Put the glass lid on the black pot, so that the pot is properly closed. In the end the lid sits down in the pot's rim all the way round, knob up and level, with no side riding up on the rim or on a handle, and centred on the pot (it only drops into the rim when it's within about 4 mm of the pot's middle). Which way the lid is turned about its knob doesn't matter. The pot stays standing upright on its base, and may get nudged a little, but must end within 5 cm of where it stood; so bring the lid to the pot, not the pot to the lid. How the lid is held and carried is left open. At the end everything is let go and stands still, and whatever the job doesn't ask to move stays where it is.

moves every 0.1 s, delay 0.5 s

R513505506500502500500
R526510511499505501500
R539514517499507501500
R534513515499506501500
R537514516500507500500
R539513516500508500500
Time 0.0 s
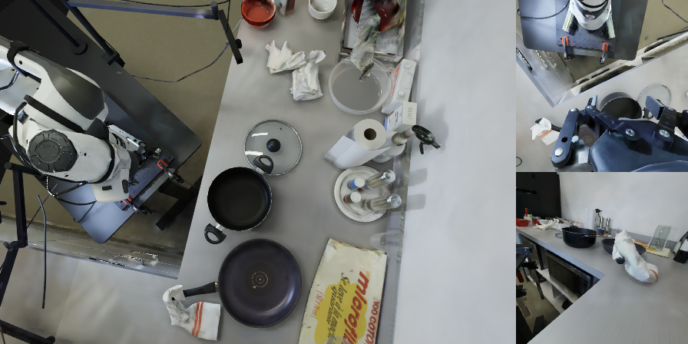C578 R422693288505599513560487579088e321628349

R545514519500509500500
R536510515500507500500
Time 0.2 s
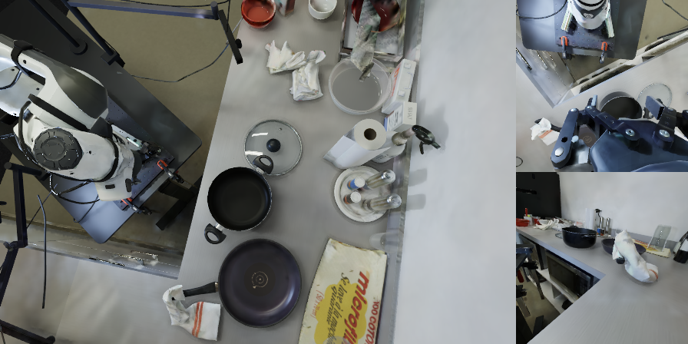C578 R424694289504599512561488578088e322628348

R538510516500507500500
R541511516500508500500
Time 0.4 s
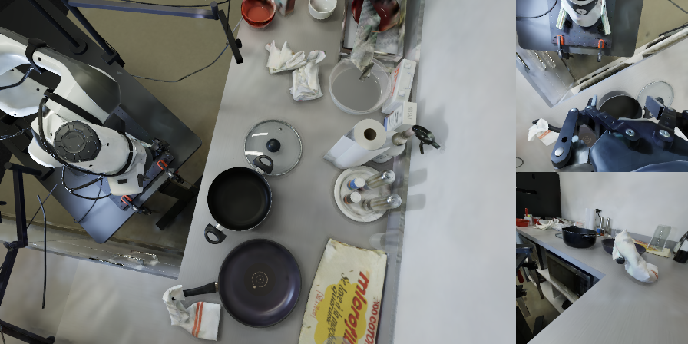C578 R429697292503599510563490577088e324626347

R546513519500509499500
R538510516500507500500
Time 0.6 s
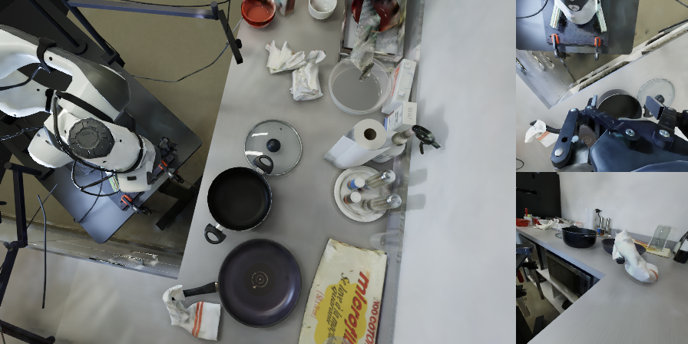C578 R434699294504599510566490575088e327624346

R539512517501508500500
R541513517501508500500
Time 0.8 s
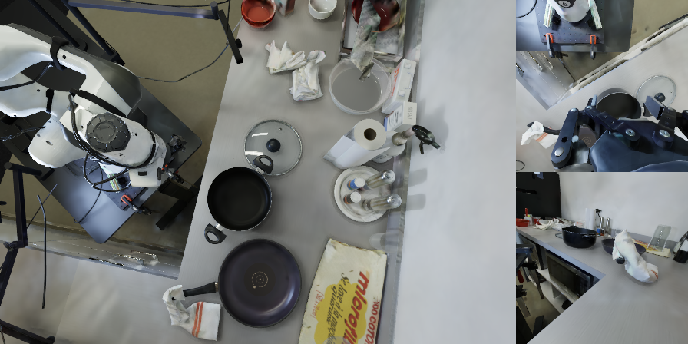C578 R439702296503600509568491573088e330622345

R546515519501509500500
R537512516501507500500
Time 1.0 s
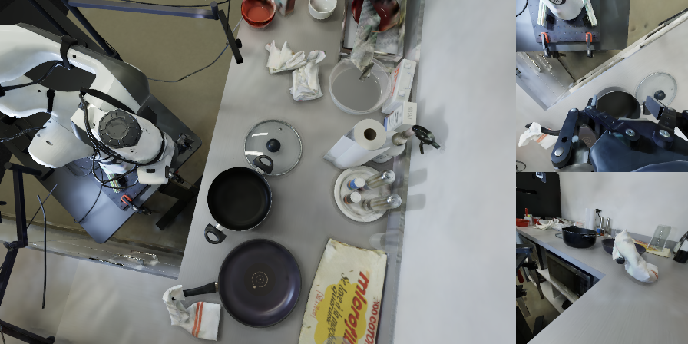C578 R443703298503600508571492570088e333620344

R539513516501508500500
R541514516501509500500
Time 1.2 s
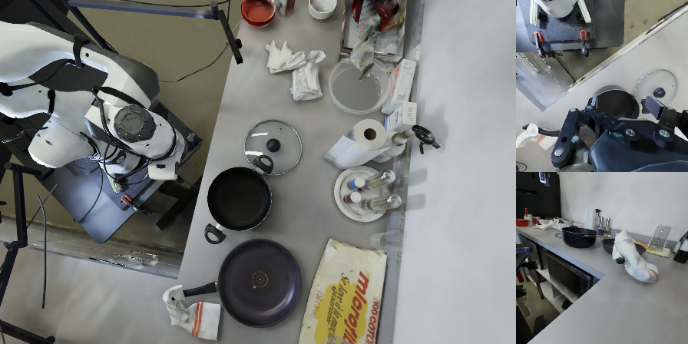C578 R448706300503600507573493568088e337618343

R545517517500510500500
R537513513500507500500
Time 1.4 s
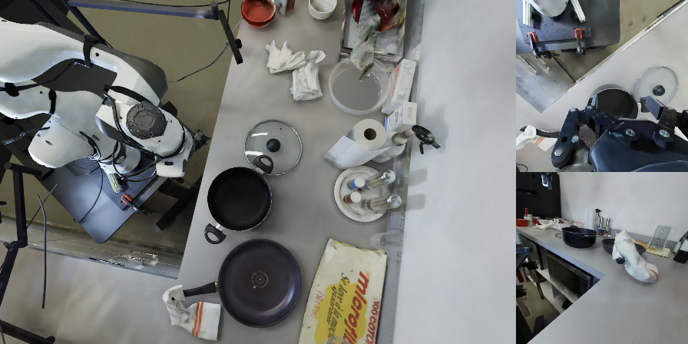C578 R452707302503600506575494566088e340617341

R537515511500507500500
R539517509499508500500
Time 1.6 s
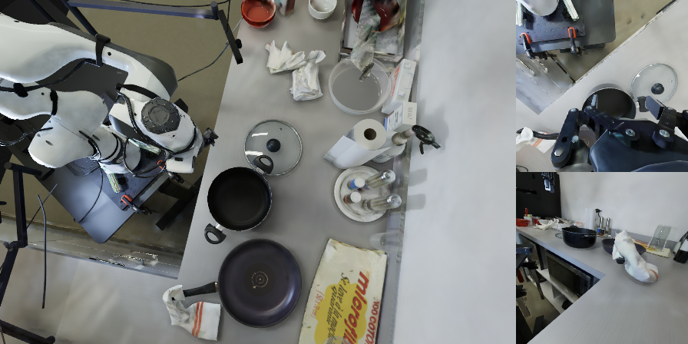C578 R458710305503600505577495563088e345615339

R543520510498509501500
R535516507498507501500
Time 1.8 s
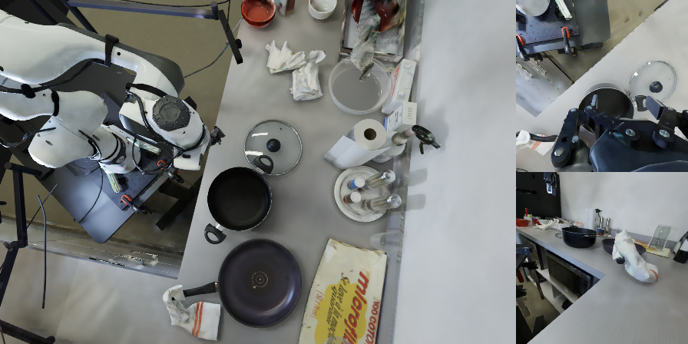C578 R463713307503600505579495560088e349614337

R537518508499507501500
R539519508499508501500
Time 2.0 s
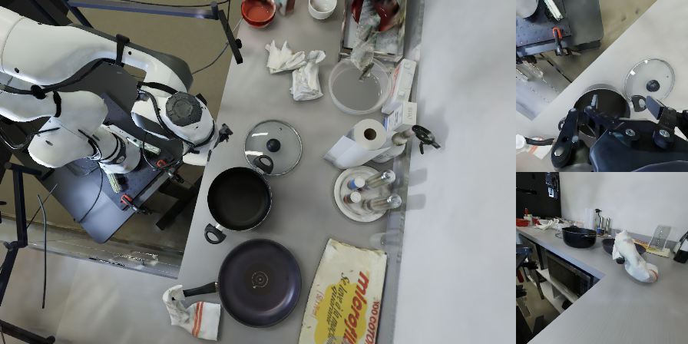C578 R466715310503600505581495558088e353613335

R543522510498509501500
R535517508499507501500
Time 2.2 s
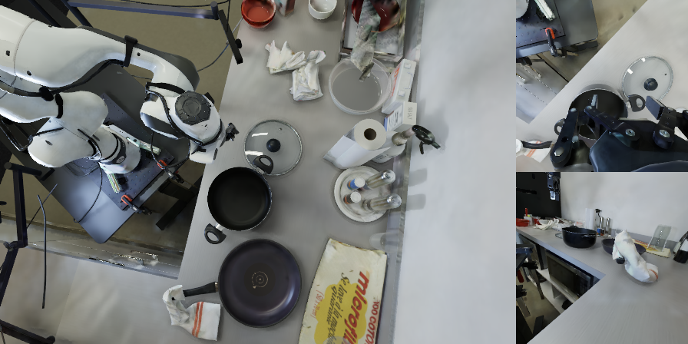C578 R472718313503600505583494555088e359613333

R537520510500507500500
R539521510500508500500
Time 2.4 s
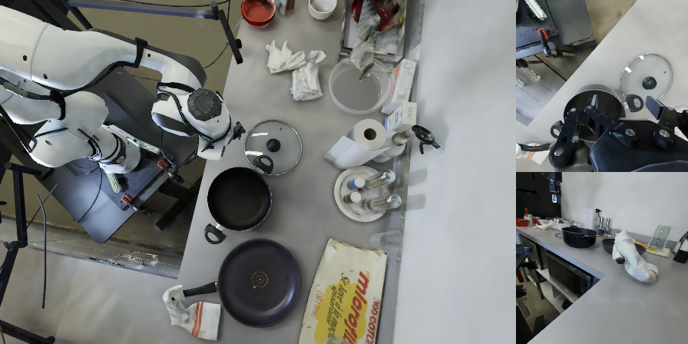C578 R476721315502600504585496552088e364612330

R542525511499509500500
R535520509499507500500
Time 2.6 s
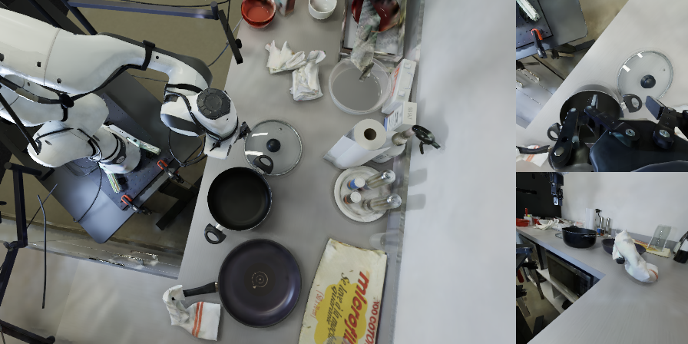C578 R481724316502600503587497549088e369612327

R536523511500507500500
R537525513500508500500
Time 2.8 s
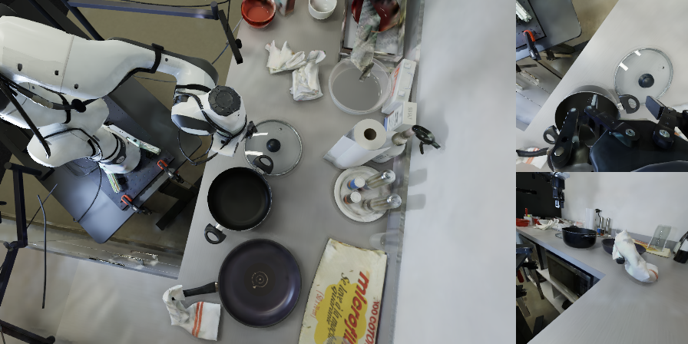C578 R484726318501600502588498547088e374613324

R540528516499509500500
R533522513500507500500
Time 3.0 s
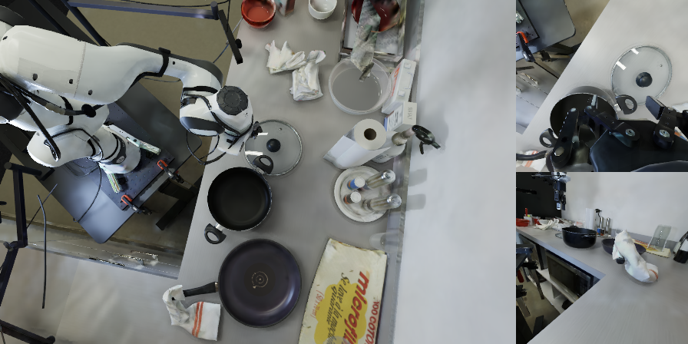C578 R489730320501600502590498543088e380614320

R534526512500505500500
R535528510500504500500
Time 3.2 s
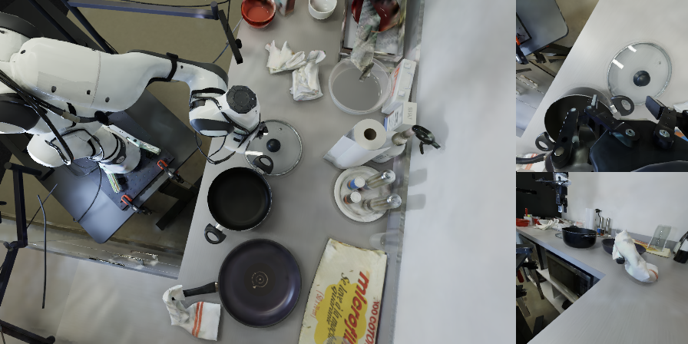C578 R493733321501600501591499541088e384615316

R537530510499504499500
R532526509499503499500
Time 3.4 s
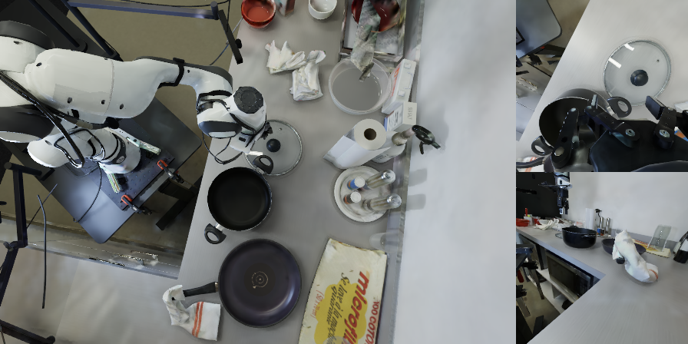C578 R496736322500600501592499538088e389617313

R529525508
R525521505
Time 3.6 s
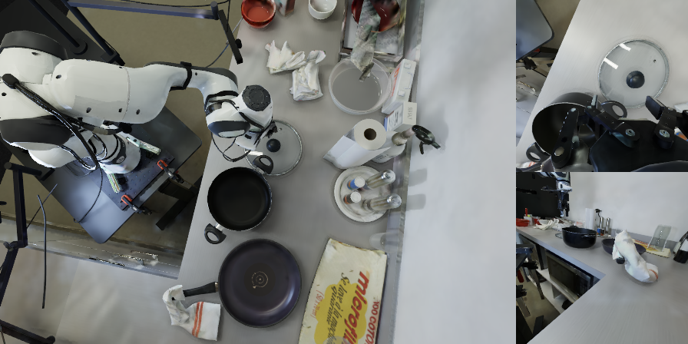C578 R501740325500600500594500535088e395620310

R523518503
R521516502
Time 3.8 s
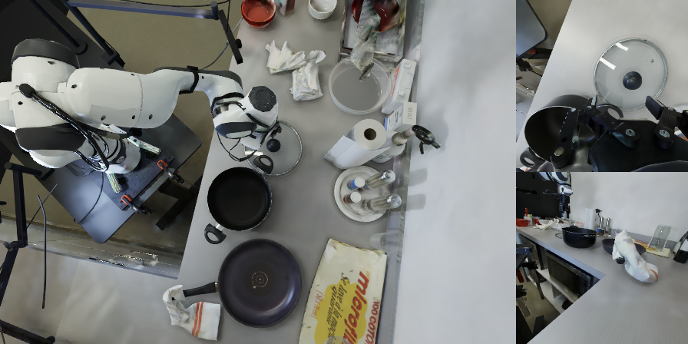C578 R505745326499600500594501533088e401623307

R519513502
R517511502
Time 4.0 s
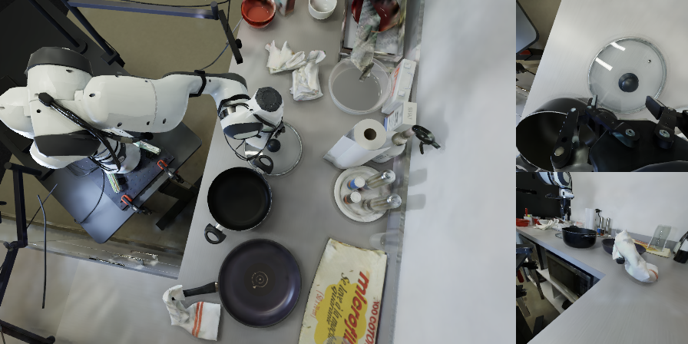C578 R509749328499600501595501532088e406626306

R515509501
R514508500
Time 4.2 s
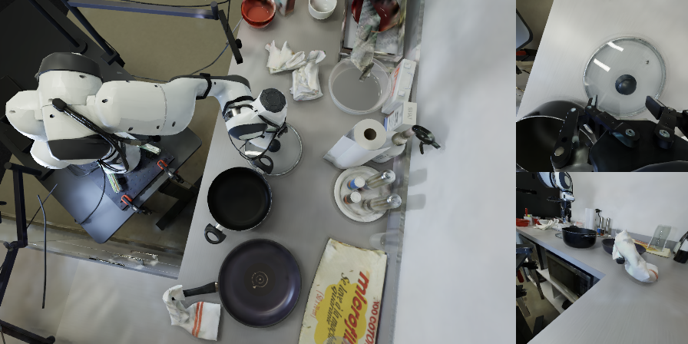C578 R510752329499600501595501532088e409629305

R514507500
R514507500
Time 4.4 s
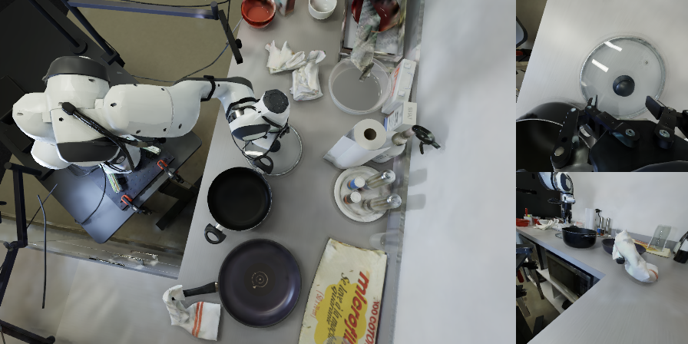C578 R513755330499600501595501532088e412631305

R512505499
R510503499
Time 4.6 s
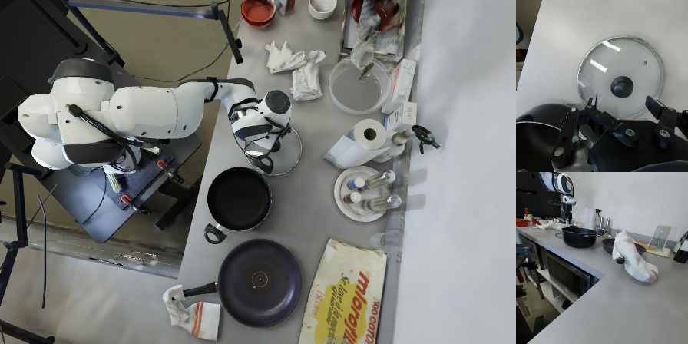C578 R514757331499600501595501532088e414633304

R509501498
R508500497
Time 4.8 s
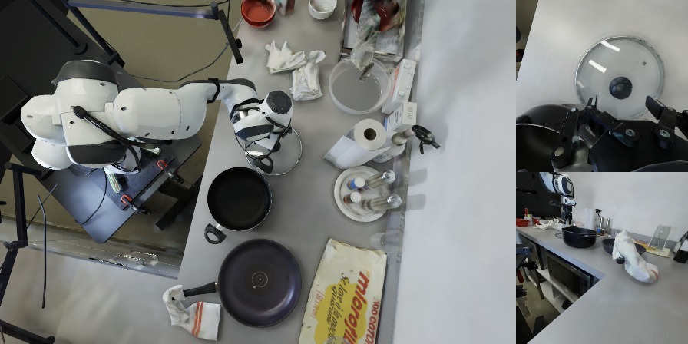C578 R515758331498600501595501532088e415634304

R507500497
R505500498
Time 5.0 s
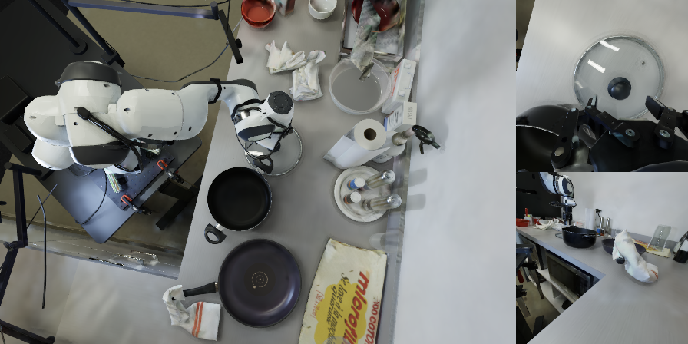C578 R516759331498600501595501532088e416635304

R503500499
hold
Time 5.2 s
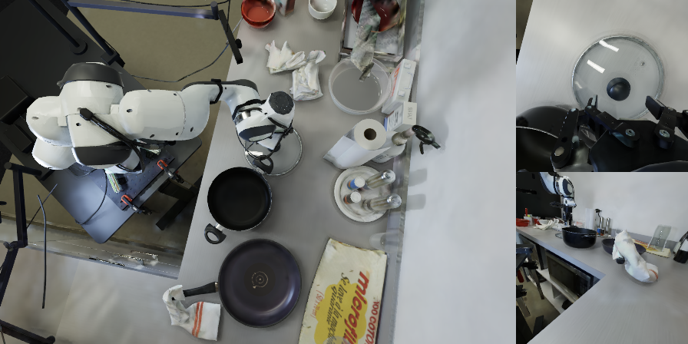C578 R516759332498600501595501532088e417635304

hold
hold
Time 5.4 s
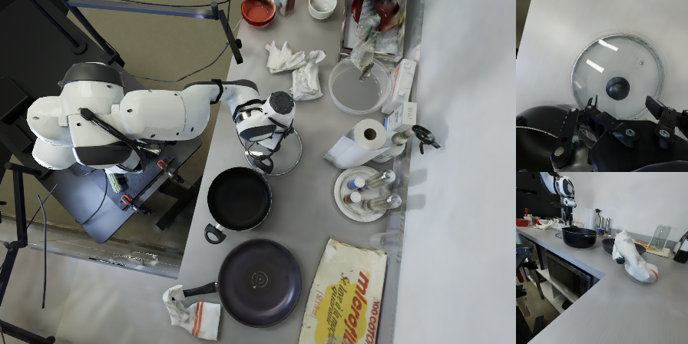C578 R517759331499600501595501531088e417636304

hold
hold
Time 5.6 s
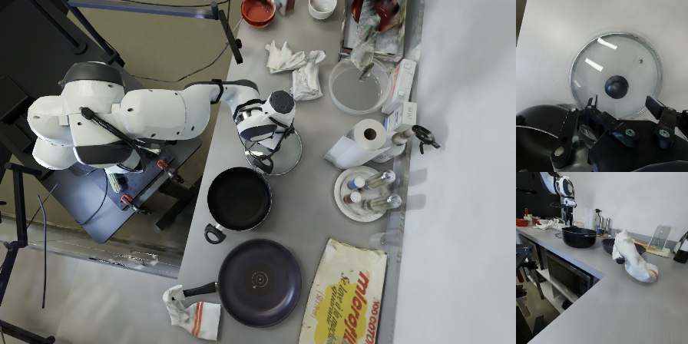C578 R518759331500600500595500531088e417636305

R500510500
R500517500
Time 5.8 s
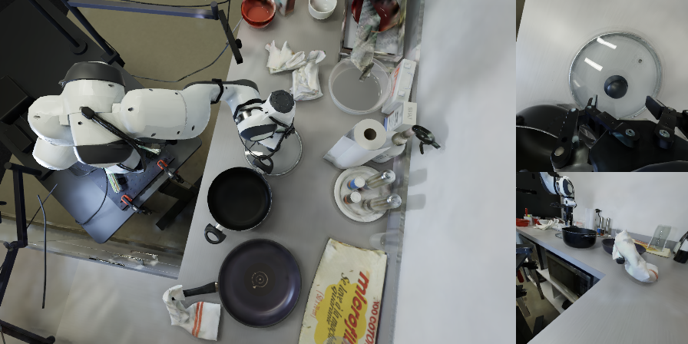C578 R518759331500600500595500531088e417636305

R500521500
R499522500
R500518501
R500514501
R501511501
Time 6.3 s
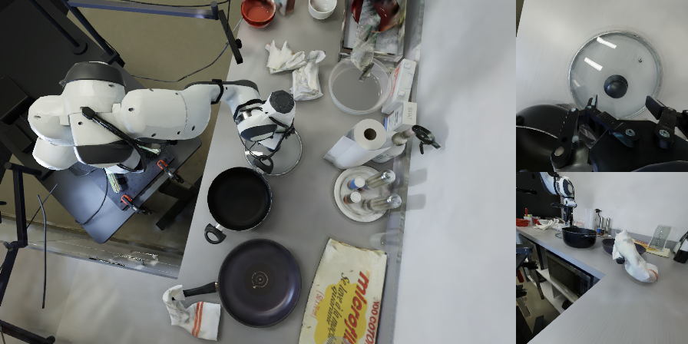C578 R518760331500600499595500531088e418636305

R501507500
R501507500
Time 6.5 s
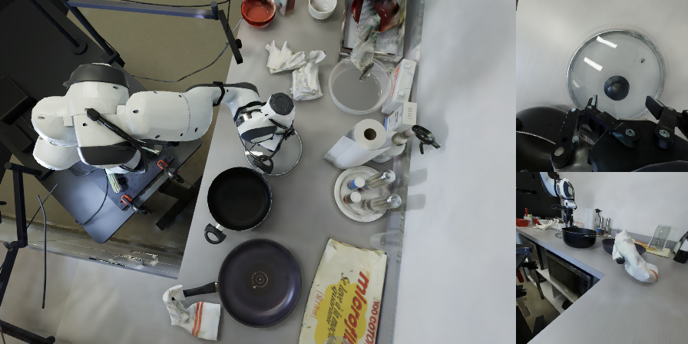C578 R518763331500600499595500531088e418637305

R501507500
R501506500
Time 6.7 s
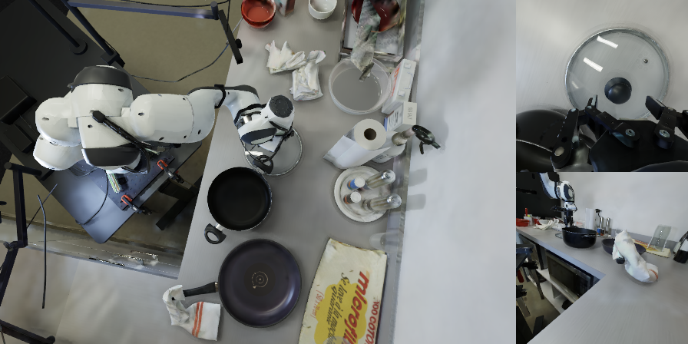C578 R518766331500600500595500531088e420639305

R500505500
R500504500
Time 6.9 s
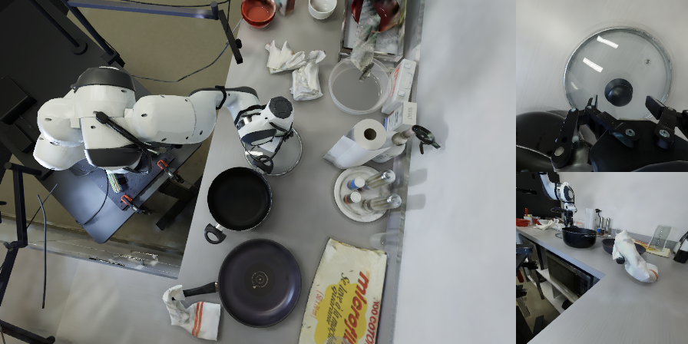C578 R518768331500600500595500531088e421640304

R501502500
hold
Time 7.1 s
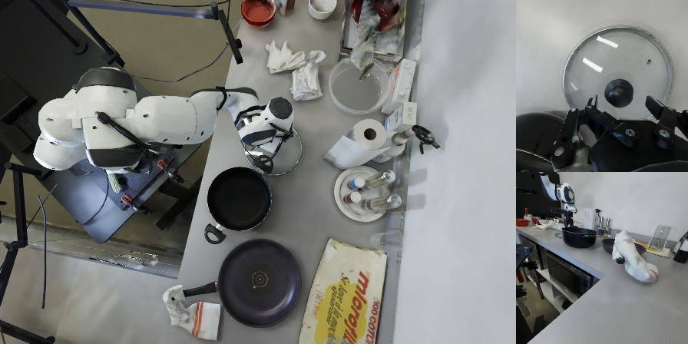C578 R518769331500600500595500531088e421640304

R501500501500501500460
R500500500500501500460
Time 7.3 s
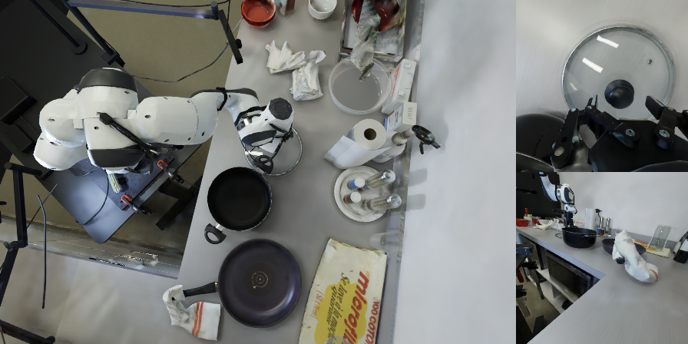C578 R518770331500600500595500531088e422641304

R500500500500500500460
R500500500500500500460
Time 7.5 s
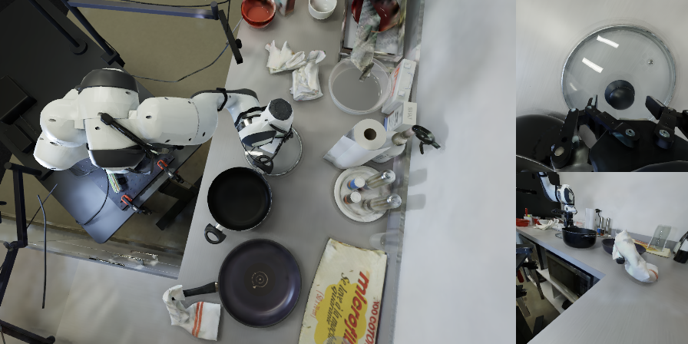C578 R518771331500600500595500531088e422641304

R500500500500500500460
R500500500500500500460
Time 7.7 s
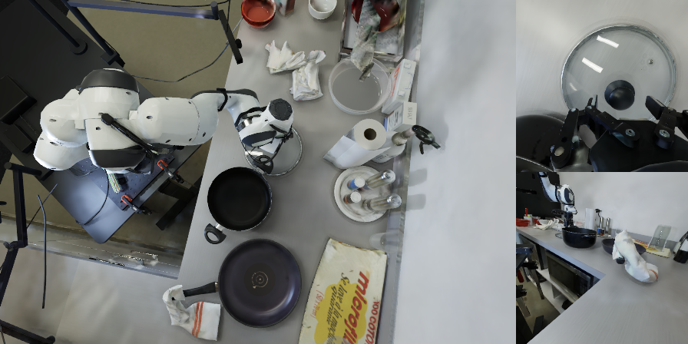C578 R518771331500600500595500531087e422641304

R500500500500500500460
R500500500500500500460
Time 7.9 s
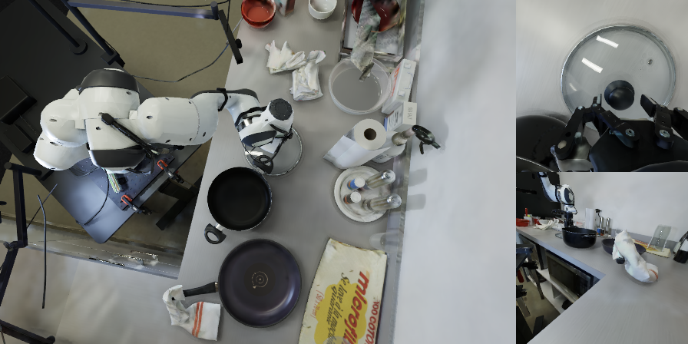C578 R518771331500600500595500530069e422641304

R500500500500500500460
hold
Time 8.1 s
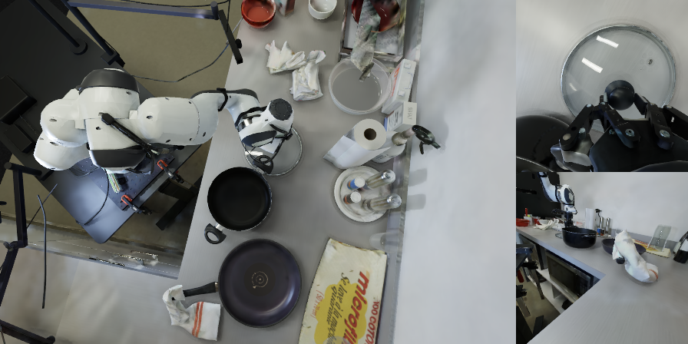C578 R518771331500600500595500530054e422641304

hold
hold
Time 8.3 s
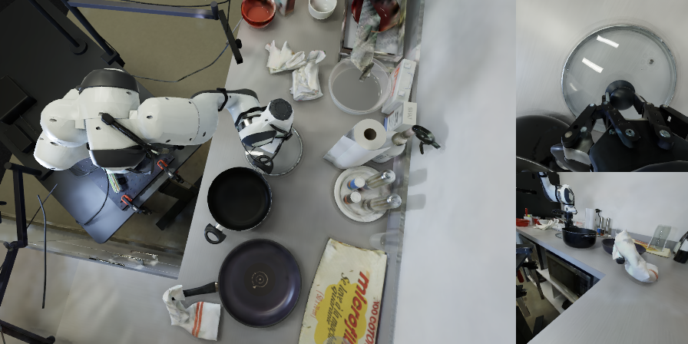C578 R518771331500600500595500530047e422641304

hold
hold
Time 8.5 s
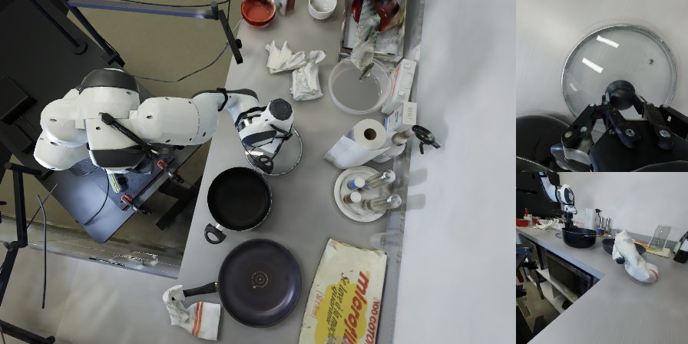C578 R518771331500600500595500530047e422641305

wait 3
R506492509
R512485518
R516477527
R518470532
R517464532
R516461532
R513458528501501503490
R510455525502502503490
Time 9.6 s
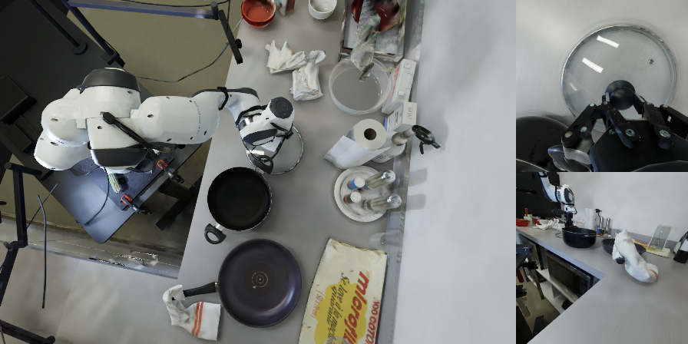C578 R520771333501600500595499531047e423642306

R505441519502502503490
R501428515502502503490
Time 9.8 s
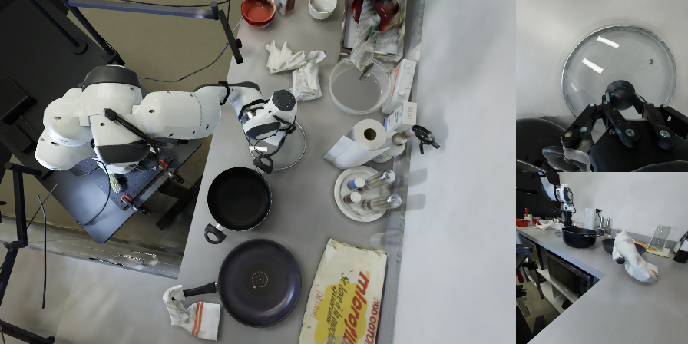C578 R523768338502600499595498531047e423642308

R490419498502501503490
R479415484
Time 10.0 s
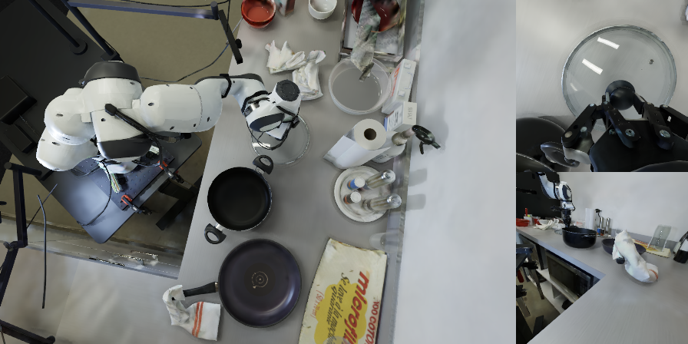C578 R526764342502600498595498532047e424642310

R477435483
R471454473501498503490
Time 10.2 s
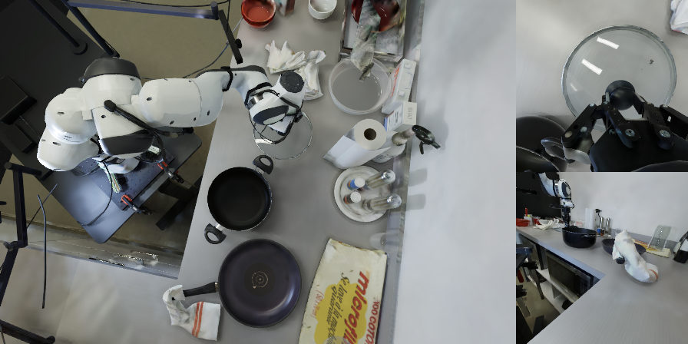C578 R528759346502600498595499531047e424642312

R465471468501498503490
R460480463502498503490
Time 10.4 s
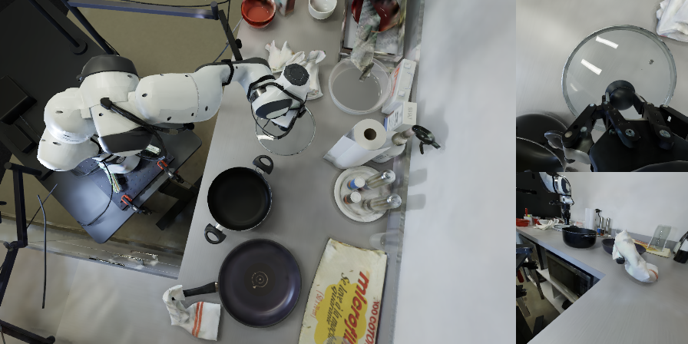C578 R530752347502600499595499530047e423640313

R465483471502498503490
R465485470502498501490
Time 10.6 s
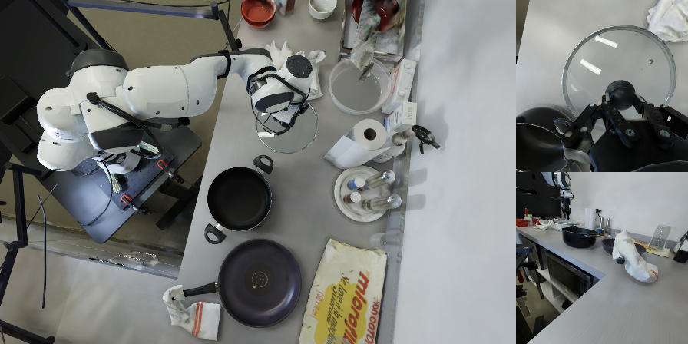C578 R530741346502600499596498529047e419637313

R466486470
R464489466502498500490
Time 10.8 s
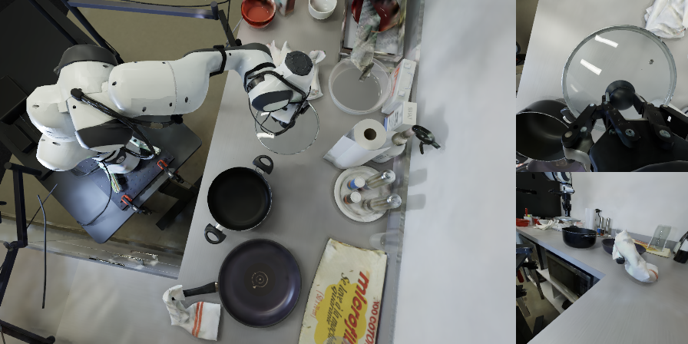C578 R528735342502600498596498529047e416633313

R469489473
R469490470
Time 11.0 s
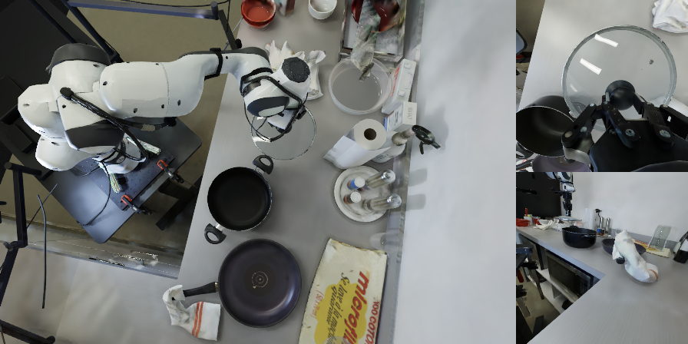C578 R525734336501600498596500529047e413631311

R469490468
R466491464
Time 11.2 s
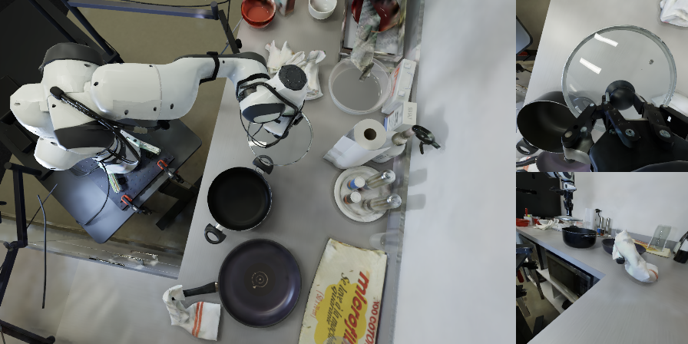C578 R522734332500600498596501529047e411629311

R471490471
R470490469
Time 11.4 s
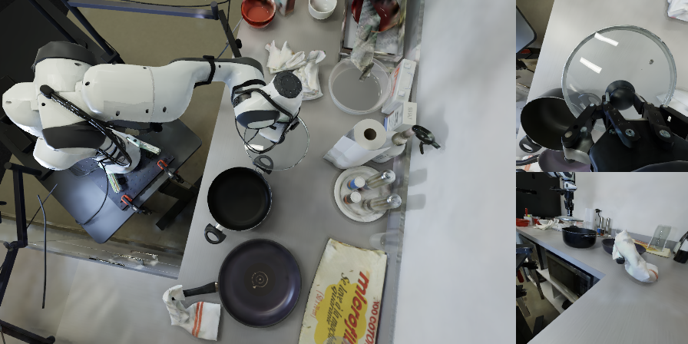C578 R519734328499600498596501529047e408627310

R469491468
R467492464
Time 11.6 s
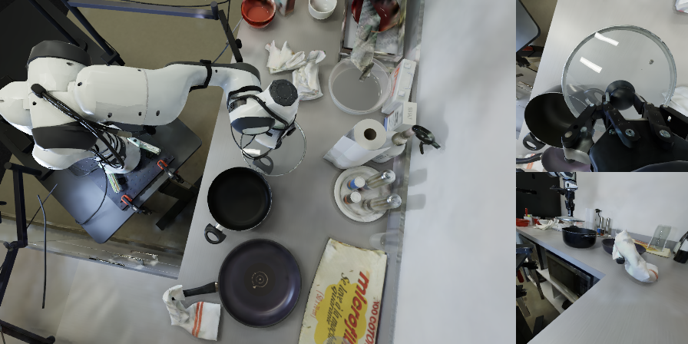C578 R515734322499600498596501529047e404625309

R472491472
R472491470
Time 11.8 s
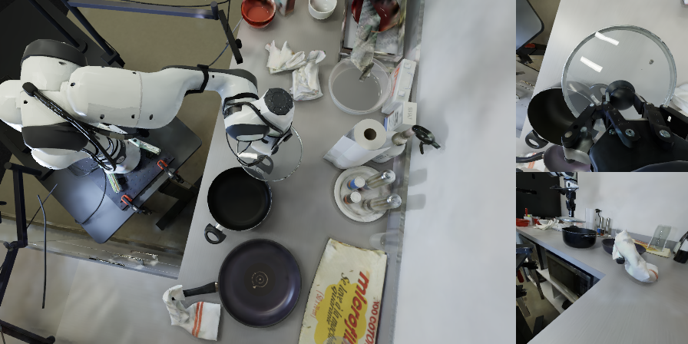C578 R512735316499600498596502529047e402623308

R471491469
R469492465
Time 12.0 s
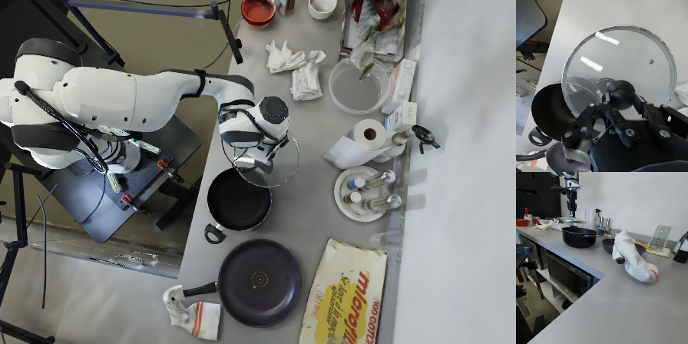C578 R509735312499600498596502529047e399622308

R473491472
R472492471
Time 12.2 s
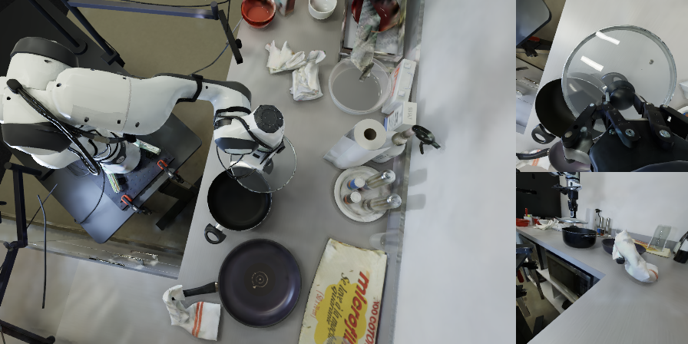C578 R506736306499600499596502529047e397621308

R472492470
R470492468
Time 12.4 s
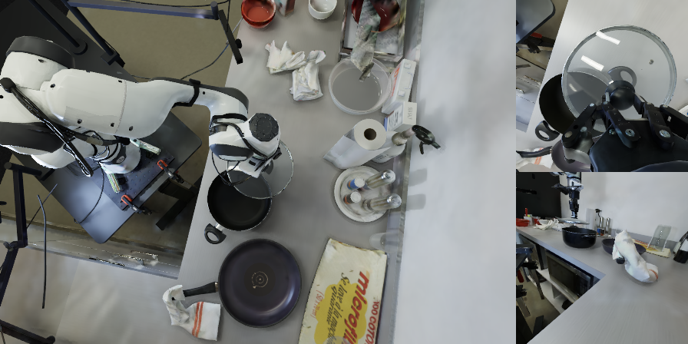C578 R504736302499600498596502529047e396620308

R474492473
R476491476
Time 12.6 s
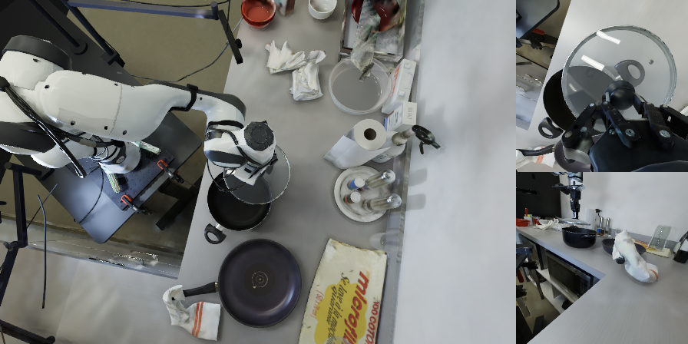C578 R501736297499600499596502529047e394619308

R479491481
R481491484
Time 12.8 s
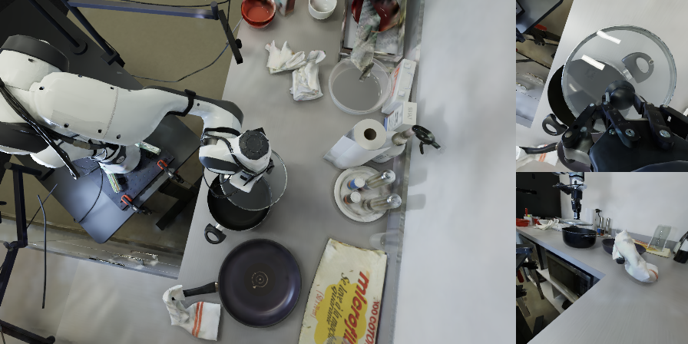C578 R498737292498600499596502529047e392618307

R482491487
R484491489
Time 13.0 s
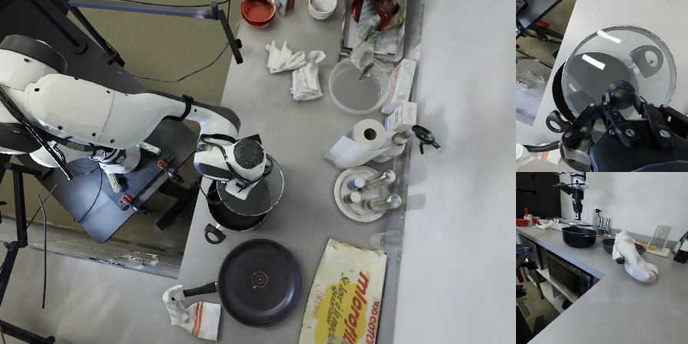C578 R494737286498600499596502529047e390618307

R486491492
R487491493
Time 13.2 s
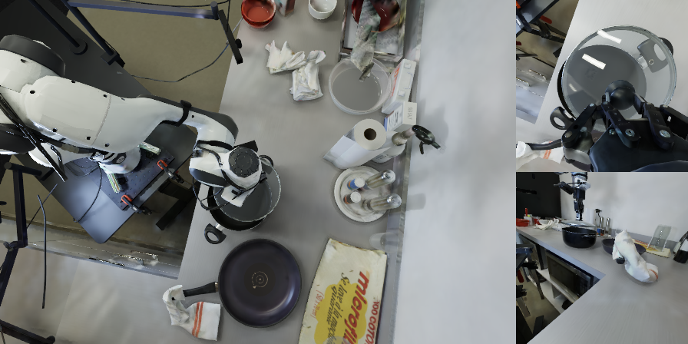C578 R492737281498600499596502529047e389617307

R488491494
R488490494
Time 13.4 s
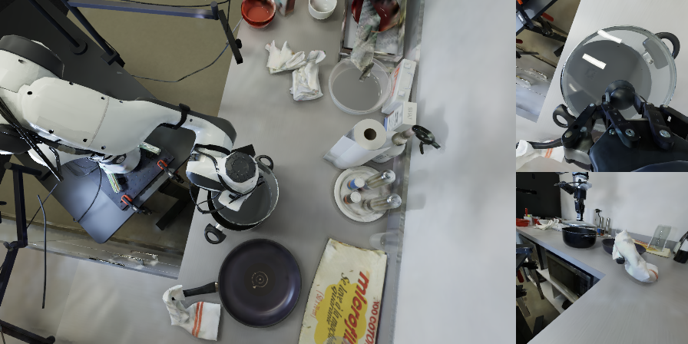C578 R490738279498600499596502529047e388617307

R488490494
R489490496
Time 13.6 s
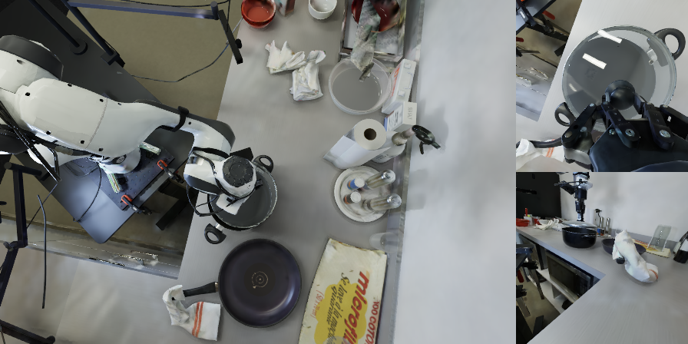C578 R489738277498600499596502529047e388617307

R491490498
R492490501
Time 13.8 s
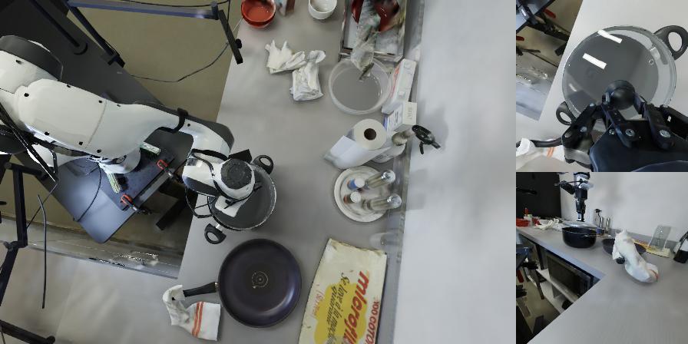C578 R488738275498600499596502529047e387617306

R493490502
R493490502
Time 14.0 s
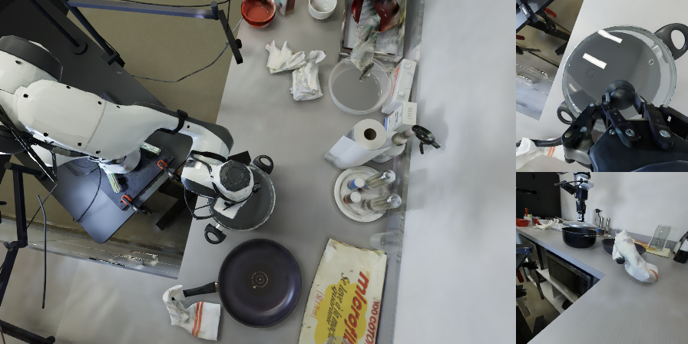C578 R487738274498600499596502529047e387617306

R493490502
R493491502
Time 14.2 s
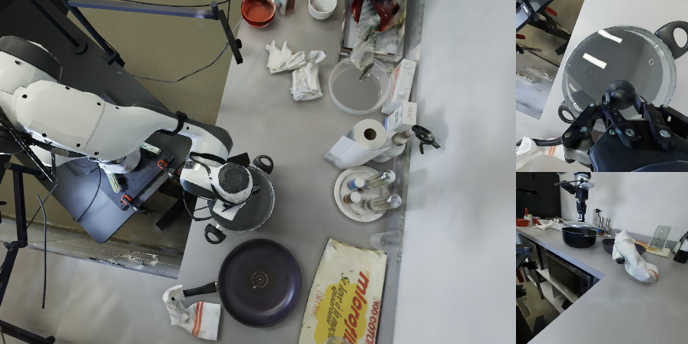C578 R486738273498600499596502529047e387617306

R495493502
R497496503
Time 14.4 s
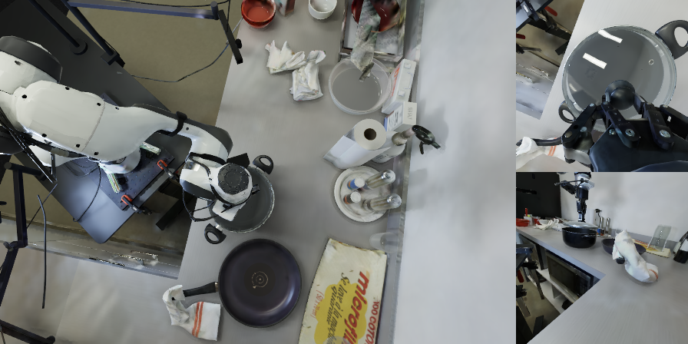C578 R486738272498600499596502529047e387617306

R499499502
R501501501
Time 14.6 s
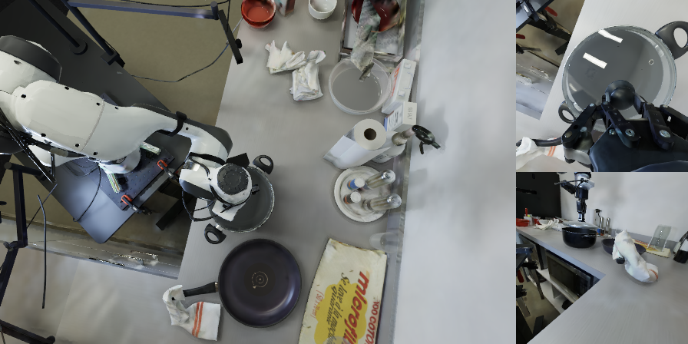C578 R486738273499600499596501529047e386616307

R502502500
R502502499
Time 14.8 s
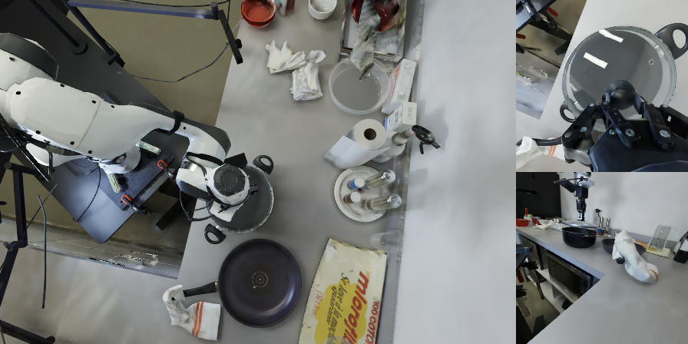C578 R485736272500600500595500530047e385616308

R502502499
R502502500
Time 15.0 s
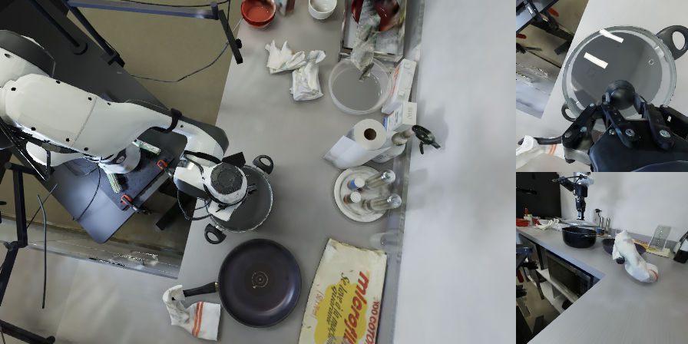C578 R484735273500600499595500530047e383615308

R502502500
R502502500
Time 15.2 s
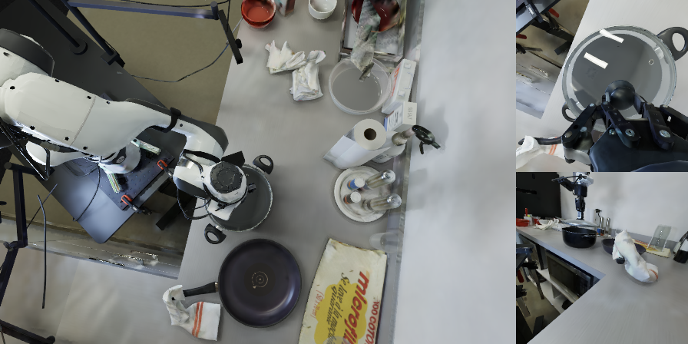C578 R484735273500600499595500530047e383615309

R502502500
R503501500
R503500500
R503499499
R503499499
R502499499
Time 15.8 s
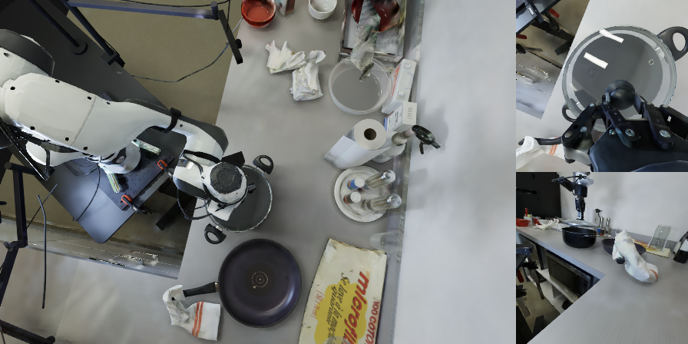C578 R484736273500600499595500530047e383615309

hold
hold
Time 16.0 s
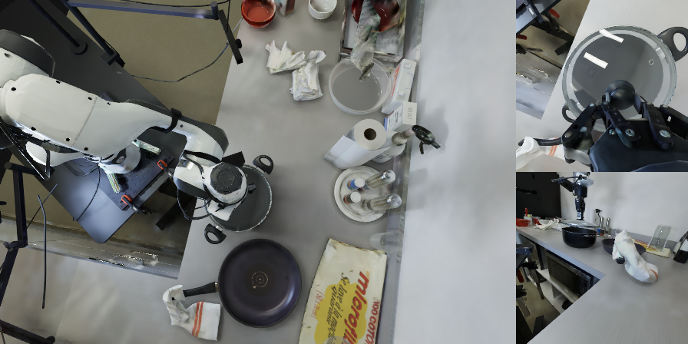C578 R484736273500600500595500530047e383615308

hold
hold
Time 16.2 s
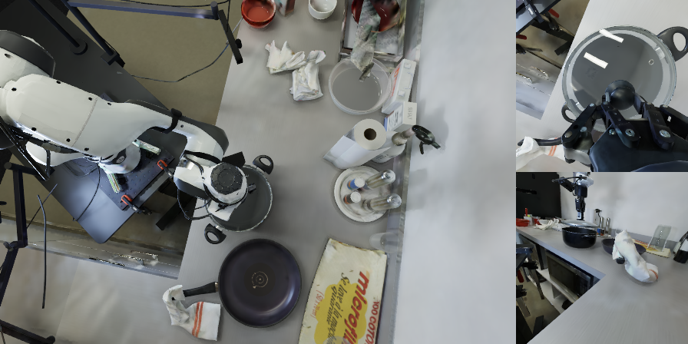C578 R484736273500600500595500530047e384615308

R500504500
R501508500
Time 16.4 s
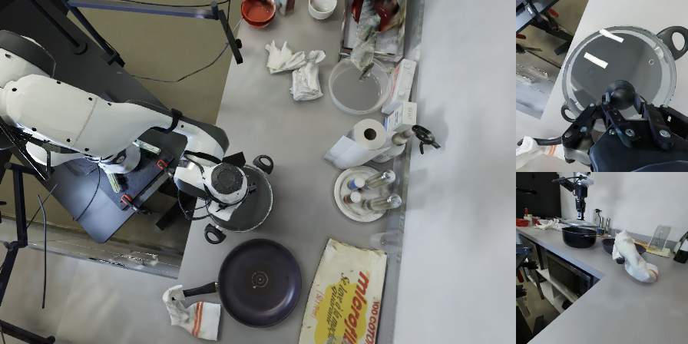C578 R484736273500600500595500530047e384615308

R502511499
R503512499
R502513499
R501513498
R500509498
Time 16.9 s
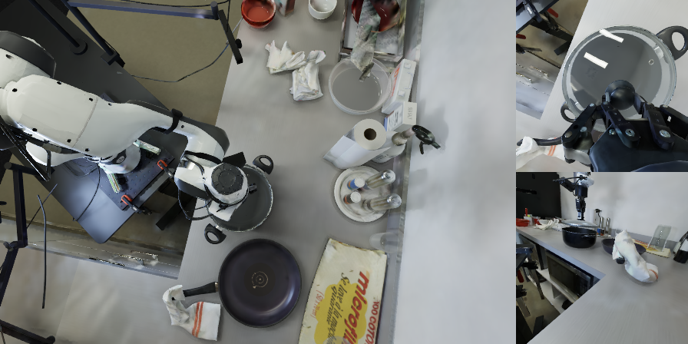C578 R485736273500600500595500530047e384616308

R500509497
R499510497
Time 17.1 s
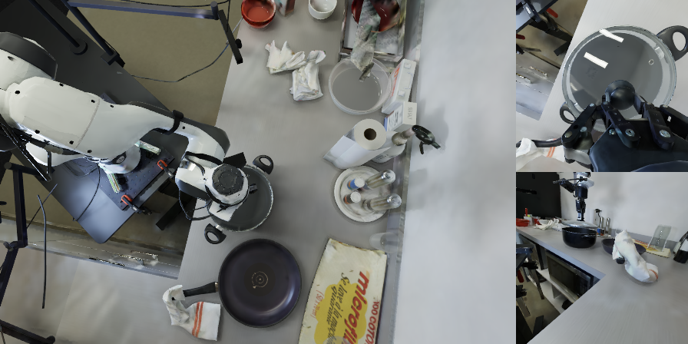C578 R485737273500600500595500530047e385616307

R499511497
R498512497
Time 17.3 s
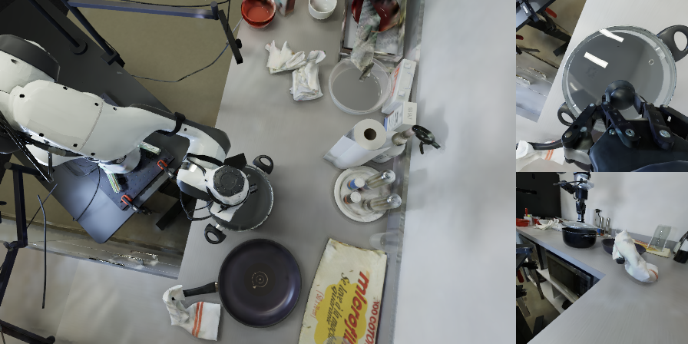C578 R485739273500600501595500530047e386616306

R497512496
R497511496497500500490
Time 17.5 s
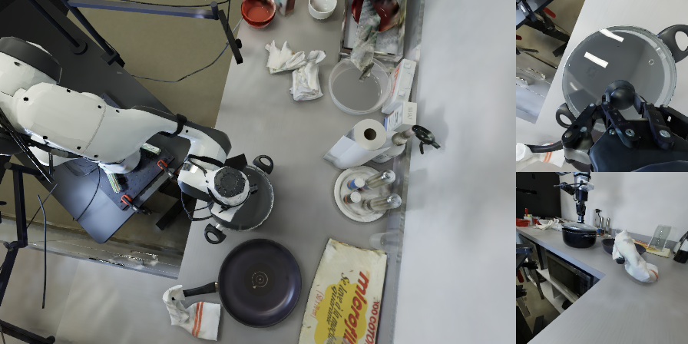C578 R486741274500600502595499530047e387617306

R496510496497500500490
R495510496497501501490
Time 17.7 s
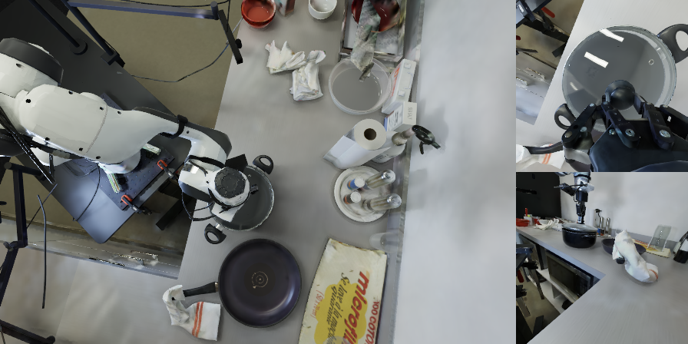C578 R486742274500600502595499530047e387617305

R494512496497501501490
R494514496497501501490
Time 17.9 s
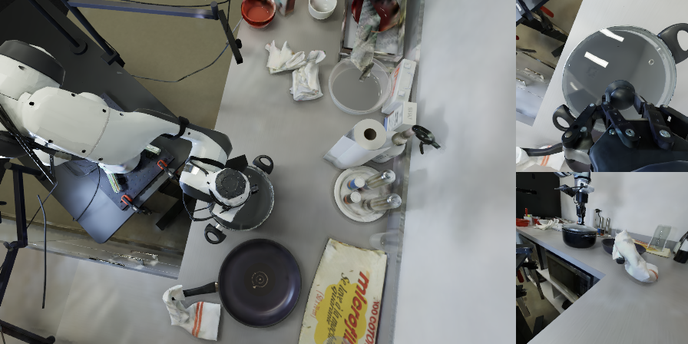C578 R486743274501600502595499531047e388617304

R494514496497501501490
R494512496497501501490
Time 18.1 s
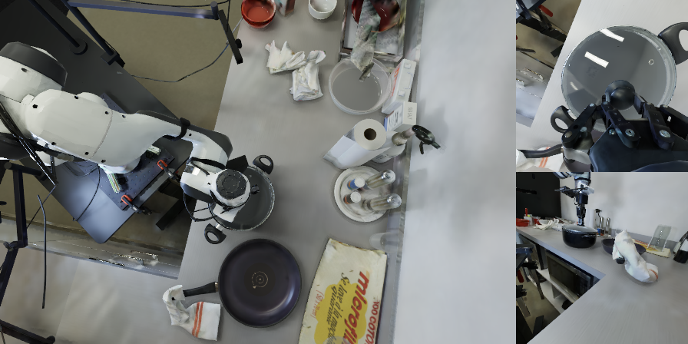C578 R486745274501600503595498531047e389618304

R494512496497501501490
R494512496497501501490
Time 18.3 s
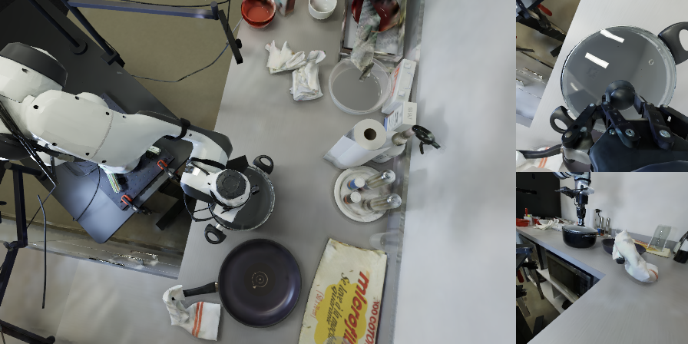C578 R487745274501600503595498531047e389618304

R494512496497501501490
R494512497497501501490
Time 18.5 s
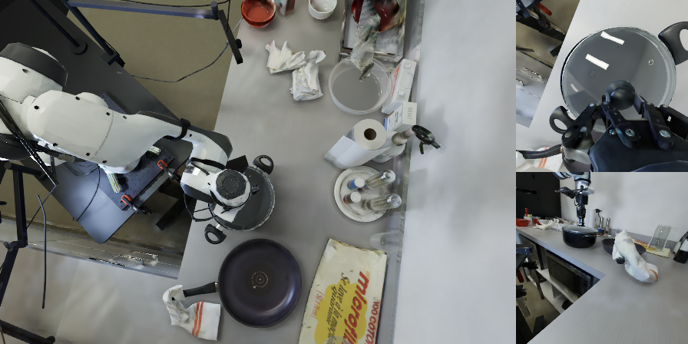C578 R487745274501600502595498531047e389618304

R493512498
R493511498
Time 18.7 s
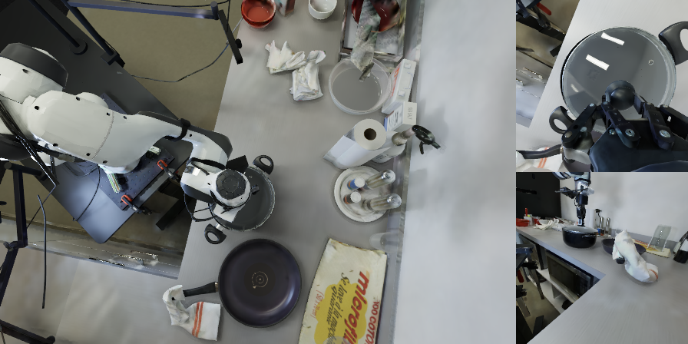C578 R487745274501600502595498531047e389618304

R493511499
R493511499
R493511499
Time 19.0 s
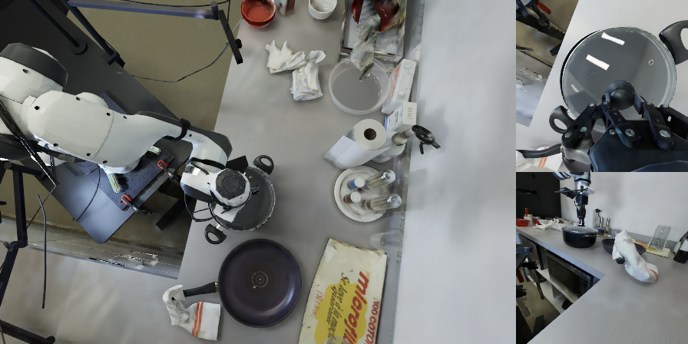C578 R487745273502600502595498531047e389618304

R492496499
R491481499
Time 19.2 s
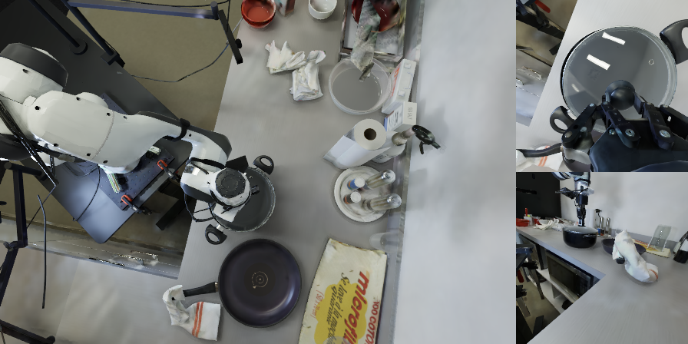C578 R487746273502600501595498531047e389618304

R491481499
R491481499
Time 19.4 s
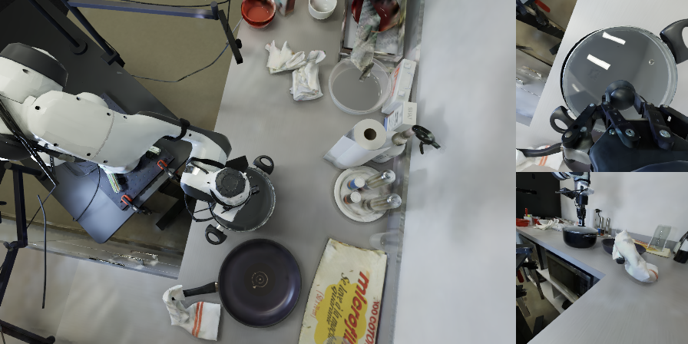C578 R487746273502600500595498531047e389618304

R492482500
R492484502
R494486503
R496490504
R498496504
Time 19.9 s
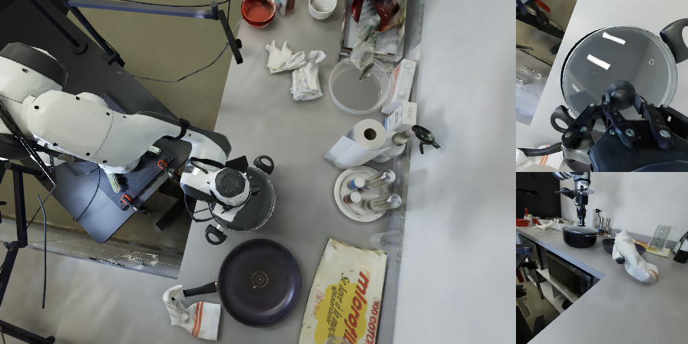C578 R487745273502600500595498530047e389618304

R499501504
R500504502
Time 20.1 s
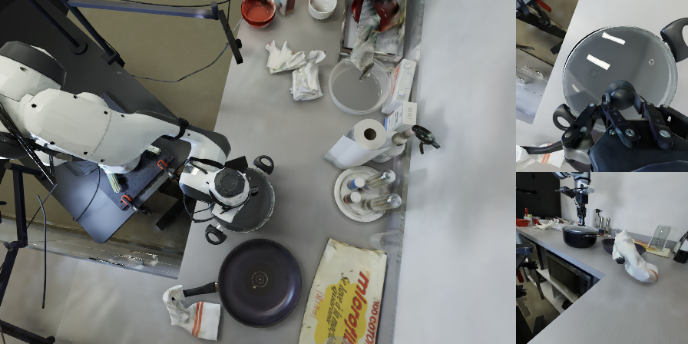C578 R486744272501600500595499530047e388617304

R500504501
R501503499
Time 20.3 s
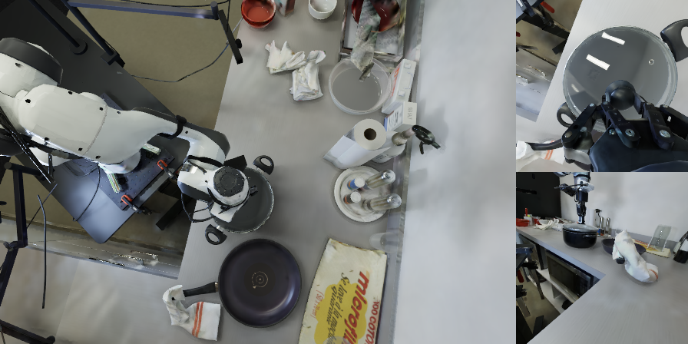C578 R485741272501600499595500530047e386617306

R502502499
R503501499
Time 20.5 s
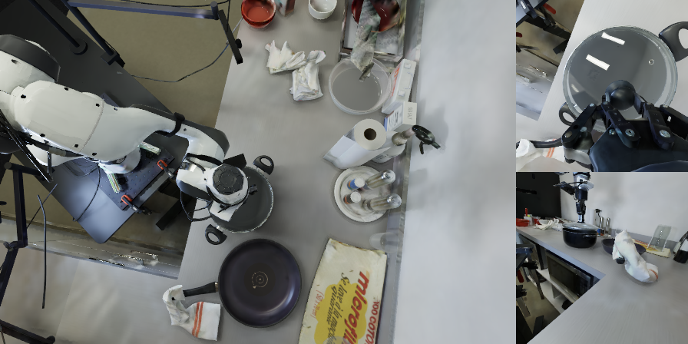C578 R485740273501600499595500530047e386616307

R503501500
R503501500
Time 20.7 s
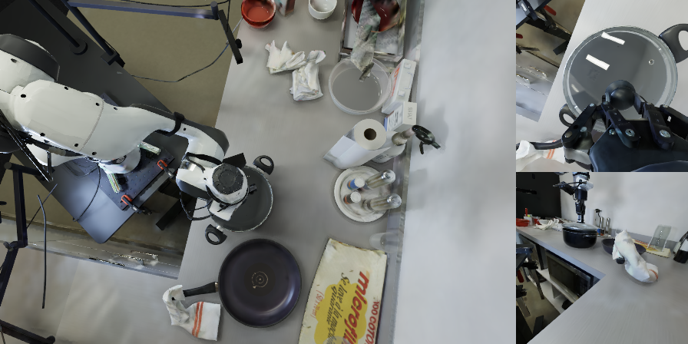C578 R484740273500600499595500530047e385616307

R503501500
R503504499
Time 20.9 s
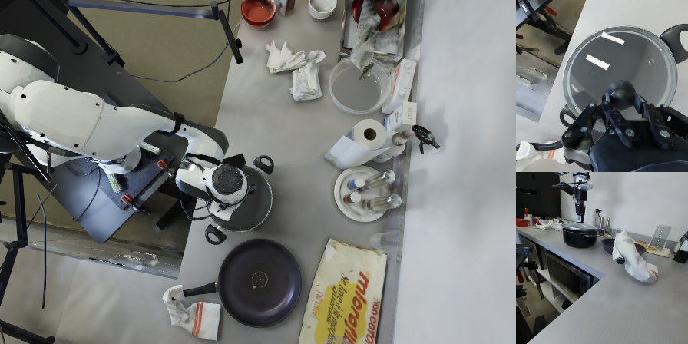C578 R484740273500600499595500530047e385616307

R502506499
R503508499
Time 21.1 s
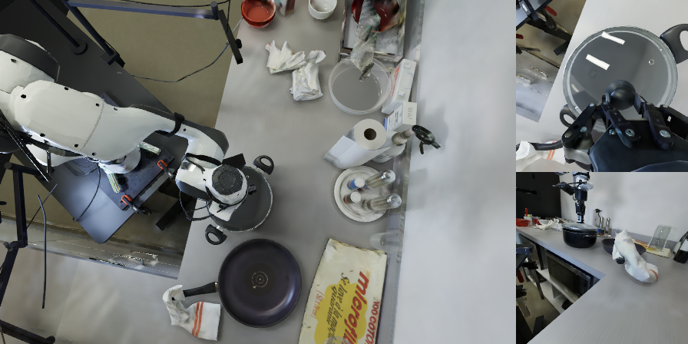C578 R484740273500600499595500530047e385616307

R503508499
R503509499
R502508498
R502508498
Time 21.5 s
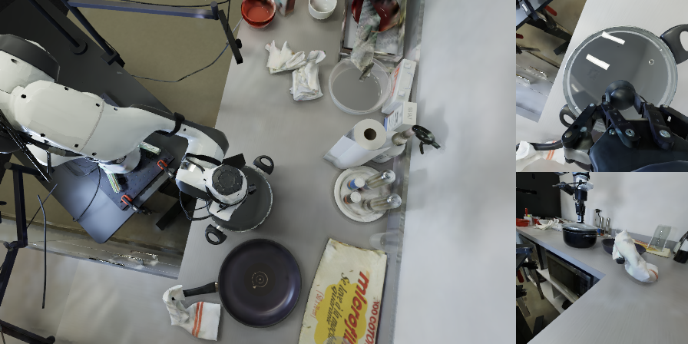C578 R484741273500600500595500530047e386616307

R501508498
R501509498
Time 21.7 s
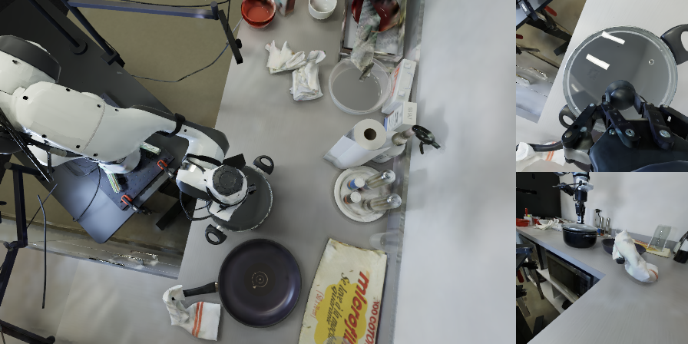C578 R484742273500600500595500530047e386616306

R501510498
R501511498
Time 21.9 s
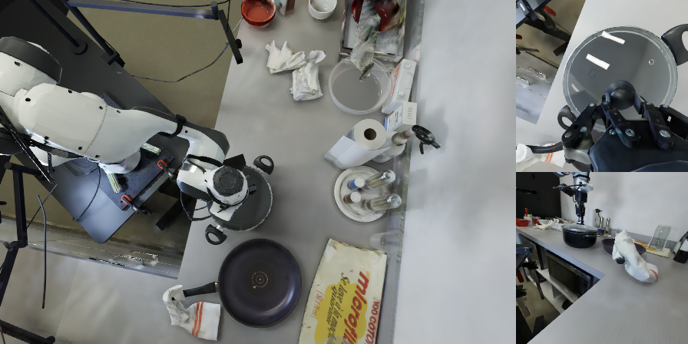C578 R484743273500600500595500530047e387617306

R501511498
R500509497
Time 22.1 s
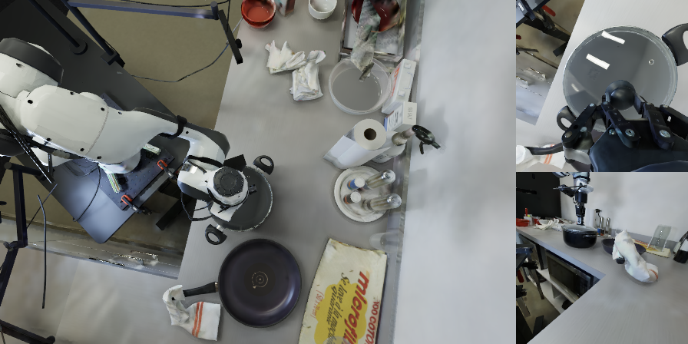C578 R484744273500600501595500530047e387617305

R500509497
R500509497
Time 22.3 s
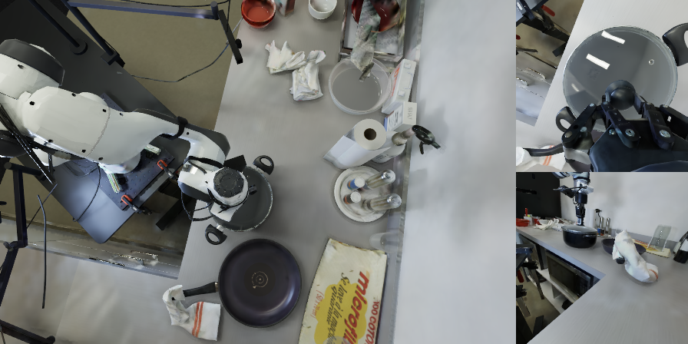C578 R484745273500600501595500530047e388617305

R500509497
R500509497
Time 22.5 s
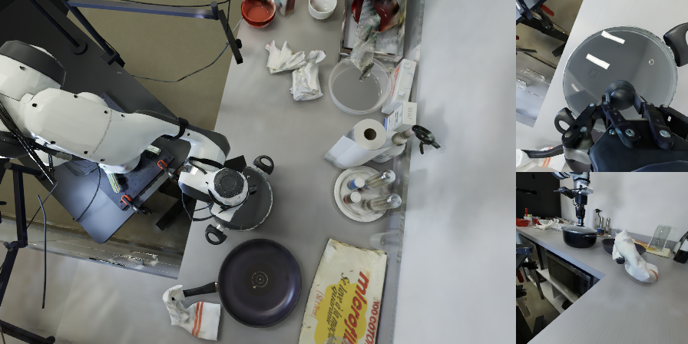C578 R485745274500600501595499530047e388617304

R500509497
R500508498
R500507498
R499506498
R498506499
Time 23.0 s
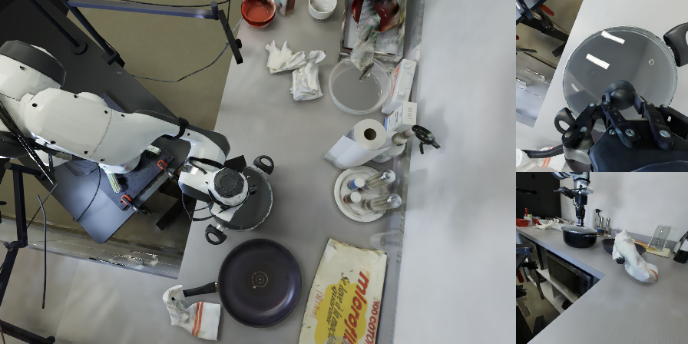C578 R485746274500600501595499530047e388617305

R498506500
R498506500
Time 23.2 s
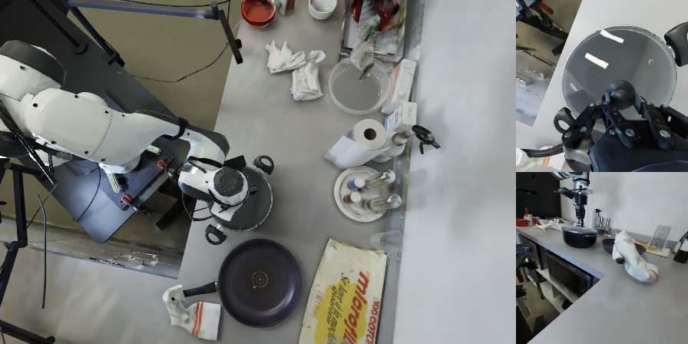C578 R485746273501600500595499531047e388617304

R499503500501501502540
R500500500501501502540
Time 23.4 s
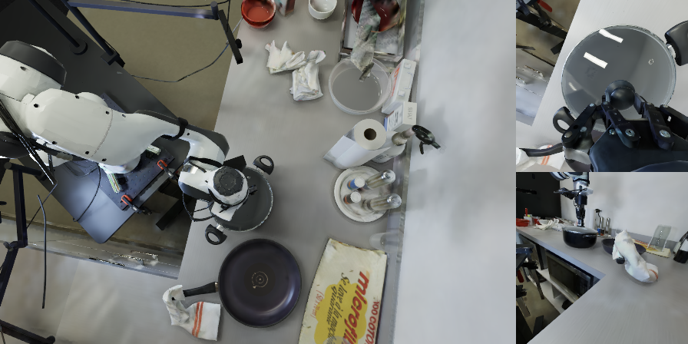C578 R485746273501600499595499531047e388618304

R500500500501501502540
R501498500500500501533
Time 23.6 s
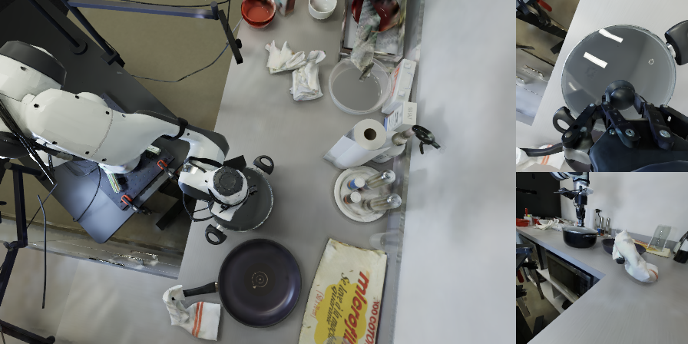C578 R485746273502600499595499531047e388618304

R502478500500500501524
R502459501500500501514
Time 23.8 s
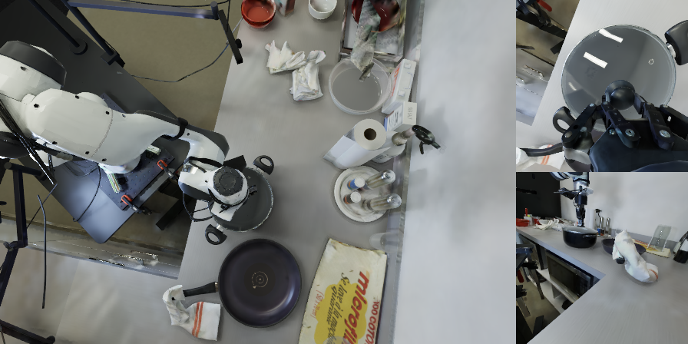C578 R485746273502600499595499531047e388618304

R501443501500500501505
R497432504
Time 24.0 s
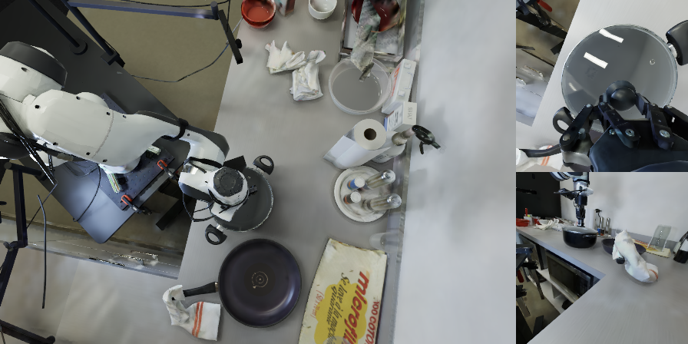C578 R485747273501600499595499531055e389618304

R494427507
R492427510502500502500
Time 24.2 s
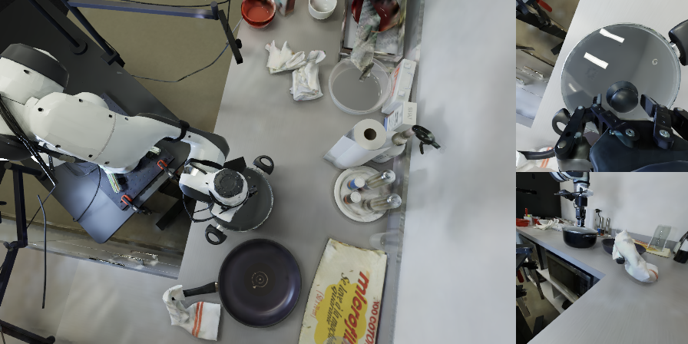C578 R485748273501600500595499531079e389618303

R492445512503499502500
R492463513504499503500
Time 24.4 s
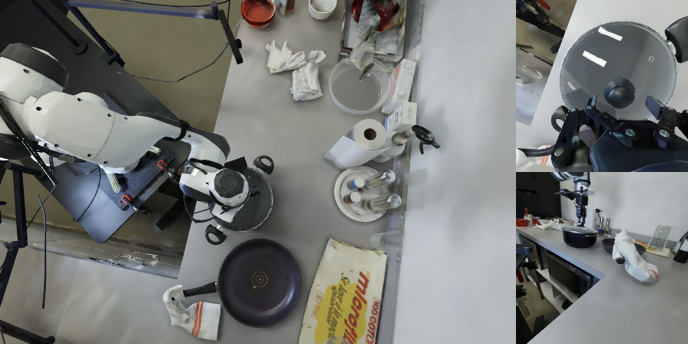C578 R486745272502600499595498530089e388618304

R492479513504499503500
R493487513505499503500
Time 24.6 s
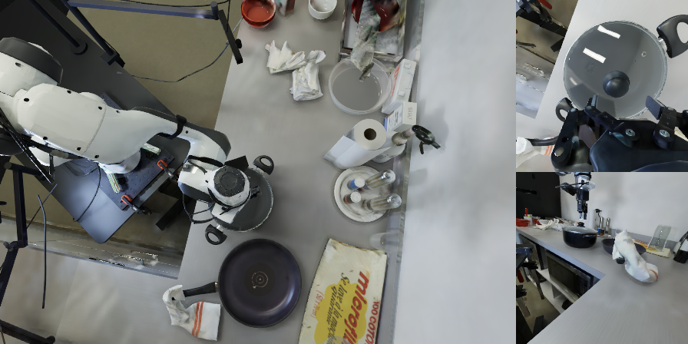C578 R487740270502600498595499530089e387617306

R494489513505499503500
R494489513505499503500
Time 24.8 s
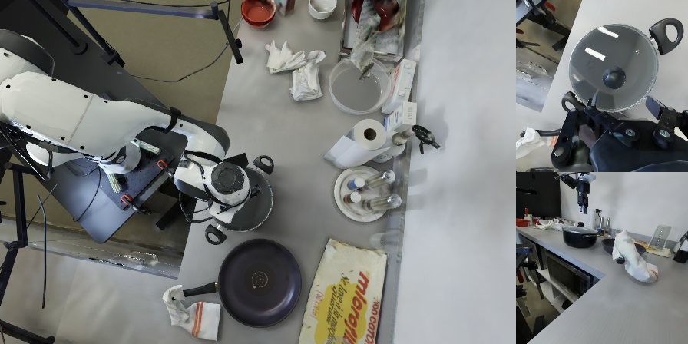C578 R487729270502600496596499529089e382615309

R495489511504498502500
R495491508502499502500
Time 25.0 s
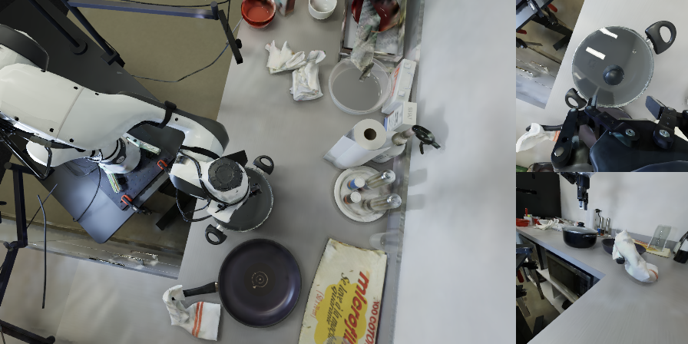C578 R487724270503600495596499529089e380614311

R495495505
R496498503
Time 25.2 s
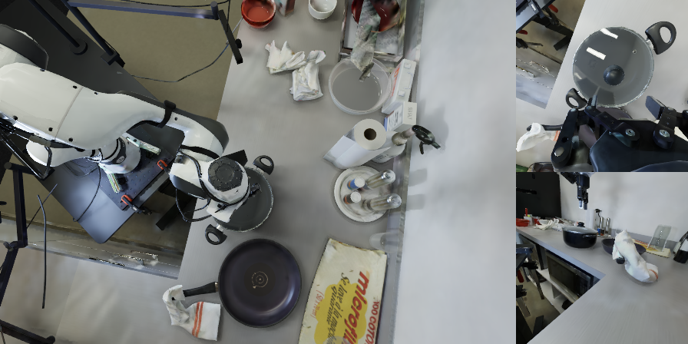C578 R487724270502600495596499529089e380614311

R498501501
R499502499
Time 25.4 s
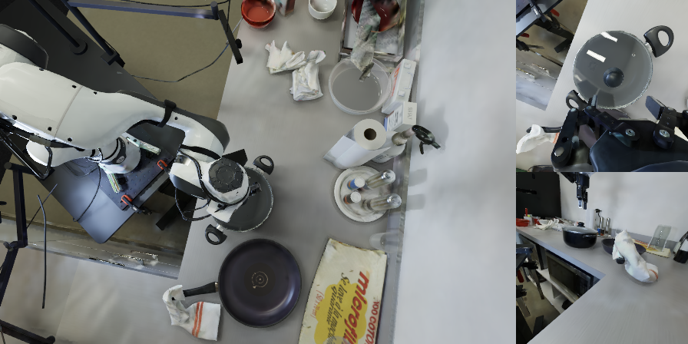C578 R486723271501600498596499529089e380614311

R499502499
R499502499
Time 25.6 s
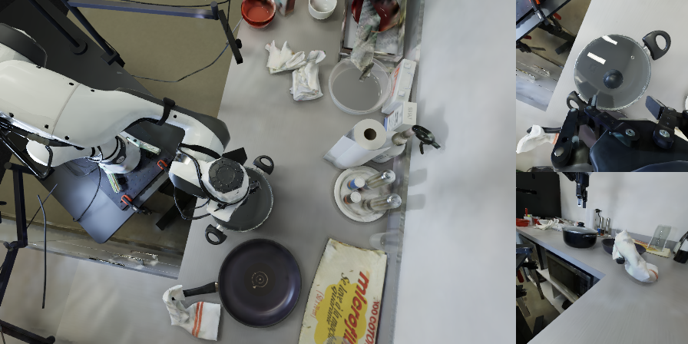C578 R486722272501600499595500530089e380614312

R499502499
R499502499
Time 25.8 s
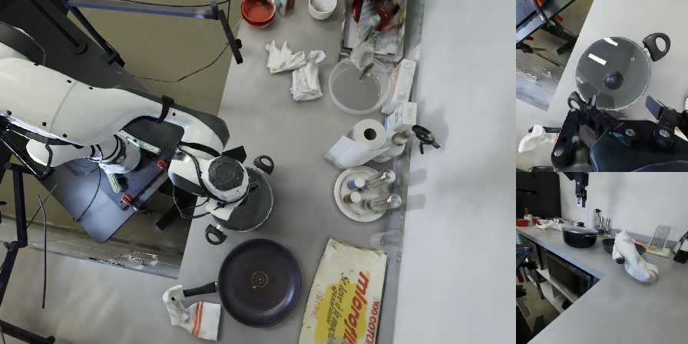C578 R486721273500600500595500530089e379614312

R499502499
R500502498
R500501498
R501501498
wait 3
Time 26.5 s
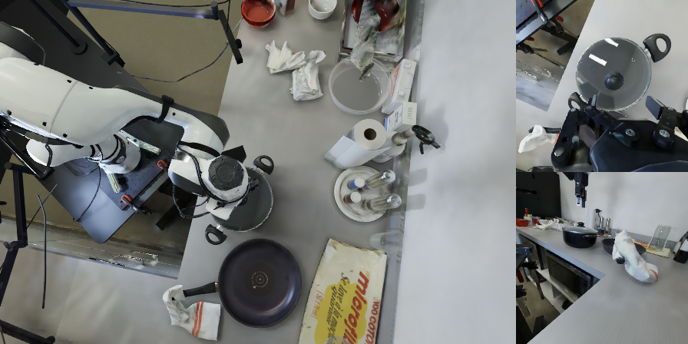C578 R485721273500600500595500530089e379614312

hold
hold
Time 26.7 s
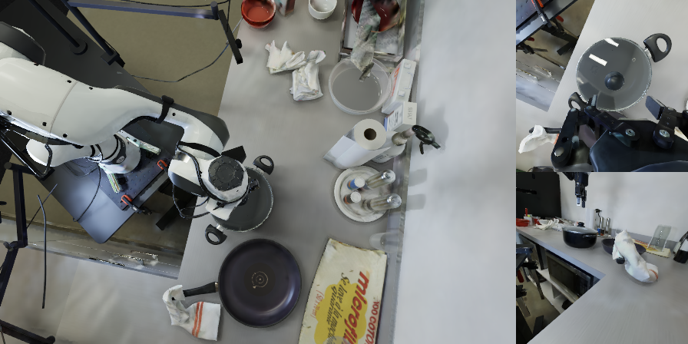C578 R485721273500600500595501530089e379614312

hold
hold
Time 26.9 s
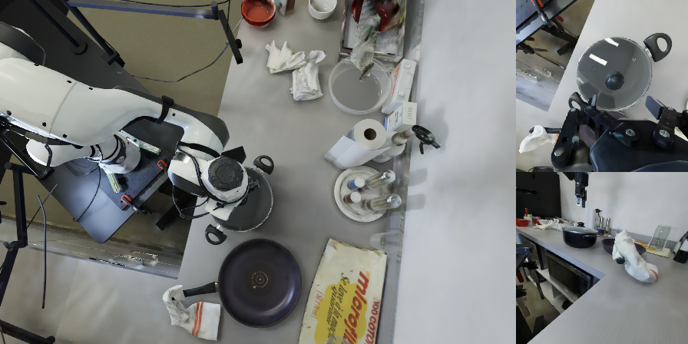C578 R485721273500600500595500530089e379614312

hold
hold
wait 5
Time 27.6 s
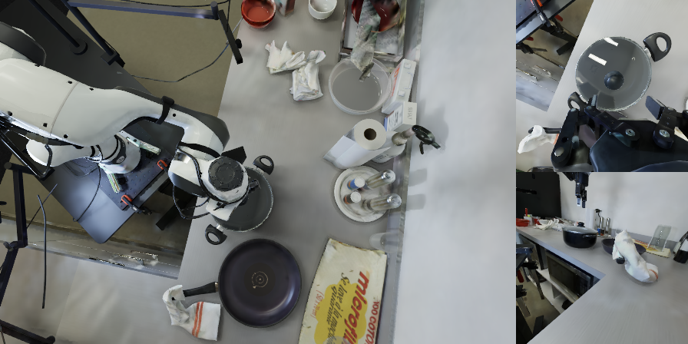C578 R485722273500600500595500530089e379614312

done
